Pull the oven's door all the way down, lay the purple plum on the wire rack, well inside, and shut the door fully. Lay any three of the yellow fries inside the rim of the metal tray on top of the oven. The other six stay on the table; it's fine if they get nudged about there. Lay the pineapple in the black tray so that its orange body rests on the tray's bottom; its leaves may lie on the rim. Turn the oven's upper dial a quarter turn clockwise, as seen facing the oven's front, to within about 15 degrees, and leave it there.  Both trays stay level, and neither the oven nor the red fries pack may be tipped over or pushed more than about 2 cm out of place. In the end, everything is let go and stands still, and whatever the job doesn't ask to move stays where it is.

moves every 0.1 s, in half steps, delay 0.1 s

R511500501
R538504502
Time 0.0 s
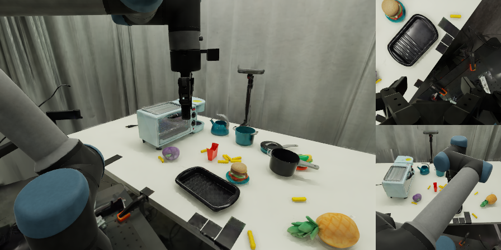C521 R496538370502600499494499400085

R584512503
R638524502
R693540496501502502500
R742564488
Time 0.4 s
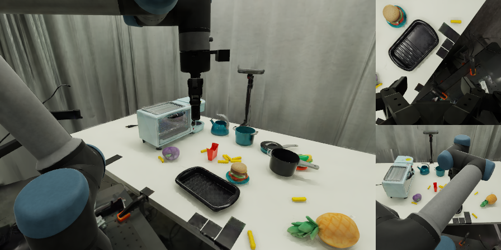C521 R505539371502600499494499400085

R701556488
R728582476
R749610460
R702594465
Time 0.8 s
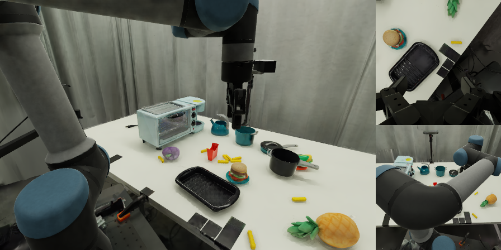C521 R531546369501600499494499400085

R726626447501502502500
R738656431
R689632441
R699660426501504502500
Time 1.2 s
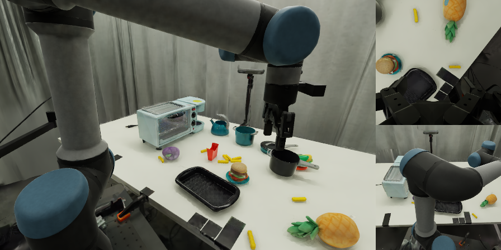C521 R558559364501600499493499400085

R694680415
R650648430
R646662422
R630662423
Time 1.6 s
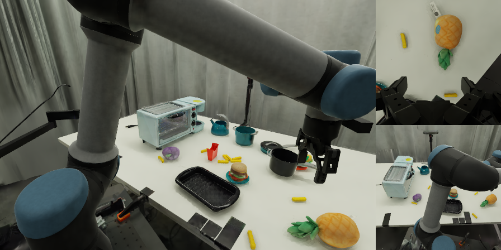C521 R581578355501600499492499400085

R614654426
R588628437
R558590456
R533556472
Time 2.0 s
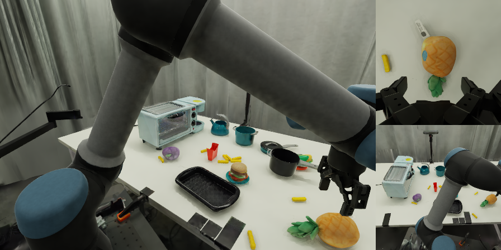C521 R595595347501600499492499400085

R516532485
R508518491
R503510495
R499506498
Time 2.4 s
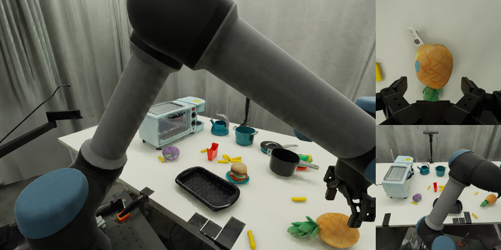C521 R598600344500600499491499400085

hold
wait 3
R506498500501502502500
R525498499501506502500
R533498499501508502500
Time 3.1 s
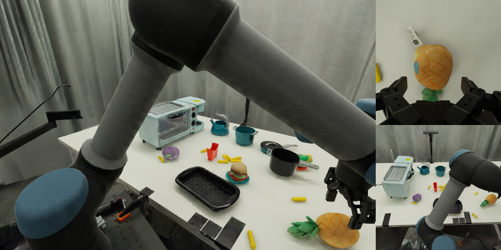C521 R598601344500600499491499400085

R531500499500506500500
R523500500
R513500501
R506500500
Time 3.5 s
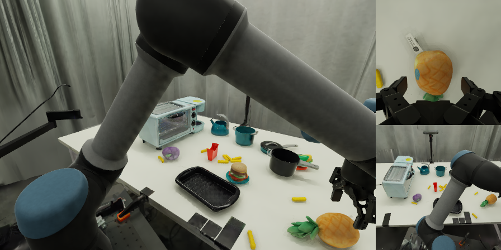C521 R602601344500600500489500401085

hold
hold
hold
hold
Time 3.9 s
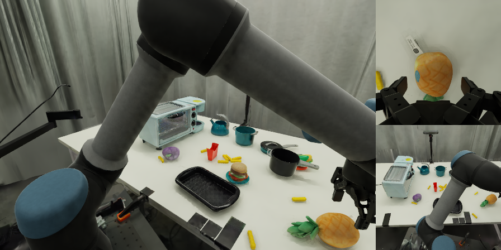C521 R603601344500600500488500401085

hold
R500532500
R502590501500502500500
R502620501
R500608500
R498578501
R498546501
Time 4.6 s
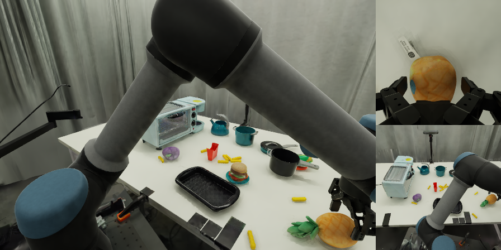C521 R603612344500600500488500401085

R498524501
R498512501
R498506501
hold
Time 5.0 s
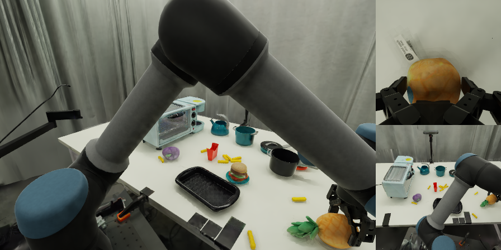C521 R603616344500600500487500401085

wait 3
R500496500
R500496500
R500496500
R500496500
R500496500
hold
hold
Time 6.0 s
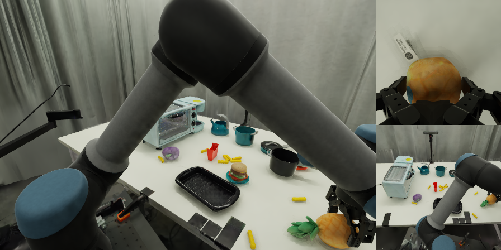C521 R603616344500600500487500401085

hold
hold
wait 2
R500500500500500500460
R502500501500500500460
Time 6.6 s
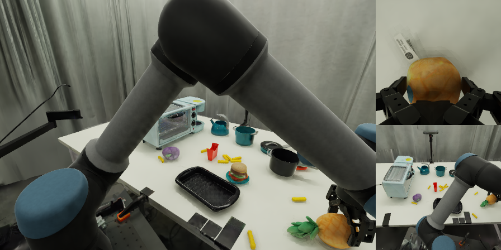C521 R603616344500600500487500401085

R502500501500500500460
hold
R502500499500500500460
R502502499500500500460
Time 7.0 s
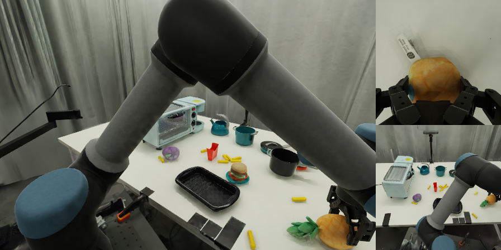C521 R603616344500600500487500401070

R497478503500500500460
R491456505
R468422513500516500490
R450392523500534500490
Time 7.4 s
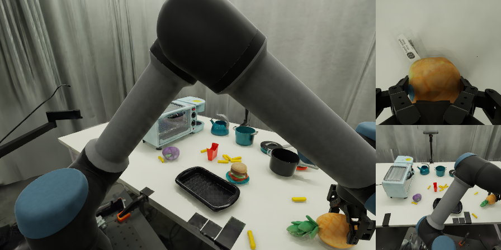C521 R602614344500600500487500401070

R425376534500548500490
R402366543500560500490
R385366550500564500490
R405398540500550500490
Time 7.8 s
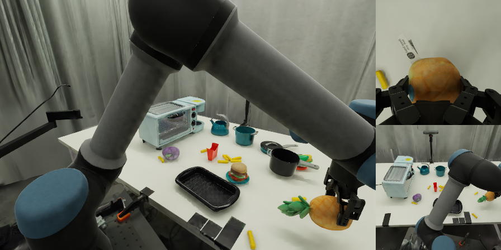C521 R595600348500600500470500404070

R398402544500552500490
R391404546500552500490
R378398552500558500490
R372398554500562500490
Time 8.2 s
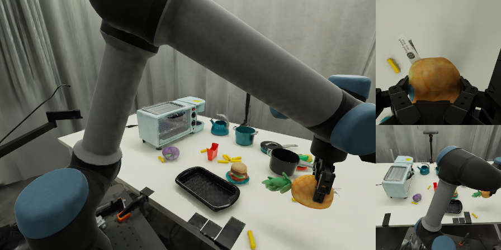C521 R583587353500600500450500414070

R370402554500564500490
R401428541500548500490
R431452528500532500490
R461474515500518500490
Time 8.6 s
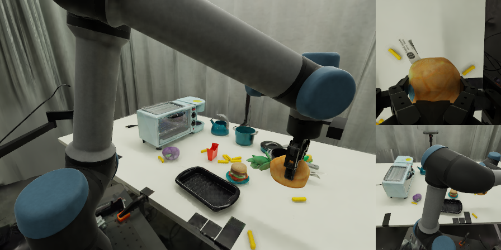C521 R569576359500600500430500428070

R479488508500510500490
R488494503
R492498502
R496500501
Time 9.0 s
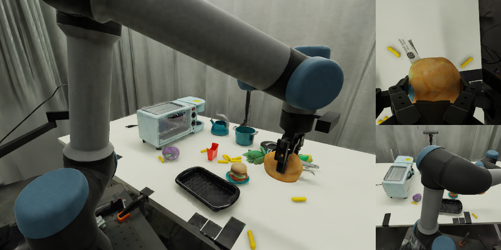C521 R565573361500600500426500433070

hold
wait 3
R493514510
R467550539
R427598577
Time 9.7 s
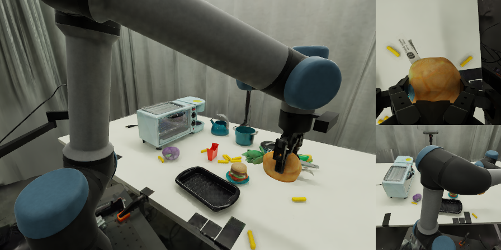C521 R564574361500600500426500433070

R374648613
R323686636
R347654611
R318660605
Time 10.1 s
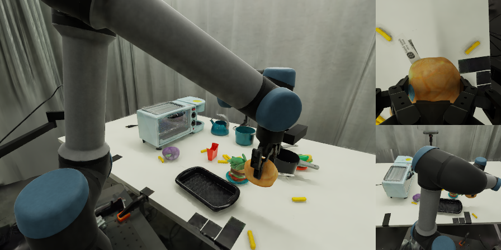C521 R552589373500600500426500433070

R303650590
R342616566
R343604556
R374580539
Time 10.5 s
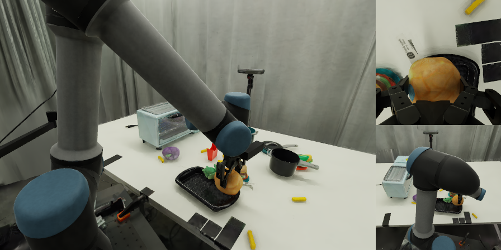C521 R531606384500600500426500433070

R409556524
R442536515
R469520507
R484510503
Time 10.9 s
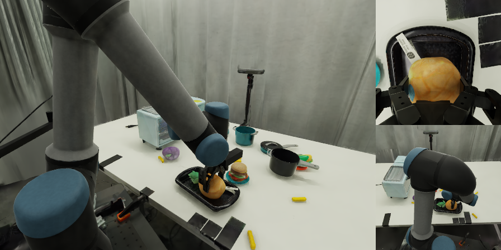C521 R519613388500600500426500433070

R494506502
R498504501
hold
hold
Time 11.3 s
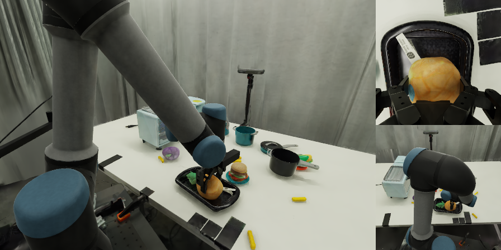C521 R517615388500600500426500433070

hold
hold
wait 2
R502498499500500500515
R502496499500500500515
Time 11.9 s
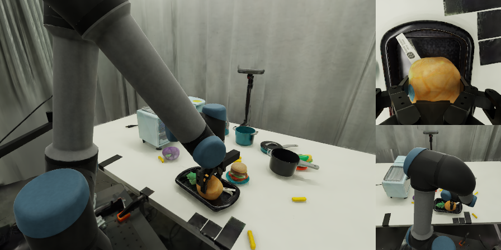C521 R517615388500600500426500433070

R502496499500500500515
R502496499502500499515
R502494499502500499510
R500492500
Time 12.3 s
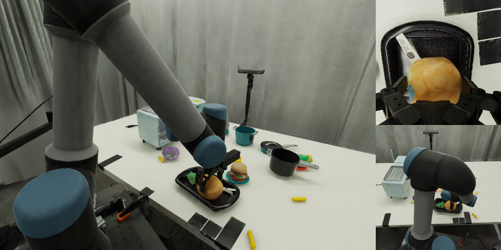C521 R517614388500600500426499433085

R503470497
R505448494
R519414480500484500500
R534386467500466500500
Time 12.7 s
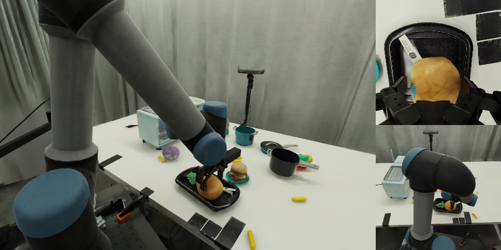C521 R518611388500600500426500433085

R549374453500452500500
R560372441500442500500
R548402451500452500500
R534434465500466500500
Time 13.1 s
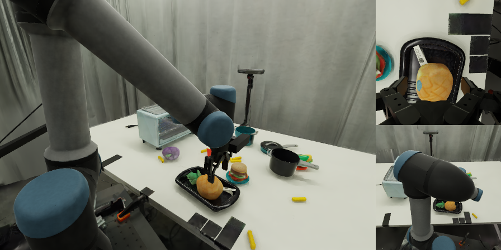C521 R523597383500600500439500421085

R519462480500480500500
R509482489500490500500
R505492494
R501496498
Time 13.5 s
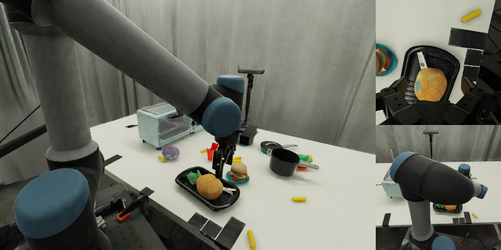C521 R526591380500600500448500415085

hold
hold
R518502503500498500500
R563506509500488500500
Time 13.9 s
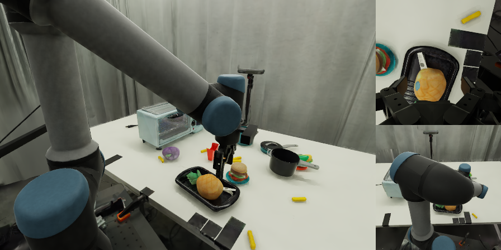C521 R526591380500600500449500414085

R630518517500472500500
R702536521500454500500
R764564522498440501500
R721560515498450501500
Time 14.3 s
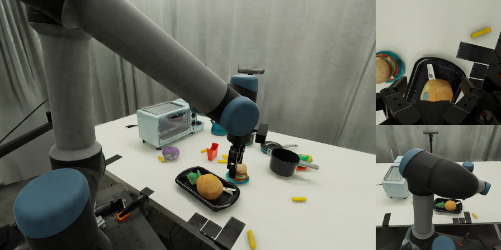C521 R540592381500600500457500410085

R745588511498444501500
R751614503500440500500
R698598501500452500500
R696616495500450500500
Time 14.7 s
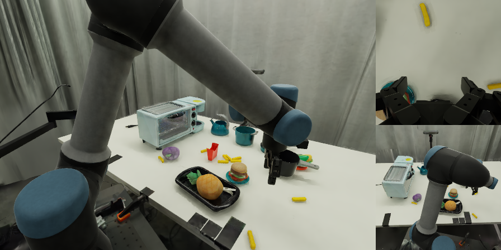C521 R569600383500600500480500402085

R675616493500454500500
R643604492500462500500
R600580494500474500500
R561554495500484500500
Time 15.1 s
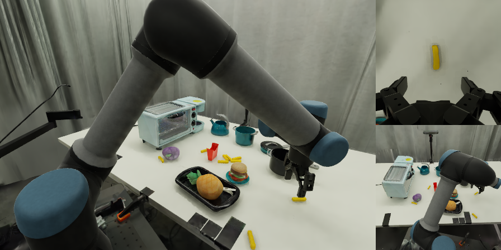C521 R591613382500600500499500400085

R530532497500492500500
R514520498
R506514500
R502510501
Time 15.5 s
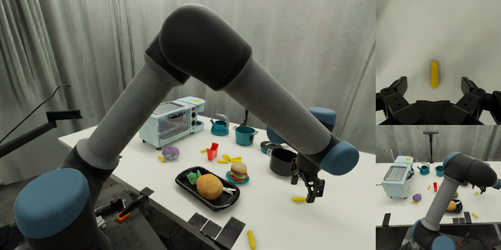C521 R596617382500600500504500400085

R500508500
R498506501
hold
hold
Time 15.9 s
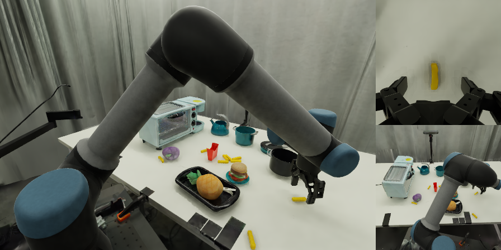C521 R597618382500600500505500400085

hold
hold
R498502501501500502460
R498504501500500500460
R500508500500500500460
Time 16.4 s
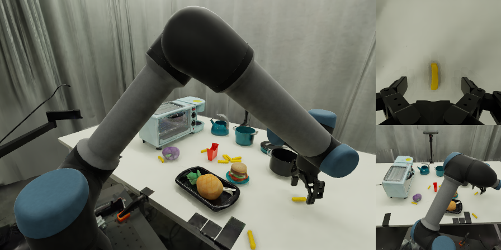C521 R597618382500600500504500400084

R500510500500500500460
R500510500500500500466
R500510500500500500481
R500510500500500500491
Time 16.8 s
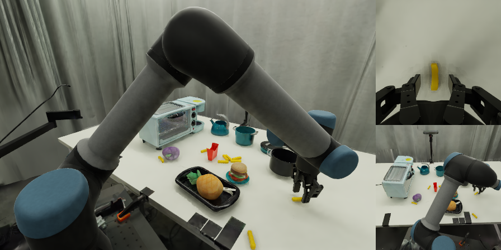C521 R597619382500600500504500400044

R500510500500500500493
R500510500
R500510500
R500510500
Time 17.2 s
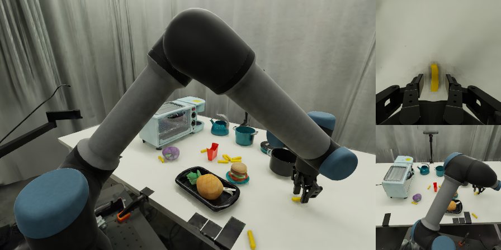C521 R597620382500600500504500400036

R500510500
R500510500
R502510499
R502510499
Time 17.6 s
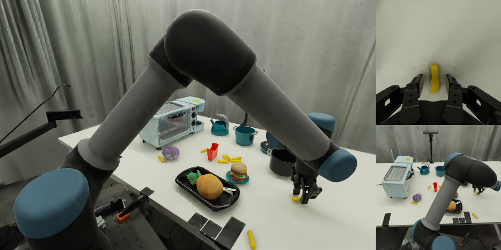C521 R597621382500600500504500400036

R502508499
R500504500
hold
hold
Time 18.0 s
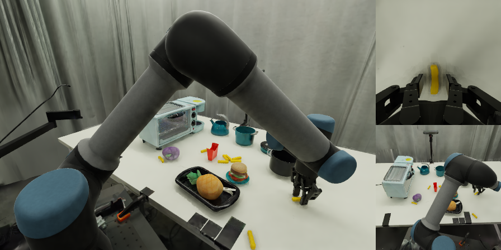C521 R597622382500600500504500400036

hold
R502500499498498501464
R502500499498498501464
R502500499500500500464
hold
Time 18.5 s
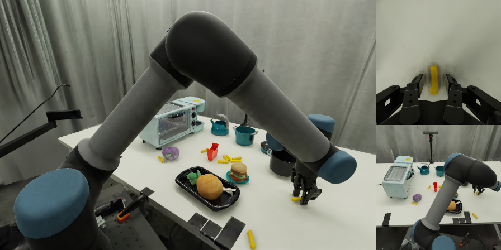C521 R597622382500600500505500400028

R501500502500500500479
R501500502500500500489
R495476506500500500489
R491454511500500500489
R471420529500484500490
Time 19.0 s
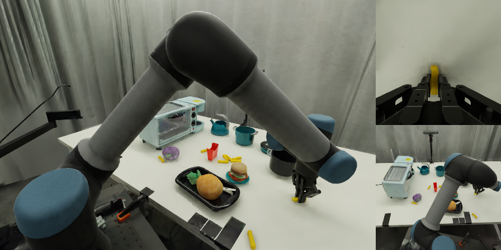C521 R597622382500600500505500400011

R457390546500466500490
R437370564500452500490
R420360577500440500490
R433388563500452500490
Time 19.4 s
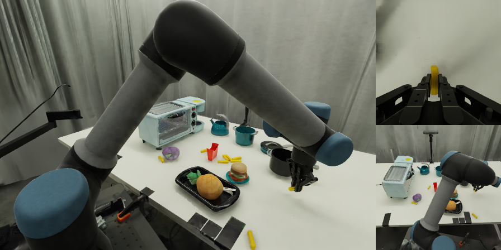C521 R592611387500600500516500401011

R424388570500450500490
R420388575500448500490
R408380587500442500490
R427402571500454500490
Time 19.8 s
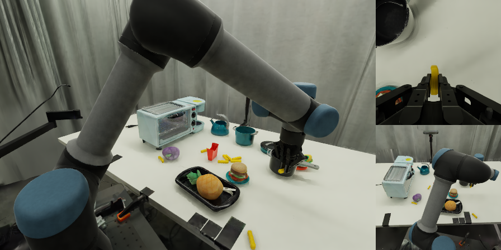C521 R584598395499600500537500407011

R420398575500450500490
R415394581500448500490
R407384589501442498490
R425406572501452498490
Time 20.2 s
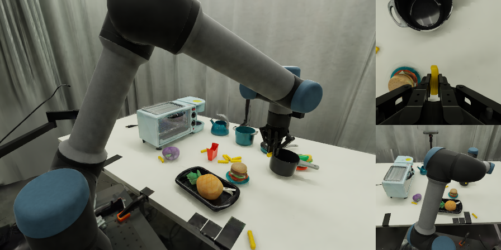C521 R574586405499600500555500417011

R420400577501462498490
R416396583501470498490
R404386592500480500490
R422408575500486500490
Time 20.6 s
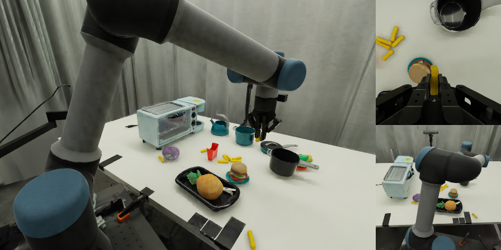C521 R564574414500600500569500428011

R417402580500492500490
R412398584
R404388594
R422408575
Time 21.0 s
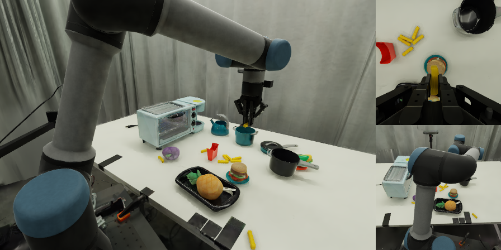C521 R554563424499600499572500431011

R422410575
R423412572
R439430557
R455448540
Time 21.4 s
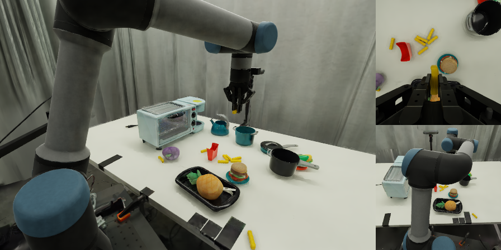C521 R545553433499600499573500431011

R474466524
R485480513
R492486507
R495490504
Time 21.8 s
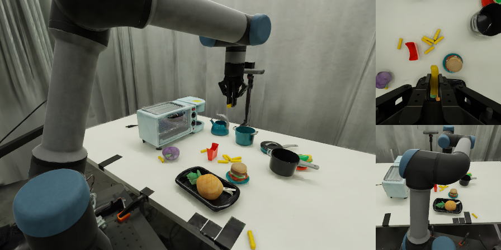C521 R541549437499600499573500431011

R496492501
R498494501
hold
hold
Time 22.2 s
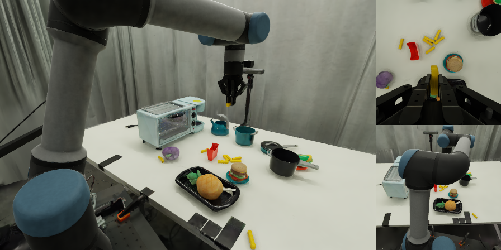C521 R541547438500600500573500431011

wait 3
R492506521
R463514581
R413528667
R344550759
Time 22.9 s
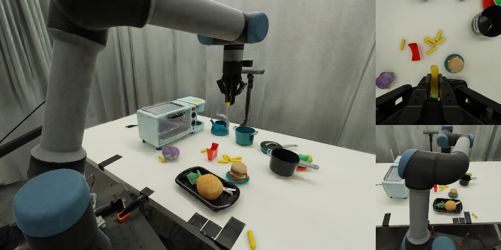C521 R539547441500600500573500431011

R358546728
R386538674
R331552709
R366544657
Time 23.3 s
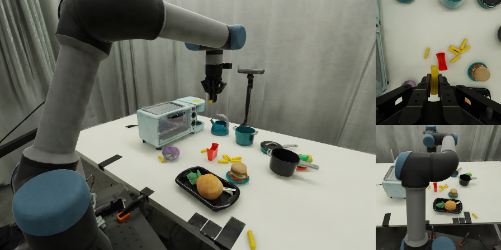C521 R524551467500600500573500431011

R282566717
R320556671
R245574705
R297560654
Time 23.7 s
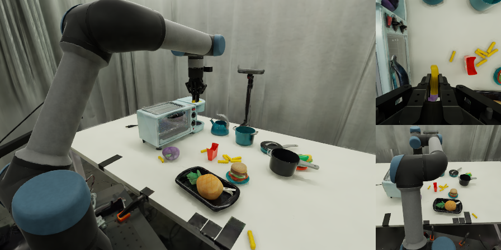C521 R503557490500600500573500431011

R244574667
R302558622
R282564617
R310556592
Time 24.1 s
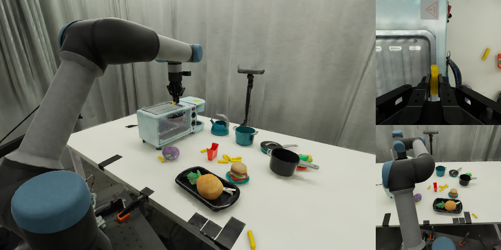C521 R476564509500600500573500431011

R359544566
R405532540
R448522521
R474516510
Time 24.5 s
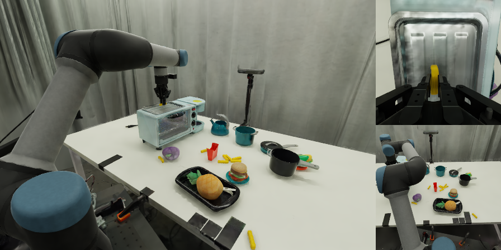C521 R458568518500600500573500431011

R487512506
R494512502
R496510501
R500506500
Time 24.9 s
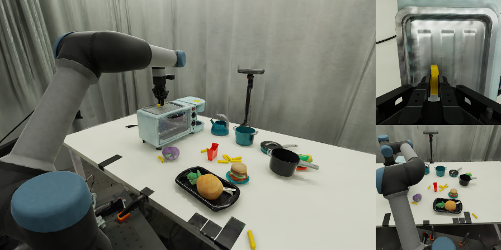C521 R455570519500600500573500431011

hold
hold
hold
hold
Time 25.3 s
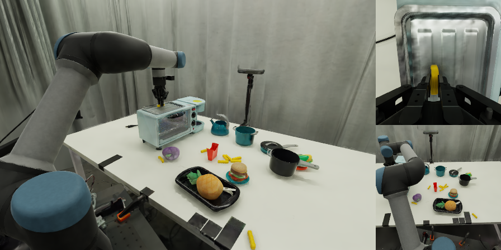C521 R455570519500600500573500431011

hold
R502498499500500500525
R502496499500500500525
R502494499500500500525
R502490499500500500525
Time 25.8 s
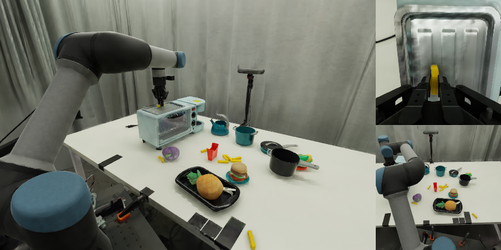C521 R455570519500600499573500431016

R505472494500500500515
R507452490
R518426468502484499500
R529404448502468499500
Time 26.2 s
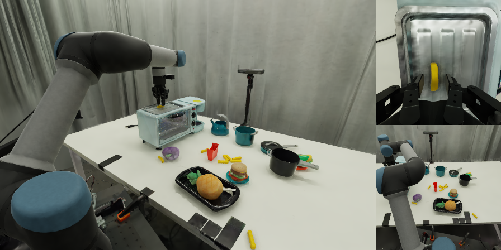C521 R455568518500600499573500431036

R540396428502452499500
R546398414502442499500
R538422429500454500500
R527448449500468500500
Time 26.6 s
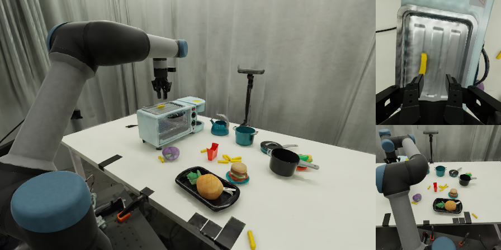C521 R459557511500600500583500445036

R516470468500482500500
R508484483500490500500
R504490491
R502494493
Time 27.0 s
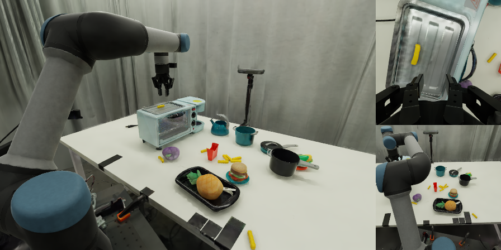C521 R462552507500600500589500454036

R501496496
hold
hold
hold
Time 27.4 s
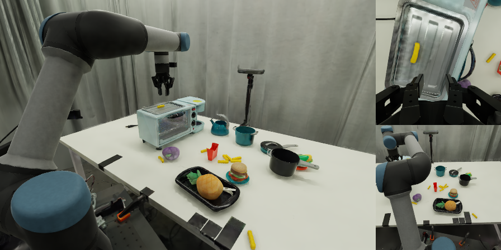C521 R462552506500600500589500455036

R508504500
R529510494
R563522482500498500500
R605536466500496500500
R648550445500492500500
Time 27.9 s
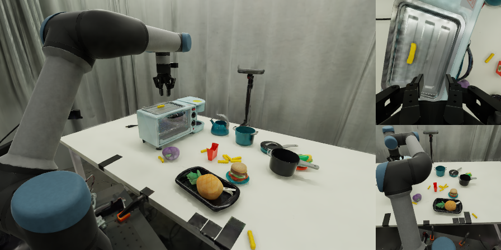C521 R465553505500600499589500455036

R689566420502490499500
R725580391502488499500
R682566408502490499500
R697576383500488500500
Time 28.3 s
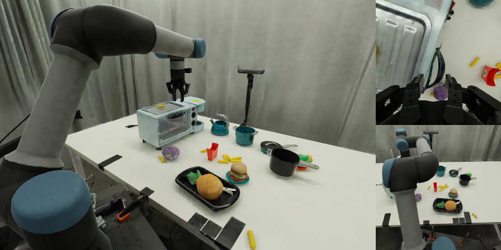C521 R486560496500600500591500458036

R709584352500486500500
R668568376500488500500
R687582340500488500500
R698592306500486500500
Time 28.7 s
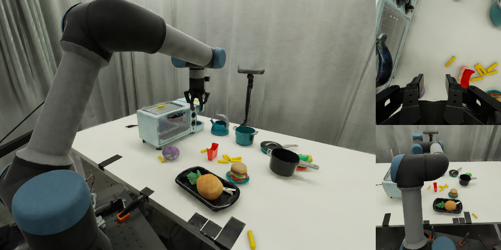C521 R509569481500600500593500463036

R657576338500488500500
R667588298500486500500
R618564347500490500500
R629578305499488498500
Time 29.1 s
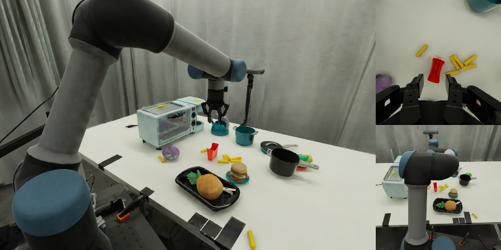C521 R530579460499600500595501468036

R629590263501484498500
R603574302501488498500
R598586263502484499500
R582590237500484500500
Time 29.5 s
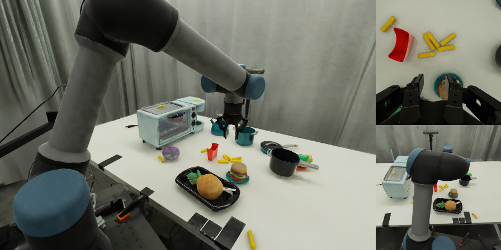C521 R545589436500600500596500473036

R561572287500486500500
R546580262500486500500
R528582250500484500500
R515564300500488500500
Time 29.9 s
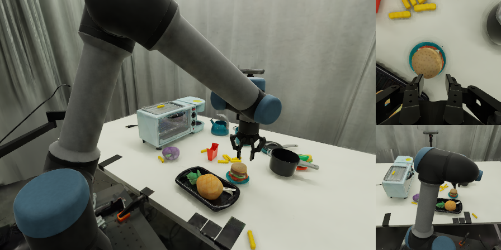C521 R553598407500600500598500479036

R501568285500486500500
R481568283500486500500
R466570275500484500500
R450568277500484500500
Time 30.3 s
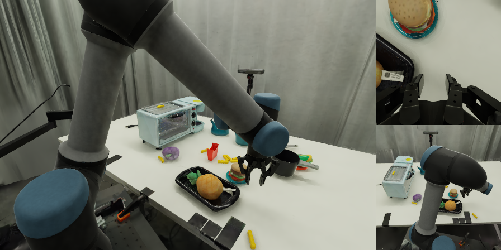C521 R554607381499600500599501485036

R439564295500486500500
R434554323499486498500
R437546354499488498500
R444536387499490498500
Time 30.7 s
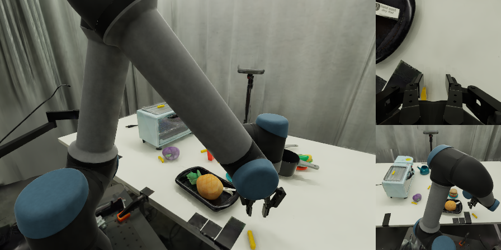C521 R548614356499600500600501491036

R458524420500494500500
R473516450
R486508473
R494504487
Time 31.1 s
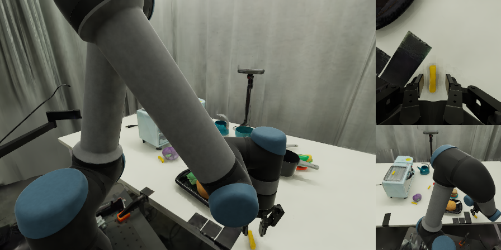C521 R542618344500600500600500494036

R498502494
hold
hold
hold
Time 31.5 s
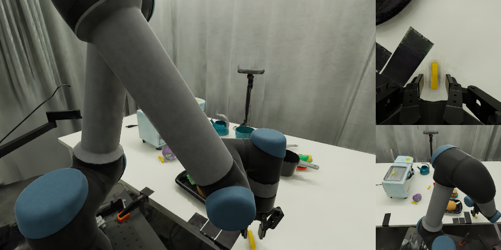C521 R541618343500600500600500494036

hold
R500510500
R499526498500502500500
R498534499
R498532499
R498524499
R498516501
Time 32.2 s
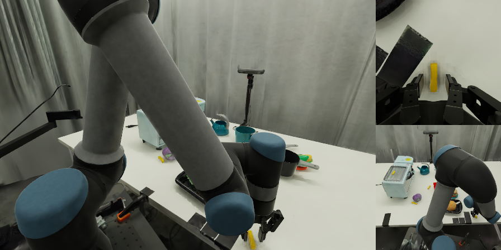C521 R541621343500600500600500494036

R498510501
R498506501
R498504501
hold
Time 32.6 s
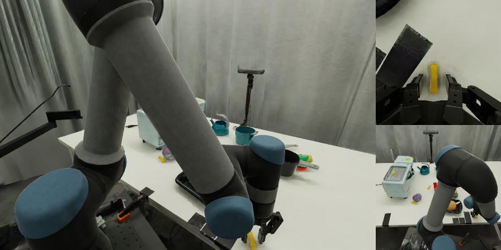C521 R541622343500600500600500493036

hold
hold
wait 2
R498498501500500500464
R499498502500500500464
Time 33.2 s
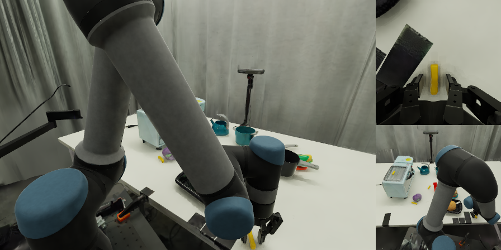C521 R541623343500600500600500493036

R501498502500500500464
hold
R501498502500500500479
R501500502500500500490
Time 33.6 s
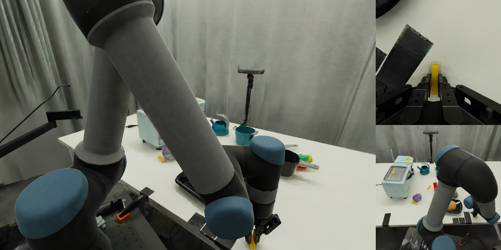C521 R541622343499600500600501493010

R498478509500500500489
R494456514499500498489
R484424538499516498490
R474400560499532498490
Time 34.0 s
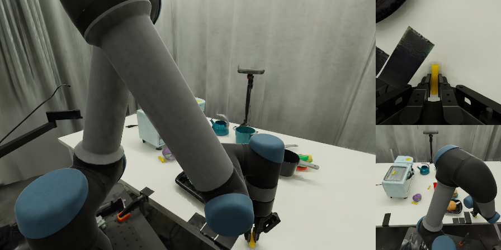C521 R540620344499600500600501493011

R462382584499548498490
R452372601500558500490
R446370616500564500490
R456400592500550500490
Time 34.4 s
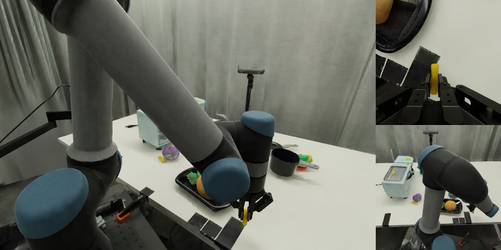C521 R536608353500600500597500476011

R453400597500552500490
R451400604499552498490
R446394616499558498490
R441386627499558498490
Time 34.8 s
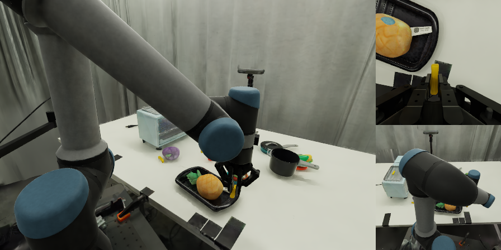C521 R530595365499600500589501455011

R454412599499546498490
R451410604500542500490
R449408606500530500490
R443400620502520499490
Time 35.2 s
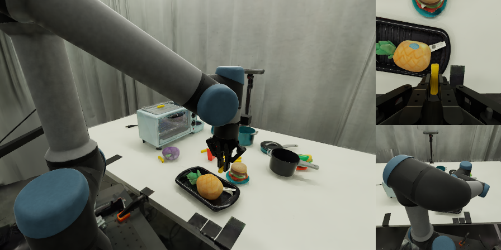C521 R524584378499600500577500437011

R438392630502512499490
R451414604
R449412606
R447410611
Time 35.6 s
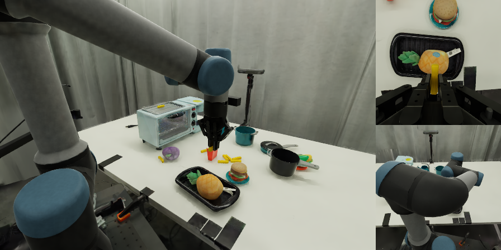C521 R517572392499600500573500432011

R442404623
R437396635
R451420606
R448418609
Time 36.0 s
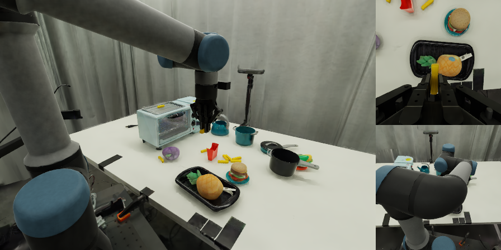C521 R510561406500600500573500431011

R449422606
R447418611
R458436587
R472456560
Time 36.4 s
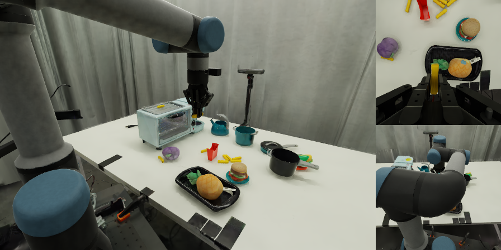C521 R504552419500600500573500431011

R485476535
R493490519
R498496509
hold
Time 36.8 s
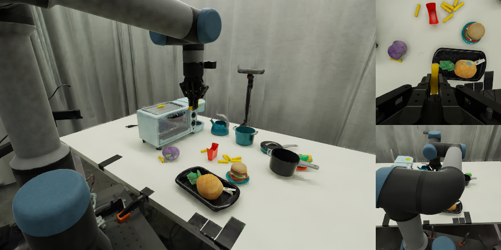C521 R501547425500600500573500431011

R503504497
R505506494
R504506493
R504504493
R503504495
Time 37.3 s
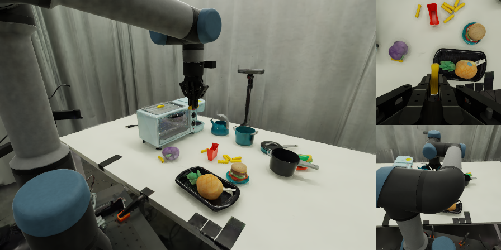C521 R501547426500600500573500432011

R501502496
R501500498
R500498500
hold
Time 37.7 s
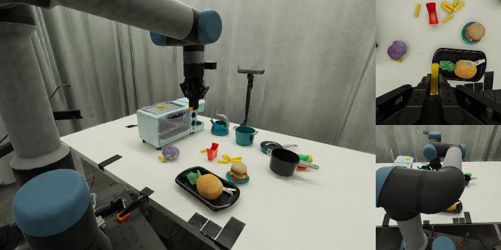C521 R502548425500600500573500431011

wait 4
R497498520
R491502569
R473512643
R443530729
R446530703
R407550756
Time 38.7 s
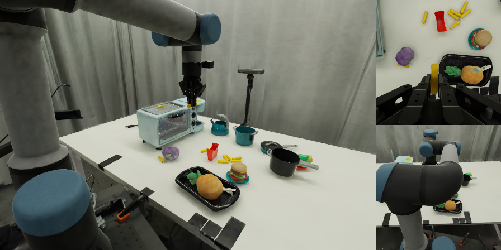C521 R499548439500600501573501431011

R422544693
R378568739
R398556681
R353580719
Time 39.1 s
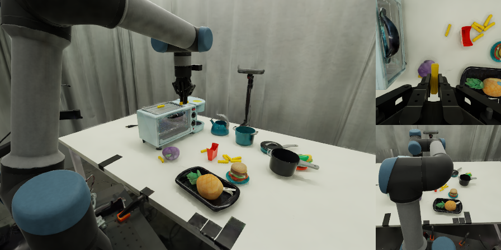C521 R489553466500600501573501431011

R381566665
R343584685
R329592678
R359576639
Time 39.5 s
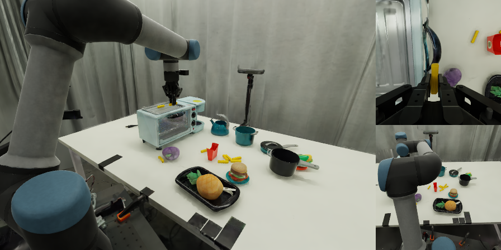C521 R473561488500600501573501431011

R380566610
R420546569
R451530541
R473520522
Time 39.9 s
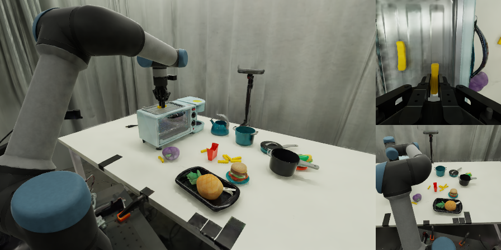C521 R458568503500600501573501431011

R486514510
R493510506
R497508503
R499508502
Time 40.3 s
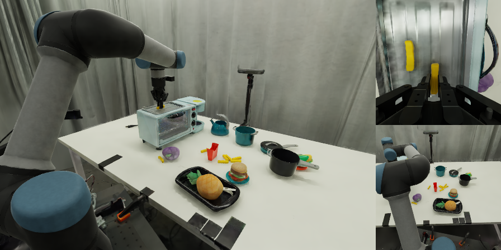C521 R456570505500600500573501431011

R500506500
hold
hold
hold
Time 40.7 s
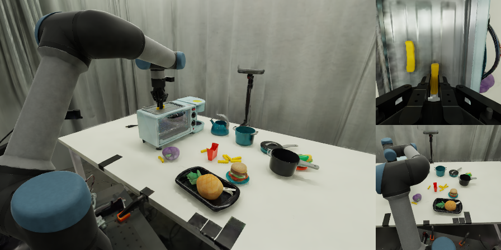C521 R456571505500600500573500431011

hold
R501498498498500501540
R501498498498500501540
R501494498498500501540
R500490500500500500540
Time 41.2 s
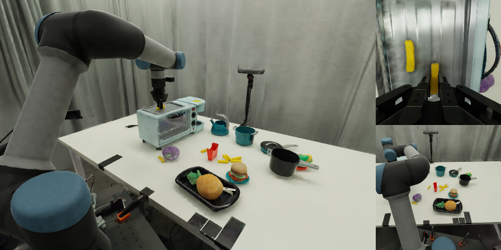C521 R456571505500600500573500431017

R505476494500500500540
R507460488500500500540
R514442469500516500534
R521428450502532499534
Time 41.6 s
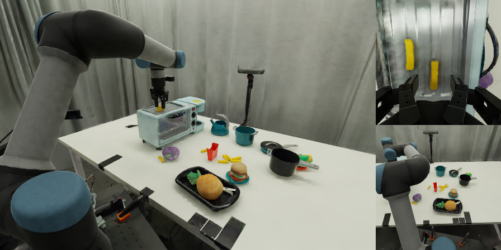C521 R456569504499600499573500431057

R520438455502532499522
R517454464502526499509
R510472478502516499500
R507482488500510500500
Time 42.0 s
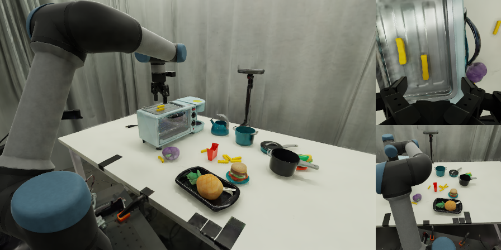C521 R458563499500600500565500424085

R504490493
R503492495
R503492497
R502494499
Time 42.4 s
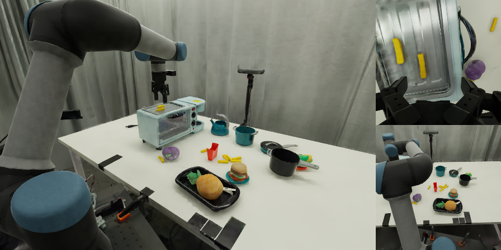C521 R458561498499600499562500422084

hold
hold
R506504492502504499500
R524514466502518499500
R546530428502538499500
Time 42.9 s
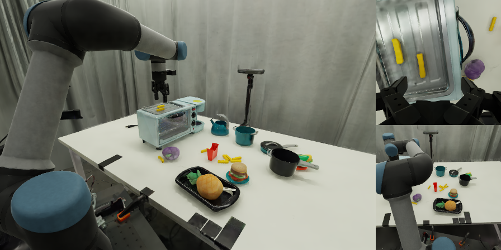C521 R459561497499600500561500421084

R566548383500560500500
R577566342500578500500
R577578313500588500500
R566584302500590500500
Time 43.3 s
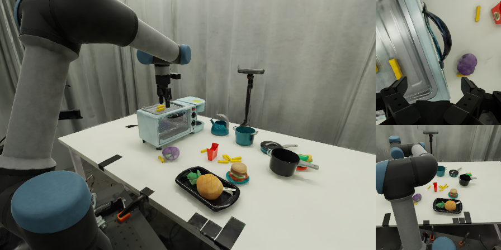C521 R466565486500600500543500410084

R550580313500584500500
R533566349500566500500
R520546396500544500500
R509530439500526500500
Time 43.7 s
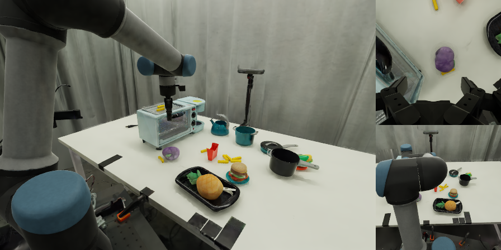C521 R473574464500600500510500401084

R503516468500514500500
R502510485500506500500
R500506494
R499504496
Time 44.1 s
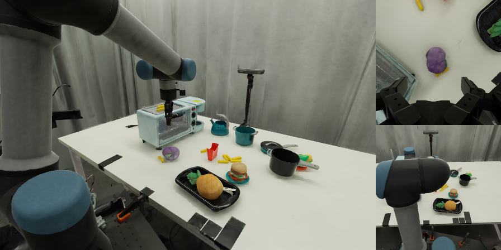C521 R474576458500600500502500400084

R499504498
hold
hold
hold
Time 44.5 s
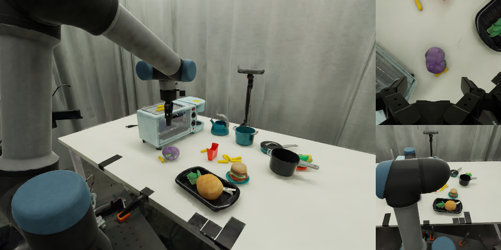C521 R474577458500600500501500400084

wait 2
R501520504
R505570511
R506636515500498500500
R503702512
R499742502498496501500
R491746492
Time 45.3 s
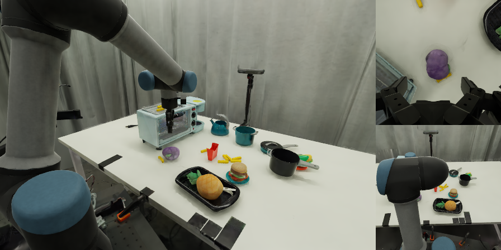C521 R475590459500600501502501400084

R488706487
R488644487
R488588489
R492548494
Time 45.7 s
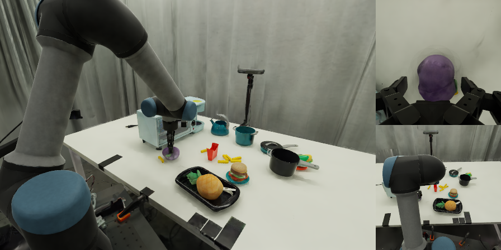C521 R474615459500600500503500400084

R493526496
R495514497
R496508499
R496506499
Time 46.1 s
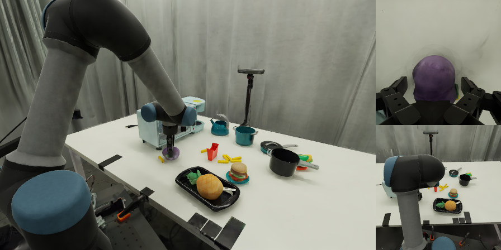C521 R474619458500600500503500400084

R496504499
R498502501
hold
hold
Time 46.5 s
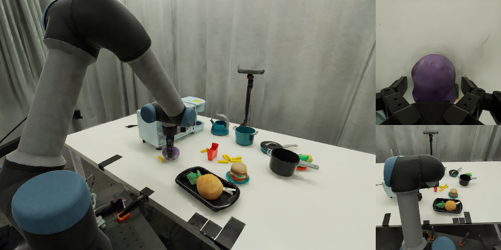C521 R473620458500600500503500400084

hold
hold
R502498499500498500460
R502498501500498500460
R502498501500498500460
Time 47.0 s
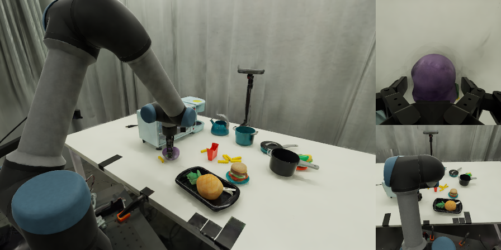C521 R473620458500600499503499400084

R504498501
R502498501502500499460
R502498499502500499460
R500498500502500499460
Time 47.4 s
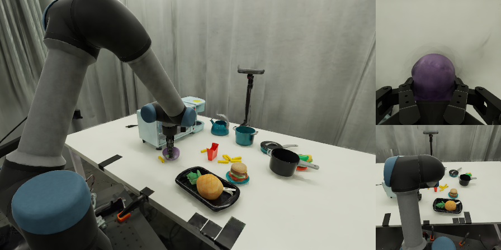C521 R473620458500600500504500400051

R499498498500500500460
R500482492500500500460
R500466485
R504448463500518500490
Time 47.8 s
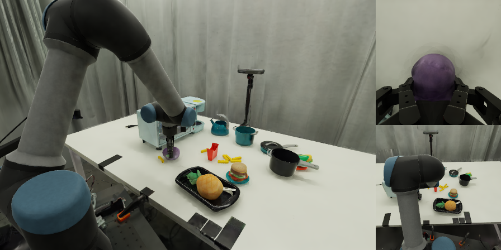C521 R473619458500600500504500400051

R507436444500534500490
R506448448500534500490
R503462460500526500490
R501478475500516500490
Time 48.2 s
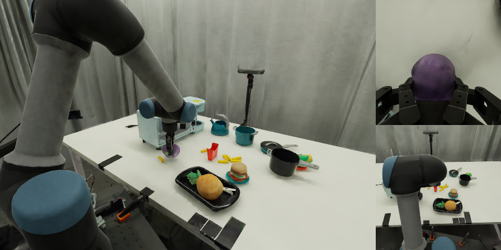C521 R474613453500600500495500400051

R500490485500508500490
R500494492
R498498494
hold
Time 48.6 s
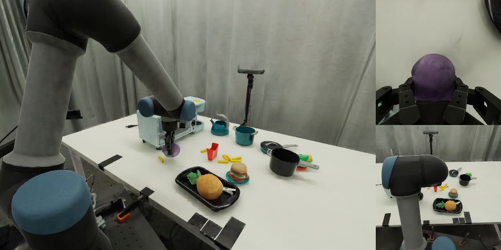C521 R474611451500600500490500400051

hold
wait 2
R501502498500504500490
R503508489500516500490
R507516475500534500490
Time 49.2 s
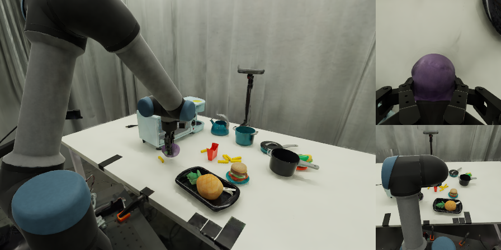C521 R474611450500600500489500401051

R509524460500554500490
R511530445500572500490
R510534435500586500490
R509536431500592500490
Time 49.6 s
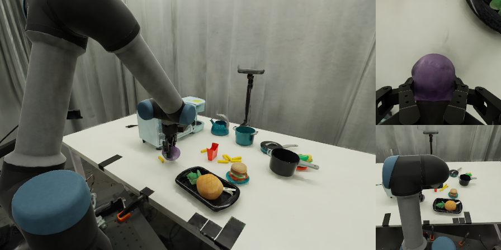C521 R475613446500600500470500405051

R507534431500590500490
R505530438500580500490
R505522453500562500490
R504514470502540499490
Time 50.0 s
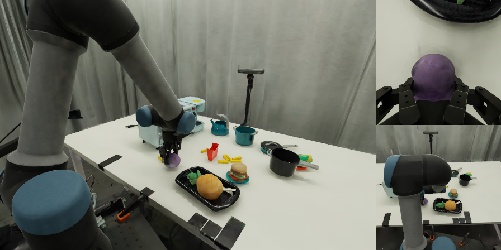C521 R476617438499600499438499422051

R501508483501524498490
R502504493501512498490
hold
hold
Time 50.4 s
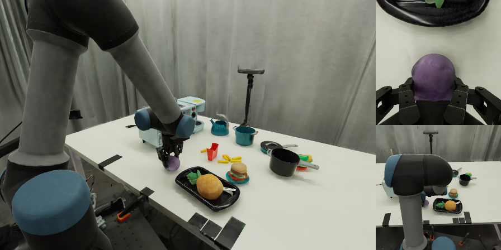C521 R476619434500600500428500431051

hold
hold
hold
hold
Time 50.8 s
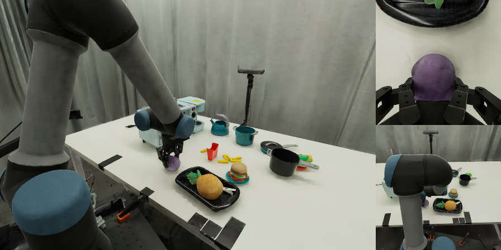C521 R476619435500600500427500431051

hold
hold
R498500501501500502534
R498500501501500502534
R498500501501500502534
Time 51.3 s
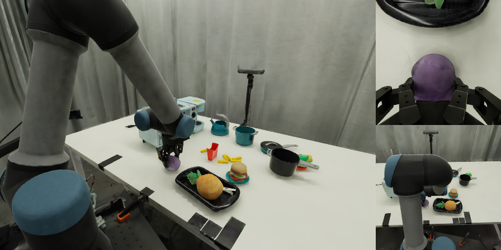C521 R476619435500600500427500431051

R499498498498500501534
R499496498498500501527
R502492499500500500512
R497470505
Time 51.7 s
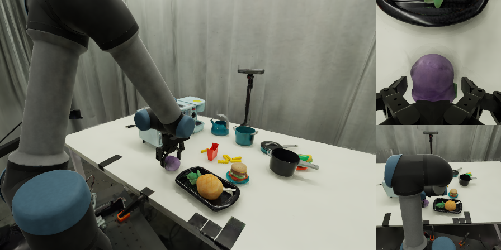C521 R476619434500600500427500431085

R493450512
R477424529500516500500
R464406548500532500500
R467420543500532500500
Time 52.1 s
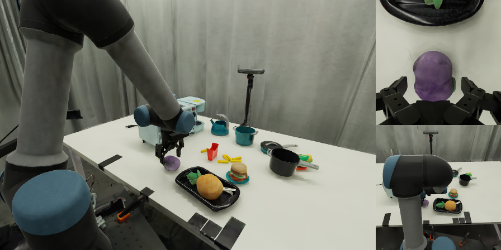C521 R475614436500600500426499433085

R475442534500526500500
R483464521500516500500
R491480511501508498500
R493490506
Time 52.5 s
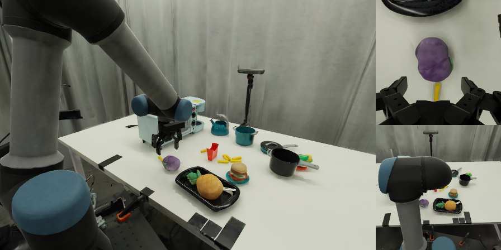C521 R472606440499600499419499442085

R497494505
R499496502
hold
hold
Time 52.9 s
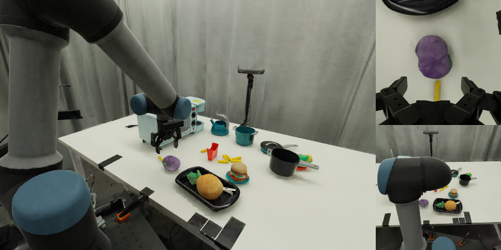C521 R471605440500600500418500443085

hold
R484528523498504501500
R447576567499512502500
R426604588499516502500
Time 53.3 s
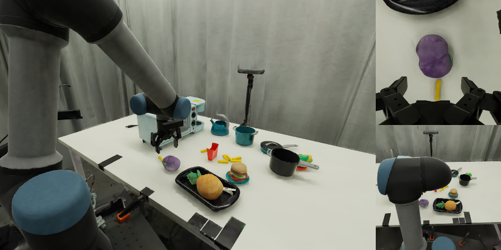C521 R471606441501600500418501443085

R433592580499514502500
R452570556500510500500
R472542531
R485524515
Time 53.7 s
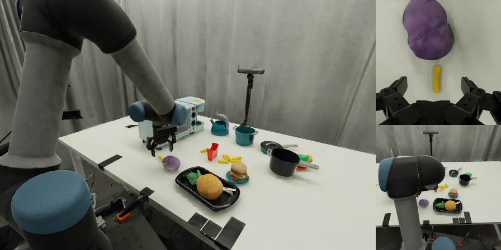C521 R463616450500600500415500448085

R494514508
R497508503
R499506502
hold
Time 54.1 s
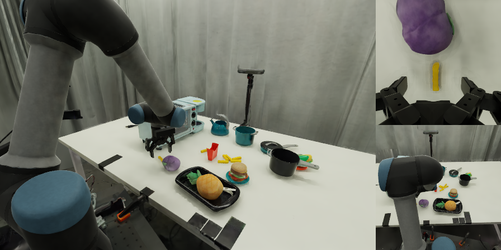C521 R462618452500600500414501448085

hold
hold
hold
hold
R499502498500500500460
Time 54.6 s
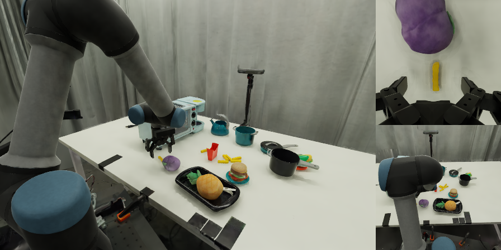C521 R462618452500600500414500448085

R500504500500500500460
R500506500500500500460
R498510501
R498510501500500500466
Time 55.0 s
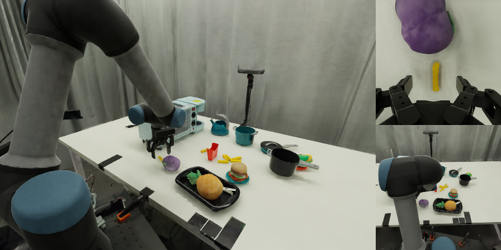C521 R462619452500600500414500448062

R498510501500500500481
R498510499500500500491
R498510499500500500491
R496510499
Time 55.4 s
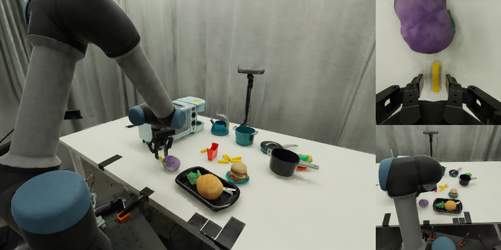C521 R462620452500600500414500448036

R496510499
R496512499
R496512499
R496512499
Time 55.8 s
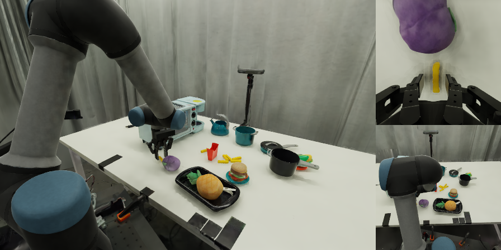C521 R462621453501600500414501448036

R496510499
R495510497
R495510497499498502500
R497508497
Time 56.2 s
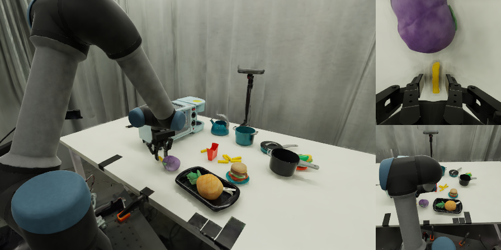C521 R461622453500600500414501448036

R497506497
R498504499
hold
hold
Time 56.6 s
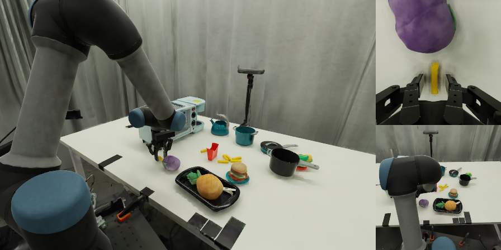C521 R461622453500600500415500448036

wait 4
R502500499499500498464
R502500499499500498464
R501500498499500498464
hold
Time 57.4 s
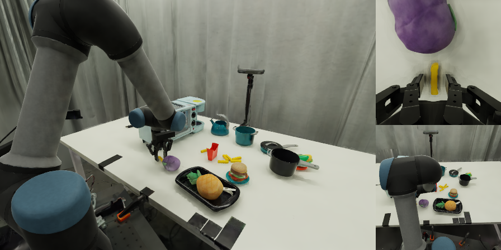C521 R461622452500600499415499448028

R500500500502500499479
R498500501502500499489
R498476501502500499489
R498452501500500500489
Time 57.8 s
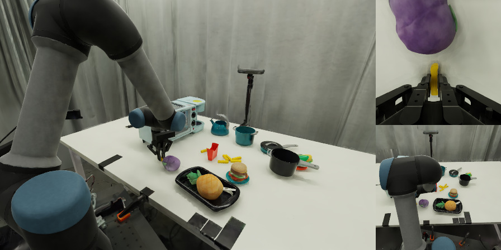C521 R461622452500600500415500448011

R502412506500484500490
R503378512500468500490
R507350523500452500490
R512330534500442500490
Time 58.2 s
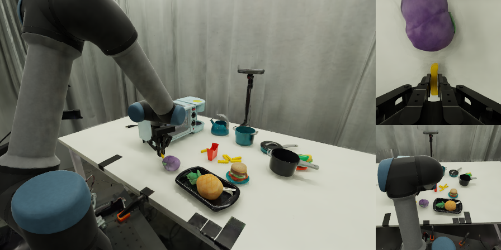C521 R461614453500600500418500443011

R508364529500452500490
R514360540500450500490
R516356549500448500490
R524348568500442500490
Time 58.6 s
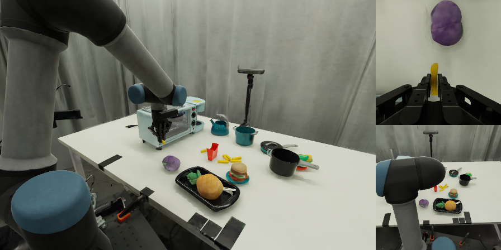C521 R463597457500600499432500427011

R530338581501436502490
R523372566501450502490
R528376575501448502490
R531380585500446500490
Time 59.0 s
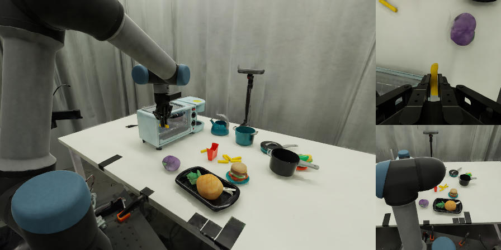C521 R466580465500600500451500413011

R538378603500442500490
R543374619500436500490
R544382623500434500490
R544390623500432500490
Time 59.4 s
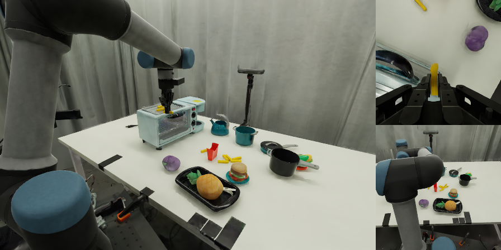C521 R471565477500600500472500404011

R533420592500448500490
R522448562500464500490
R512472534500478500490
R505486517500490500490
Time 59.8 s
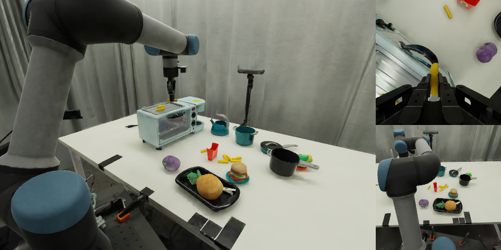C521 R475555489500600500494500400011

R500494508
R499498502
hold
hold
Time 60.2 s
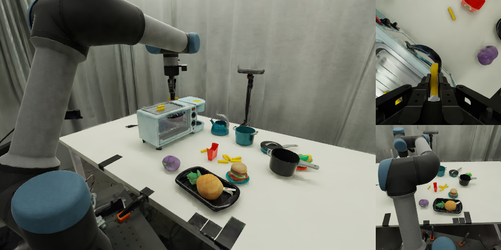C521 R476554490500600500498500400011

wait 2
R500504506500494500490
R496512524500482500490
R494524552500464500490
R488538581500442500490
R483552607500424500490
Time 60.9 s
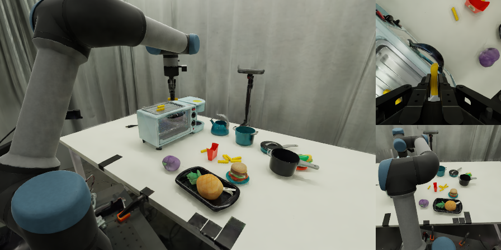C521 R475555493500600500505500400011

R475566622500410500490
R470574627500404500490
R467578622500406500490
R466574608500418500490
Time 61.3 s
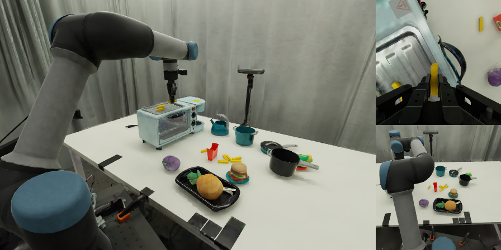C521 R473562507500600500538500408011

R471560581500436500490
R480540554500458500490
R488524531500476500490
R494512516500488500490
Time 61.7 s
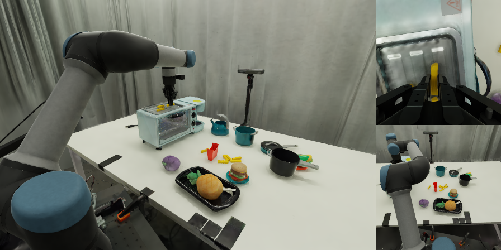C521 R469569517500600500563500422011

R498506509500494500490
R499502504
hold
hold
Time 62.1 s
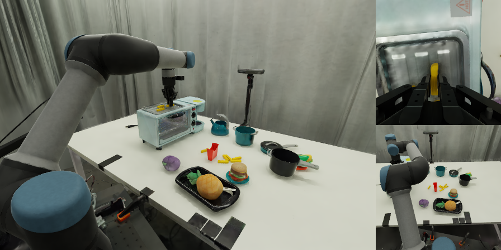C521 R469571519500600500566500425011

hold
hold
R500500500500500500535
R500498500500500500535
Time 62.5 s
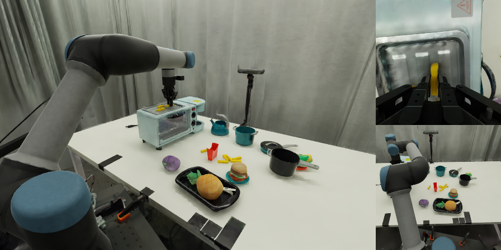C521 R469571519500600500566500425011

R500496500500500500535
R500492500500500500535
R503474495500500500523
R504458493500500500509
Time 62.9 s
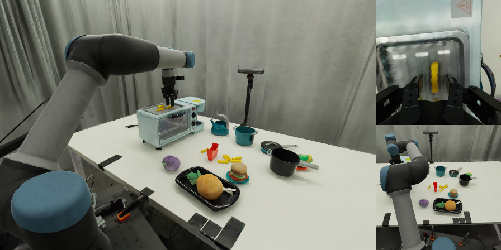C521 R469570519500600500566500425041

R512432478512498511500
R523408464523496522500
R536394446535494534500
R546386428543494540500
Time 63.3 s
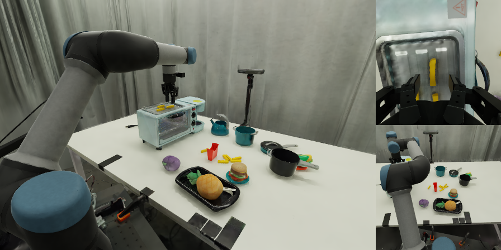C521 R470564517496600503567505426046

R552392420546494545500
R555400416549494546500
R543424433539494535500
R530448454528496523500
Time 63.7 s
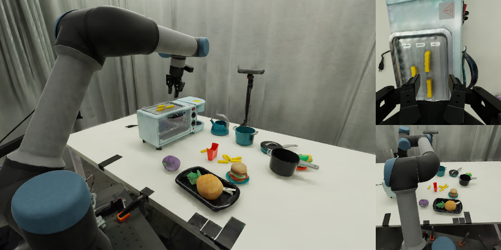C521 R475552508478595520566530431046

R519468472516498512500
R510480485508500506500
R508488491
R505492494
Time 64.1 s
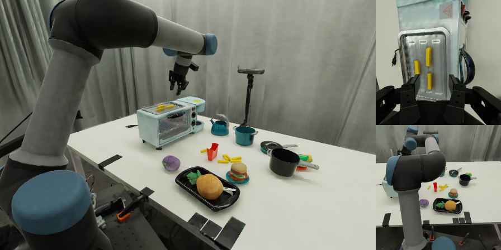C521 R478548504470591528564540435046

R505494496
R503496497
hold
hold
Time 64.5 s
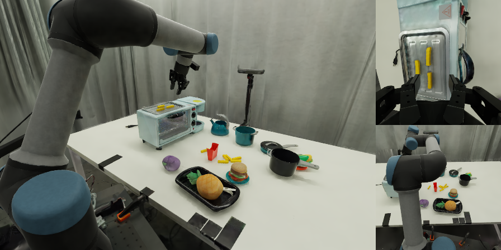C521 R478547503470591528563541435046

hold
R505516496503498503500
R520550482510496512500
R538594460519494524500
R551632433531492535500
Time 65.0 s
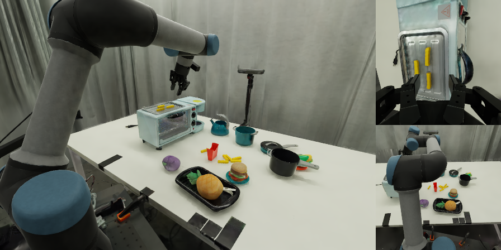C521 R479549503468590530563543436046

R558650412539492541500
R551642404543494542500
R540614416539496535500
R524574439529498523500
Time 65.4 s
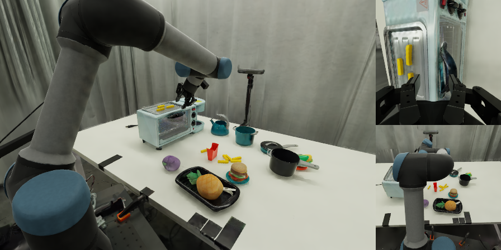C521 R486565494454579540557561445046

R514542463518500513500
R507522479510500507500
R504510491
R501504496
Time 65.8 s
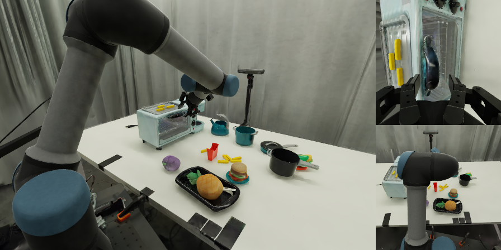C521 R488572488448571547552570451046

hold
hold
hold
hold
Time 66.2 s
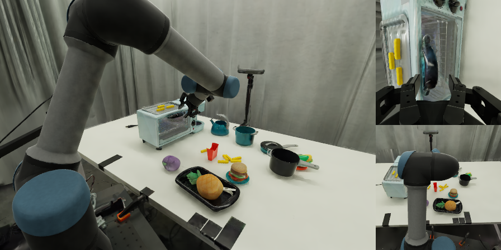C521 R488573487448570548552571452046

hold
R490512507
R473532520499502498500
R464544527
R467542524
R474532518
R482522509
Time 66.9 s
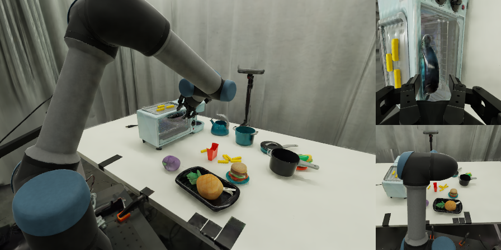C521 R485576490449571549552571452046

R489516505
R492512502
R494510502
R496508501
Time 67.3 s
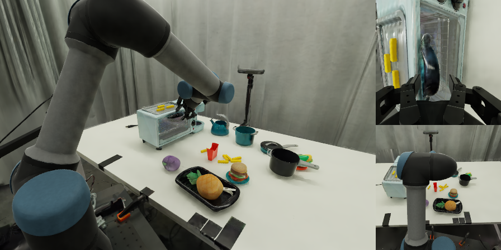C521 R484577491449571549552571452046

R498506501
hold
hold
hold
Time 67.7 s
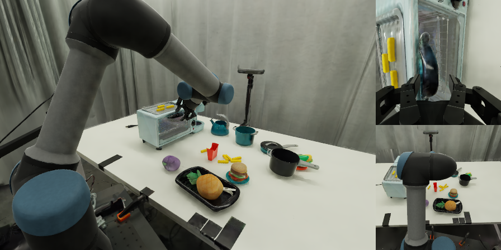C521 R484578491449571548552570452046

R515506487
R539520464
R552528450
R547526455
R536518467
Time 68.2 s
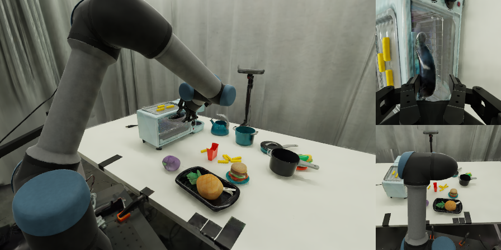C521 R487580488448571548552570452046

R523510479
R513504488
R508502493
R505500494
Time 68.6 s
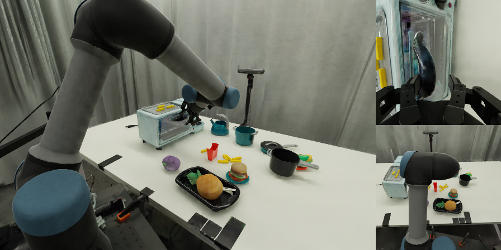C521 R490582485448571548552570452046

R505498496
hold
hold
hold
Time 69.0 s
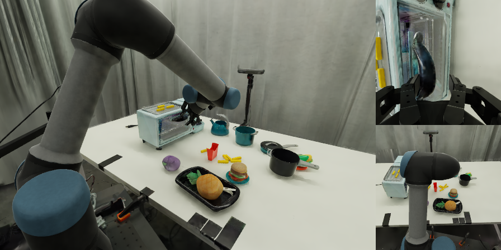C521 R490582484448571548552570451046

hold
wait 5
R496512501500508500539
R494524502500514500539
R492536502500520500539
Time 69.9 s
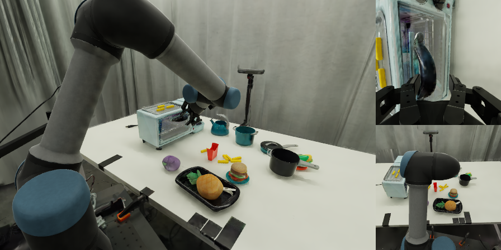C521 R490582484449571549551570451046

R490544503501524502538
R490540501501520502524
R496542495501518502509
R501542489501516502500
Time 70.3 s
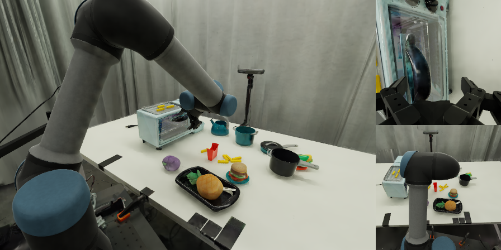C521 R490586485454571553547571447085

R508546485498516501500
R511550480498516501500
R515552479498516501500
R516552477499516502500
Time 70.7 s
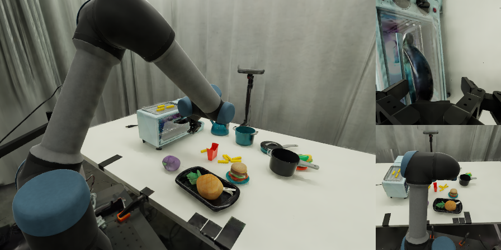C521 R491590484457571556544571444085

R516550477499516502500
R515552479499516502500
R513552480499518502500
R511554482498518501500
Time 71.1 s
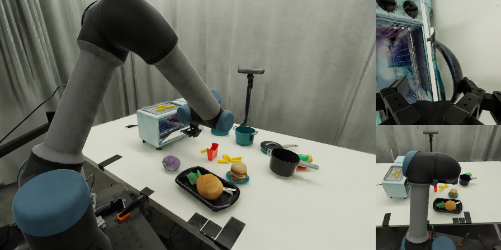C521 R493595481461571559540571442085

R510556483498518501500
R510556483498518501500
R510556483500518500500
R508548485501516502500
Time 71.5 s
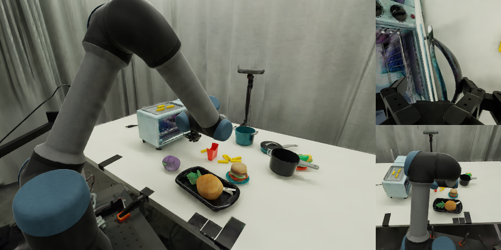C521 R494600480465571561535571439085

R506550486501518502500
R505550488499520502500
R503554489498522501500
R501556489498522501500
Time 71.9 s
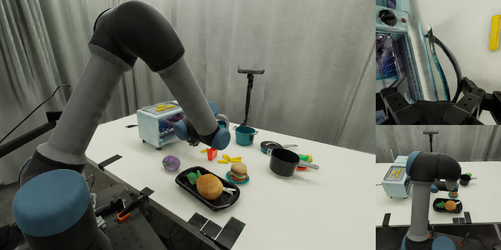C521 R495605478470571564531571436085

R501550489498520501500
R504548486500516500500
R509544481501510502500
R511538480
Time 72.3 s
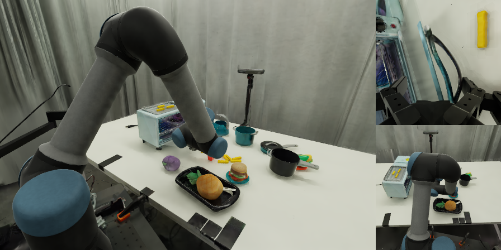C521 R496611477476571566525571434085

R518526476
R523516472
R523508472
R530472466
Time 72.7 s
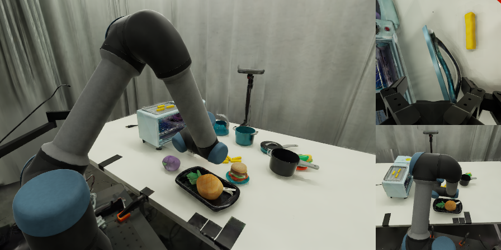C521 R498613475476570567524571434085

R536436460
R528416452501496498500
R519410443502490493500
R509432454503490495500
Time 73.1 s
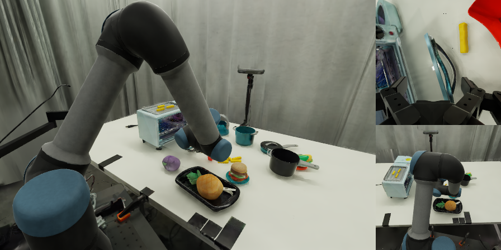C521 R502608470476570567524571434085

R503456466503492495500
R500476479
R499490488
R498496492
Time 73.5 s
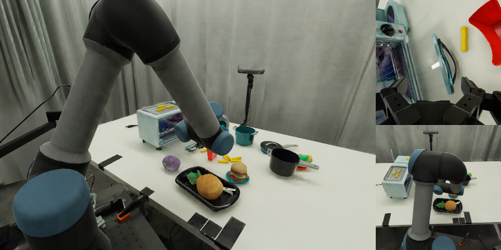C521 R502601466476570567528571436085

R498500494
hold
hold
hold
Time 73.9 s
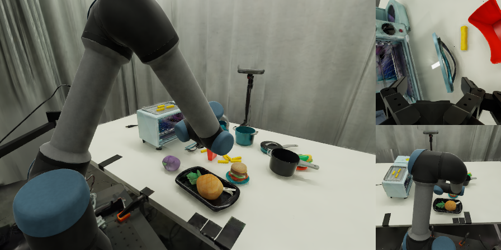C521 R502600465475570567529571436085

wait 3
R500502500499498498500
R501502496501494496500
R499504490502490491500
R500504485503484489500
R498506480502480485500
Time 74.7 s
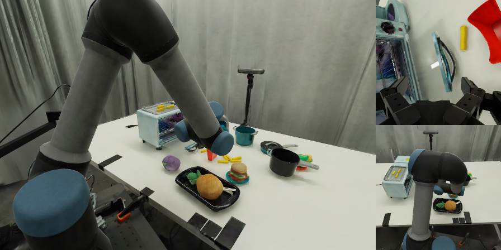C521 R502601465475570567531571437085

R497506476503474482500
R496506470505470480500
R494508466505466476500
R493508462507462473500
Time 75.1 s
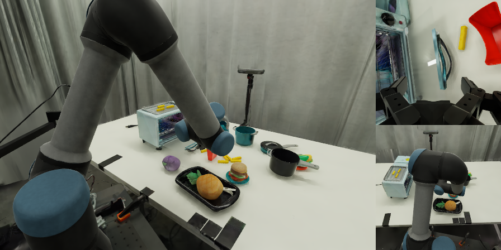C521 R502602462473571565542569441085

R492508459509458473500
R491510455510456470500
R489510453512452469500
R488510451513450467500
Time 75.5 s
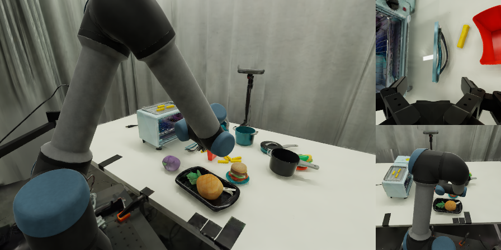C521 R501603457471572563559565452085

R486510450515448466500
R483508449515446466500
R483508447517444466500
R480508445518442468500
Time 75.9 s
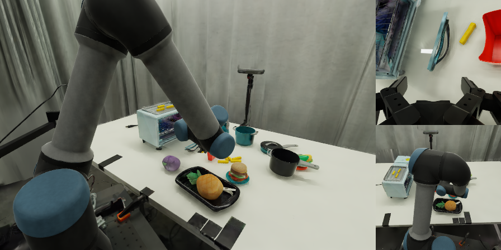C521 R499604451468573560576558470085

R478508444520442467500
R476508445522440467500
R476506445522440467500
R474506447524442468500
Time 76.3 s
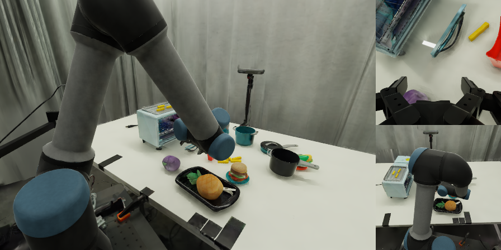C521 R497605445463573558587548495085

R474504447525442470500
R473504450525444470500
R473502450525444472500
R472502452528446473500
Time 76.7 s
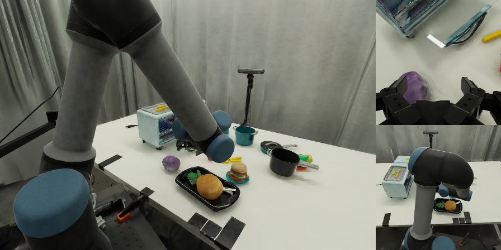C521 R494606439459572556591536521085

R472502454526448474500
R473500456526452476500
R474500460527454478500
R474500462525458478500
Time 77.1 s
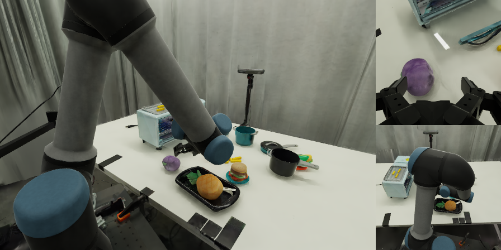C521 R490606433455571554587522544085

R475498465524460481500
R477498469522464483500
R480498473520468484500
R481498476517472487500
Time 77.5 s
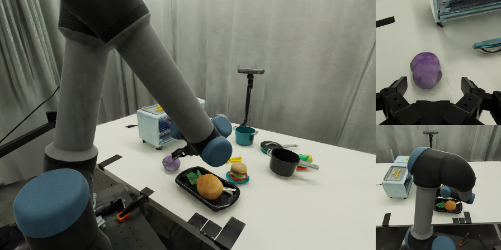C521 R487606429451569553580510560085

R484498482514478490500
R487498485512482490500
R491498490508488493500
R494500493505492496500
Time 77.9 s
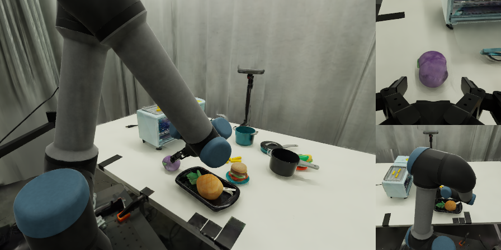C521 R485606427449568552573502568085

R496500495
hold
hold
hold
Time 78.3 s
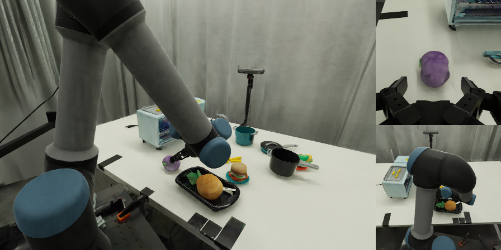C521 R485606426449568552572500570085

hold
R495508506
R484528523
R465552543
R446574559
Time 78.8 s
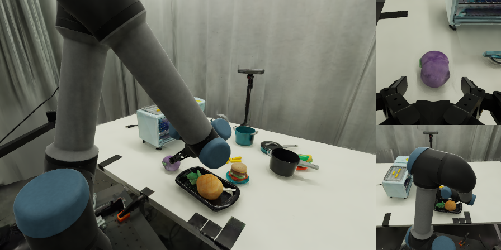C521 R484607427449568552572500570085

R434582567
R438572558
R451552541
R468534526
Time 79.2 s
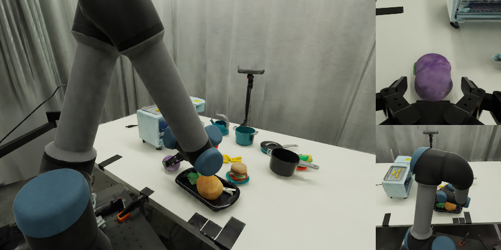C521 R478615433449568552572500570085

R479520514
R488510508
R493506504
R495504504
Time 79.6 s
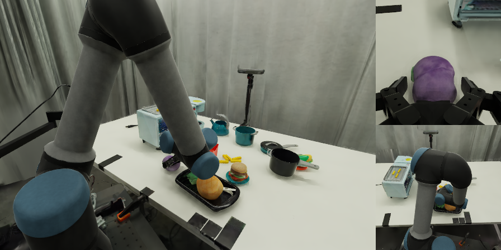C521 R476618436449568552572500570085

R497504503
R497502503
hold
hold
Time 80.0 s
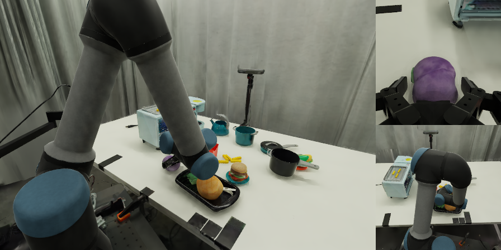C521 R475619436449568552572500570085

hold
hold
hold
R502498499500500500460
R502498499500500500460
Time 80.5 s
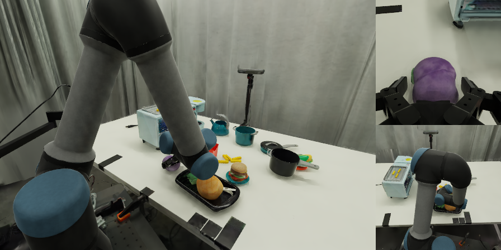C521 R475619436449568552572500570085

R502498499500500500460
R502498499500500500460
R502498499499500498460
R502498499499500498460
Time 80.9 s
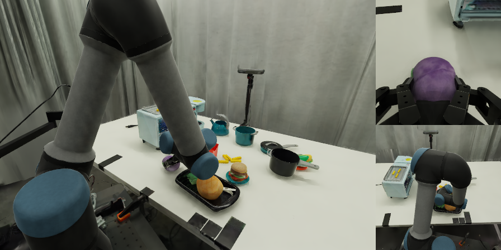C521 R475619436448568552571501570053

R502500499499500498460
R502500499500500500460
R503478503500500500460
R504456505
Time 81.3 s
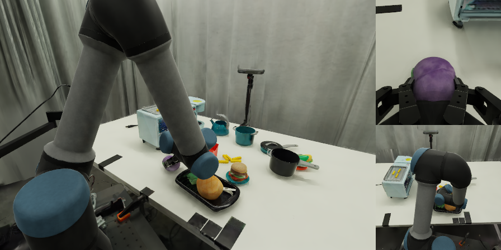C521 R475618436449568552571500570051

R512420521510494512490
R521390538519488524490
R534370561527482536490
R547358578533478542490
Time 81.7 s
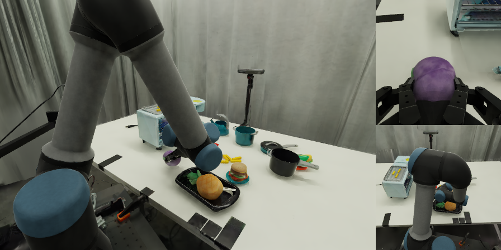C521 R476611438445565553570501572051

R558358594537476548490
R565360604537476550490
R553394583530482539490
R555400590528482540490
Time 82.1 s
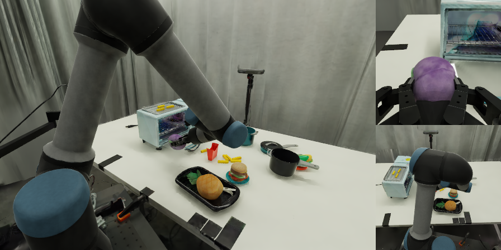C521 R483594448429545554562502579051

R559404595530480539490
R561406603531478543490
R565406608534476546490
R549430584528482538490
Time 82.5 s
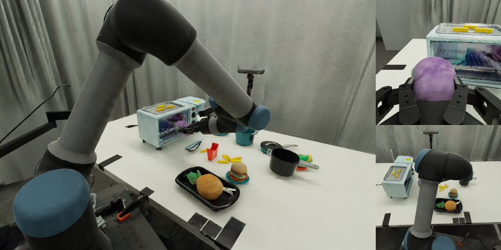C521 R490582459419526552554502584051

R531454558518488526490
R516476535511494516490
R505490517505498509490
R501498510
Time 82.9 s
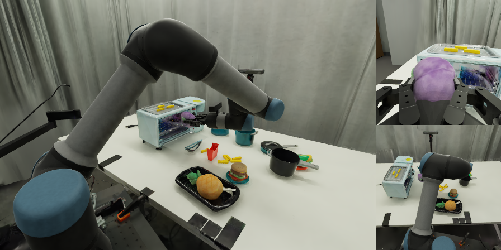C521 R495574467413511549549500587051

R499502504
R499504502
R499506502
R499506502
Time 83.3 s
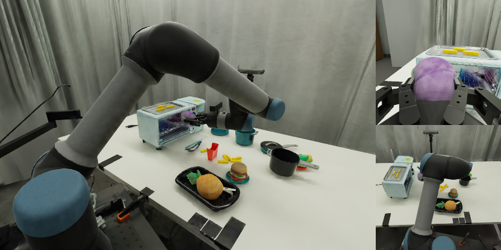C521 R495574468413510549549500587051

R498504501
hold
hold
hold
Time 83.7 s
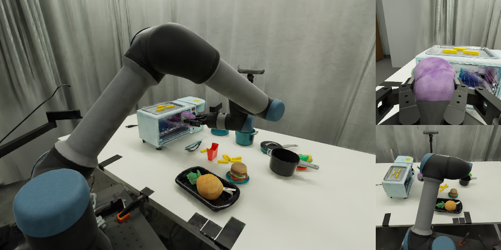C521 R495575468413509549549501587051

R499518534
R493560606502498501490
R478604675503498503490
R468618692503496503490
R470598654
R476568603
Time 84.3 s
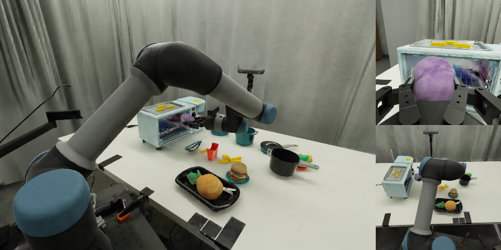C521 R493584484413508548548500588051

R485538556
R493518527
R498506509
hold
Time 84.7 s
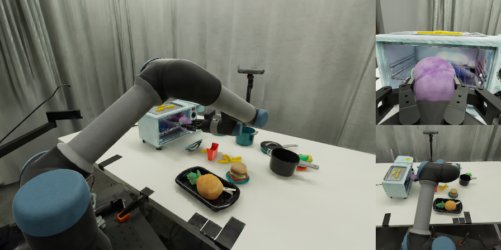C521 R491591495412507547547500588051

R504494493
R503492489
R503492489
R504492491
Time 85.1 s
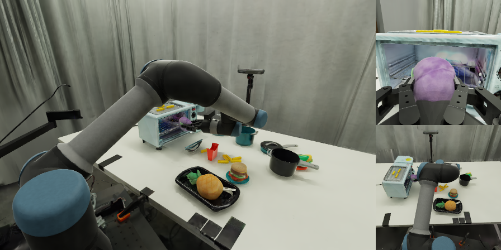C521 R490592495412507547547500588051

R504492493
R503494497
R502496499
hold
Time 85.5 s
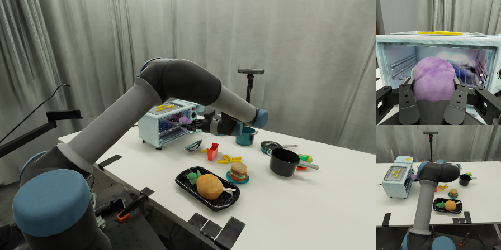C521 R491591494412507547547501588051

hold
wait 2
R464504527
R384506575
R302504613
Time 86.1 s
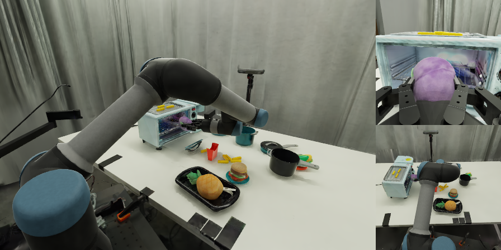C521 R490591495412507547547500588051

R317502603
R316496593
R370496560
R414496535
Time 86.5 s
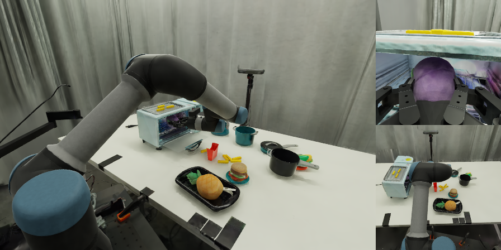C521 R470591507412508547548500588051

R449498519
R473498508
R485500504
R490500501
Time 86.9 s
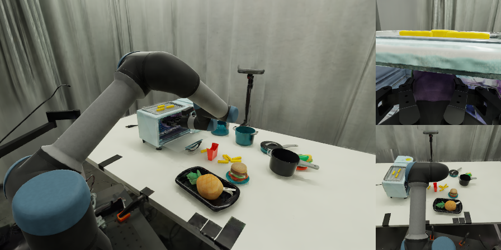C521 R462591510412508547547500588051

R494500500
hold
hold
hold
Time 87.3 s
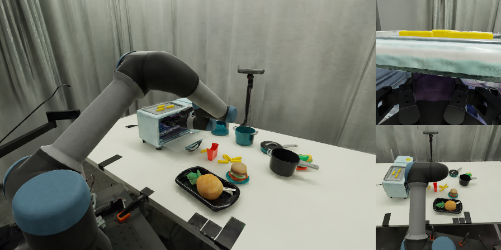C521 R461591511412507547547500588051

hold
hold
R502500499500502500534
R504500499500502500534
R504500499500502500534
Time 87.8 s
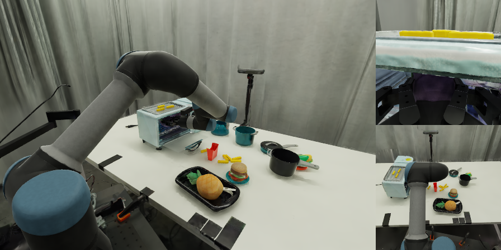C521 R461591510412507547547500588051

R504500499500502500534
R506500498500500500526
R506500498500500500512
R504500499
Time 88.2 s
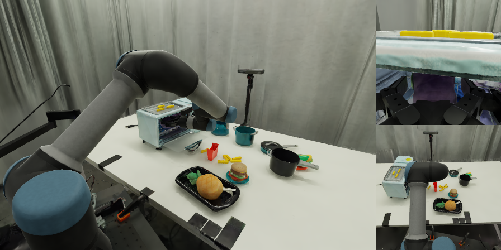C521 R461591510412507548548500588085

hold
hold
hold
R504502499
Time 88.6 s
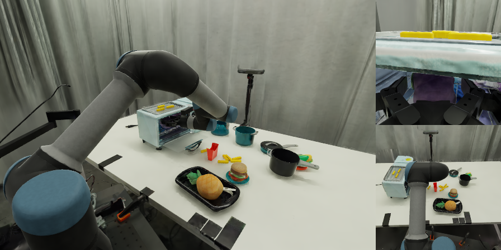C521 R461591510412507548548500588085

R517506493499498496500
R536510481496496493500
R562516470492494486500
R588524458488494479500
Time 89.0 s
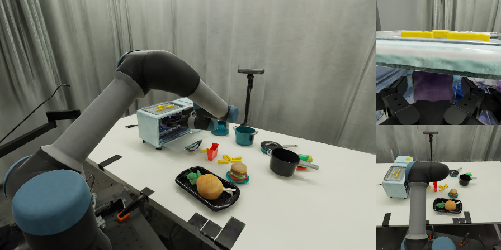C521 R463591509412509547547500588085

R616530446483494471500
R640538439477498463500
R665546431473504456500
R687550427467512449500
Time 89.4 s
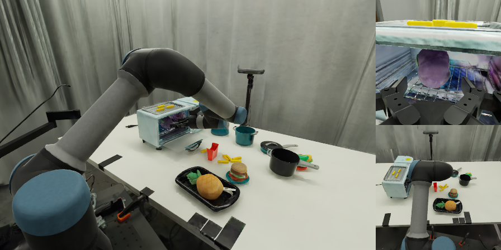C521 R476594504413521544545501589085

R704552427463520444500
R716550427462528442500
R719544429463534444500
R712534433466540447500
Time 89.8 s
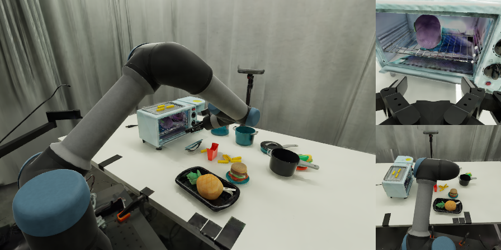C521 R499601495423546544550503586085

R694524438472540452500
R666516446476538461500
R624508460483530471500
R582504472490520480500
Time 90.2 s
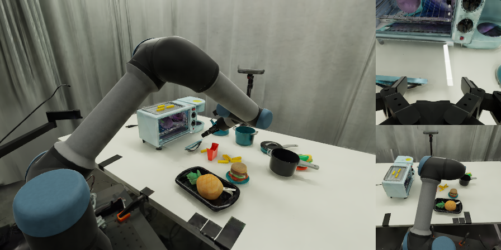C521 R523605487441565547564502577085

R546500485495512489500
R523498491496506495500
R510498497
R504496499
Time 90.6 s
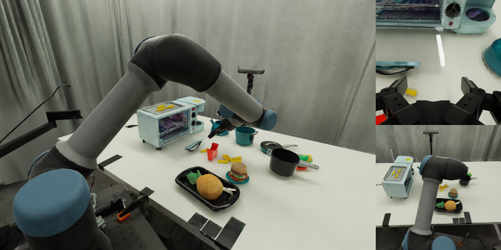C521 R531606485448570549569500573085

R502496499
hold
hold
hold
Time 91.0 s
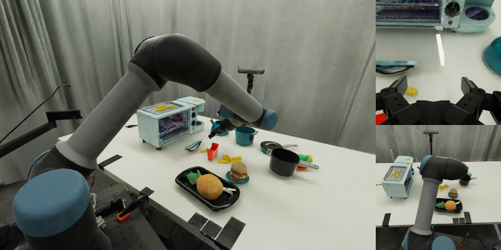C521 R531605485448571548569501572085

hold
hold
R495510504500500500460
R490522509500500500460
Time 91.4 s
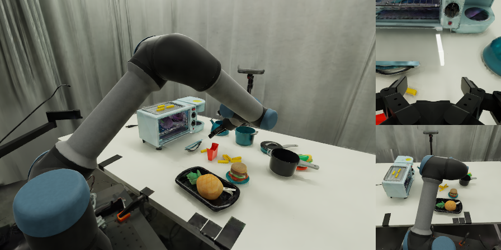C521 R531605485449571548569501572085

R485532513500500500460
R480542516
R478548517500500500460
R476548517500500500460
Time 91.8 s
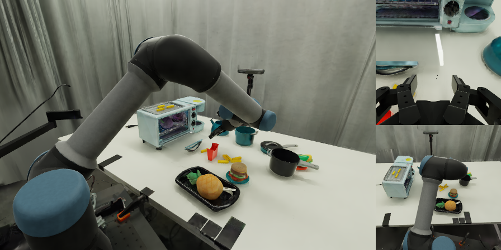C521 R531607486449571549569500572050

R475548520501500502460
R471548521501498502460
R469548523501498502469
R467548524499498502484
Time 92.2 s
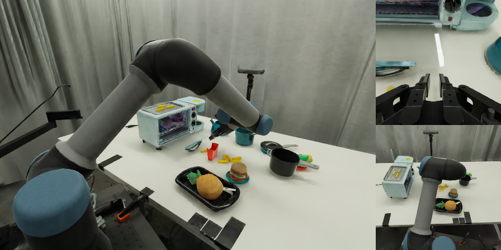C521 R529611488449571549569499572011

R469544523499500502494
R469544523
R469544523
R472538518
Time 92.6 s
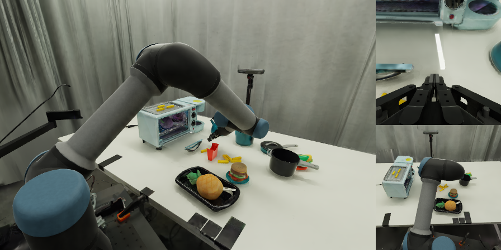C521 R526615491449571549569500572001

R472508518504498505500
R472476518507498510499
R472448518512498513499
R471426521515498516499
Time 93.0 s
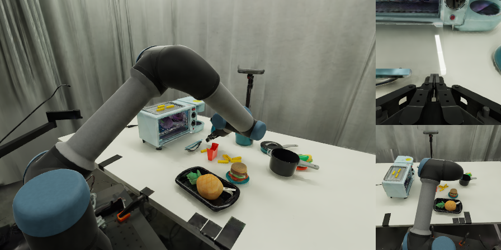C521 R523616493448569550569500572001

R461406532524500524499
R453392541530500533499
R439390557538500539499
R428388569542500544499
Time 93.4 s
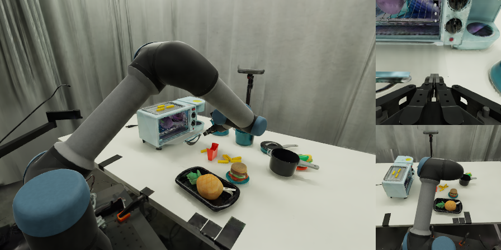C521 R519606496442560555569500572001

R433408565538500539499
R439428557532500532499
R449448548524500526499
R455464540521498521499
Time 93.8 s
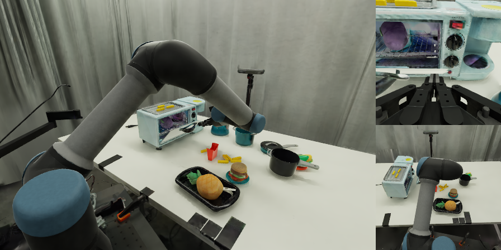C521 R512594503434540564569500572001

R461472536518498518499
R462478534515498516499
R470486527512498513499
R472488525512500513499
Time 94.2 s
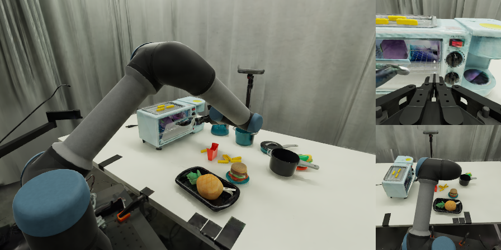C521 R508590507431530566569500572001

R472490525513500515499
R472492525513500515499
R472492525513500517499
R473494522513500515499
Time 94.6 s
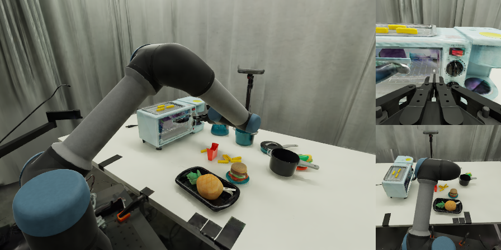C521 R505587510430523568569500572001

R475494522513498515499
R476496519512498513499
R471490523509498510499
R468486528504500507499
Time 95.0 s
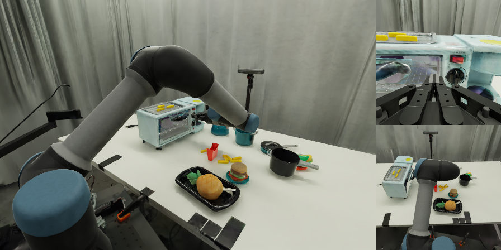C521 R503586512429515568569500572001

R467482528
R467482528
R473486520
R479490514
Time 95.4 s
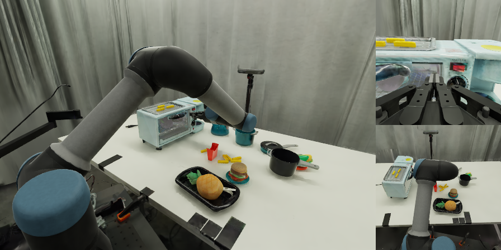C521 R500583515429512569569500572001

R486494508
R489498505
R493500504
R492502502
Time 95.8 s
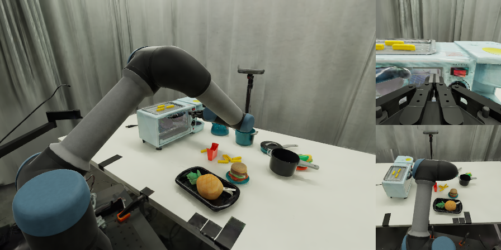C521 R498582516429512569569501572001

R494502502
R494502502
R494502502
R526514505
R583538507500504500499
R612550505500506500499
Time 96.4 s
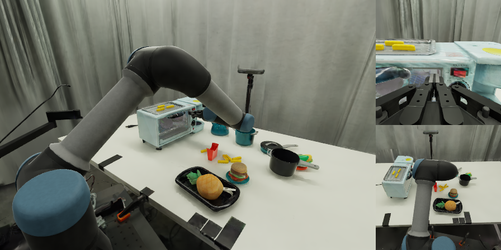C521 R499582517428512569569500572001

R603546504500506500499
R575538499
R545526497
R524518497
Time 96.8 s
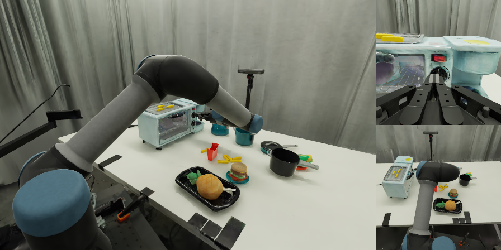C521 R510586518430512570571500571001

R514514498
R510512497
R508510498
R504506499
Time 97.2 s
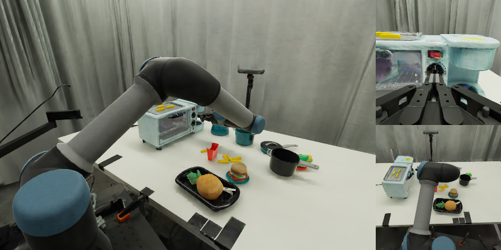C521 R512588518430512571571500570001

R502504499
hold
hold
R498498501500500500515
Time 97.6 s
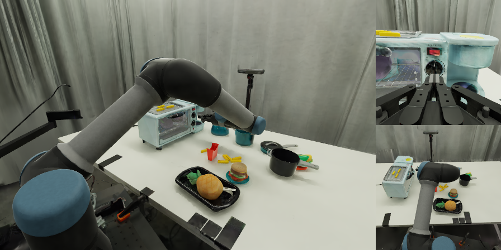C521 R513589517430512571571500570001

R496498501500500500515
R496498501500500500515
R496498501500500500515
R496498501
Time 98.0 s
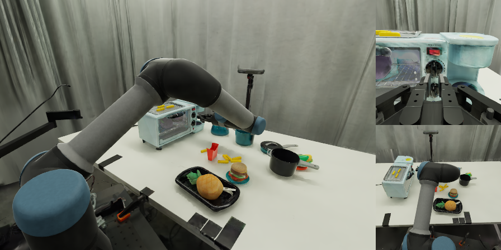C521 R513589517430512571571501570015

R496498501
R496496501
R498496501
R498496501
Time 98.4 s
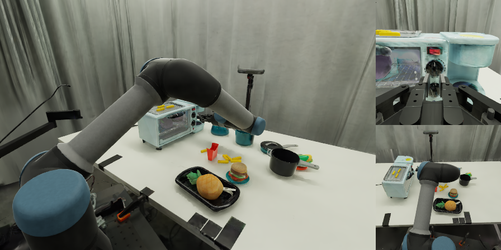C521 R512589517430512571571501570016

R501496502
hold
R491498511
R472498531502494499500
R462498540502492499500
R464502535500494500500
R474506526
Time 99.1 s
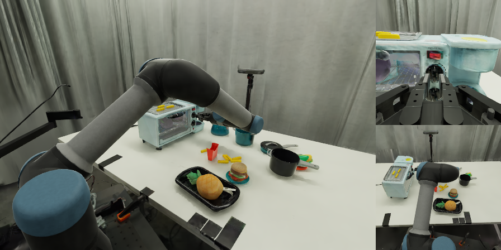C521 R510588520429512570570500571016

R485508515
R494508508
R497508503
R501510502
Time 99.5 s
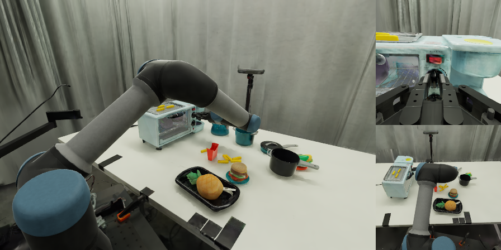C521 R507587522428512569569500572016

R500508500
R500508500
R500504500
hold
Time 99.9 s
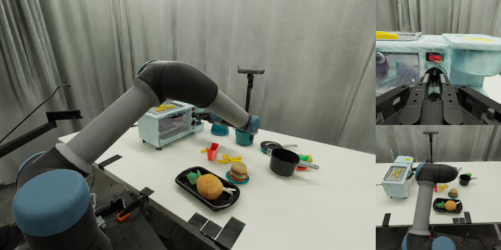C521 R507588523428512569569500572016

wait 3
R500498500497500503500
R500498500490500509500
R500498500484502515500
R500500500477504521500
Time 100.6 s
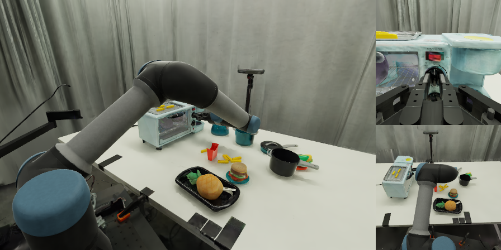C521 R507588523428512569569502572016

R500500500469504530500
R500500500462506536500
R500502500458508541500
R500502500451508545500
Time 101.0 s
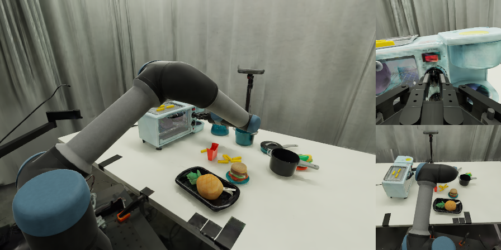C521 R507588523428512568569519570016

R500502500448510550500
R499502498443510554500
R499502498441510556500
R499502498438510559500
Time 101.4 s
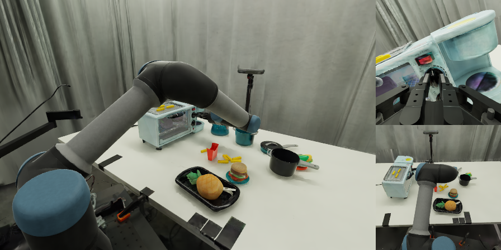C521 R507588523428512569565546560016

R499502498436510560500
R499502498435510563500
R500502500435510563500
R500500500434510561500
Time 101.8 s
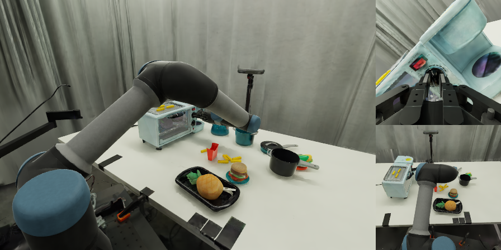C521 R507588523428512568552575541016

R500500500436510560500
R500500500439510557500
R500500500441510555500
R500500500444510552500
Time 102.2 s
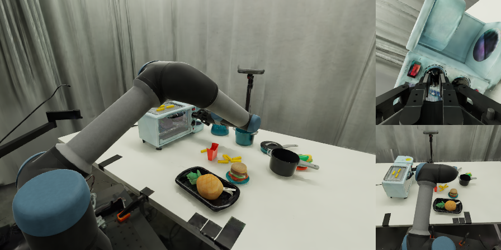C521 R507588523428512568532593517016

R500502500449510548500
R500502500455508544500
R499500498459508539500
R499500498466506533500
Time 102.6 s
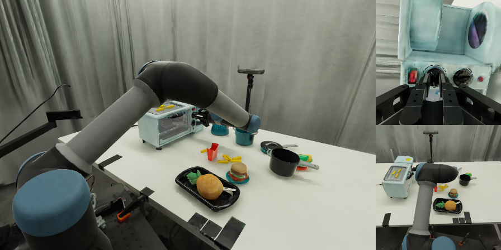C521 R507589523428512568512599495016

R499500498472504527500
R500500500480504518500
R500500500487502512500
R500498500493502506500
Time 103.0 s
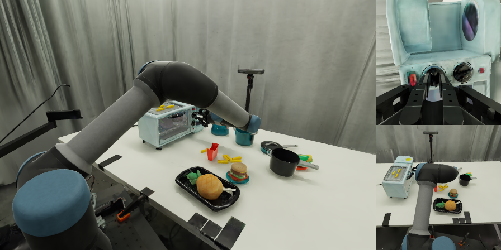C521 R507589523428512568500598482016

hold
hold
hold
R501498498500500500518
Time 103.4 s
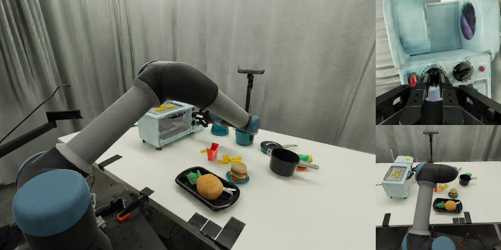C521 R507589523428512569498598480016

R501498498500500500518
R503498497500500500518
R503498497500500500517
R504498499
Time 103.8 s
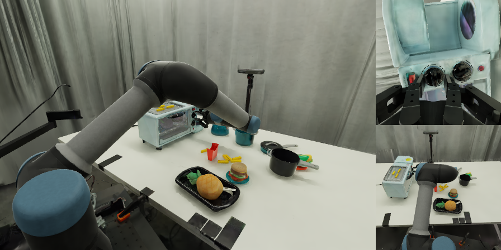C521 R507589523428512568498598480032

R504496499
R504496499
R504496499
R504496499
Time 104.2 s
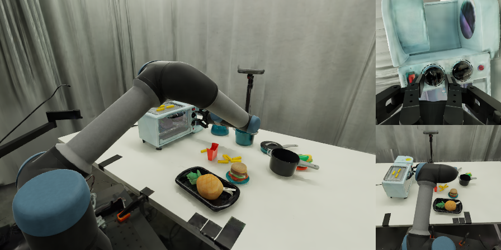C521 R507589522428512568498598480034

R504498499
hold
hold
R525492478500504500500
R570478438500512500500
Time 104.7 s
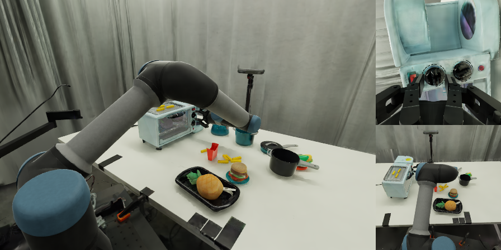C521 R508588522428512569498598480034

R590472416500516500500
R578476423500514500500
R555484445500510500500
R530492466
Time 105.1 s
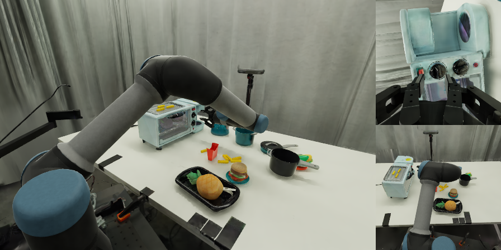C521 R516585515432512572497598481034

R512498484
R504502493
R499504496
R498504499
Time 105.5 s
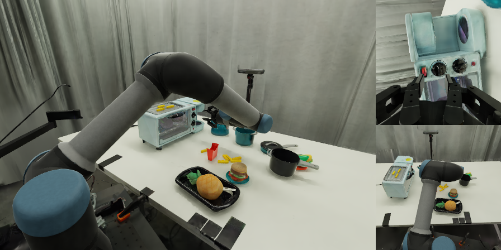C521 R519584512433512573497598481034

hold
hold
hold
hold
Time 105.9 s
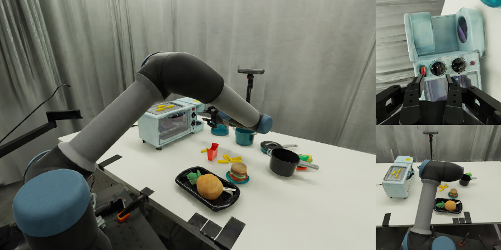C521 R519585511433512573497598481034

hold
hold
hold
hold
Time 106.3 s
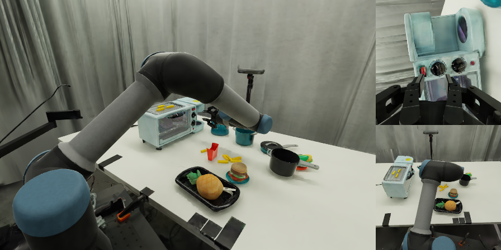C521 R519585511433512573497598481034

hold
hold
hold
hold
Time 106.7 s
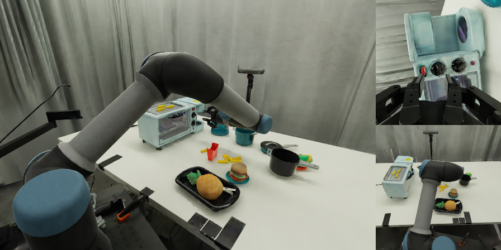C521 R519585512433512573497598481034

hold
hold
hold
hold
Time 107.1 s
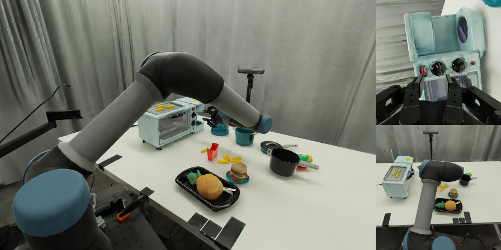C521 R519585512433512573497598481034

done
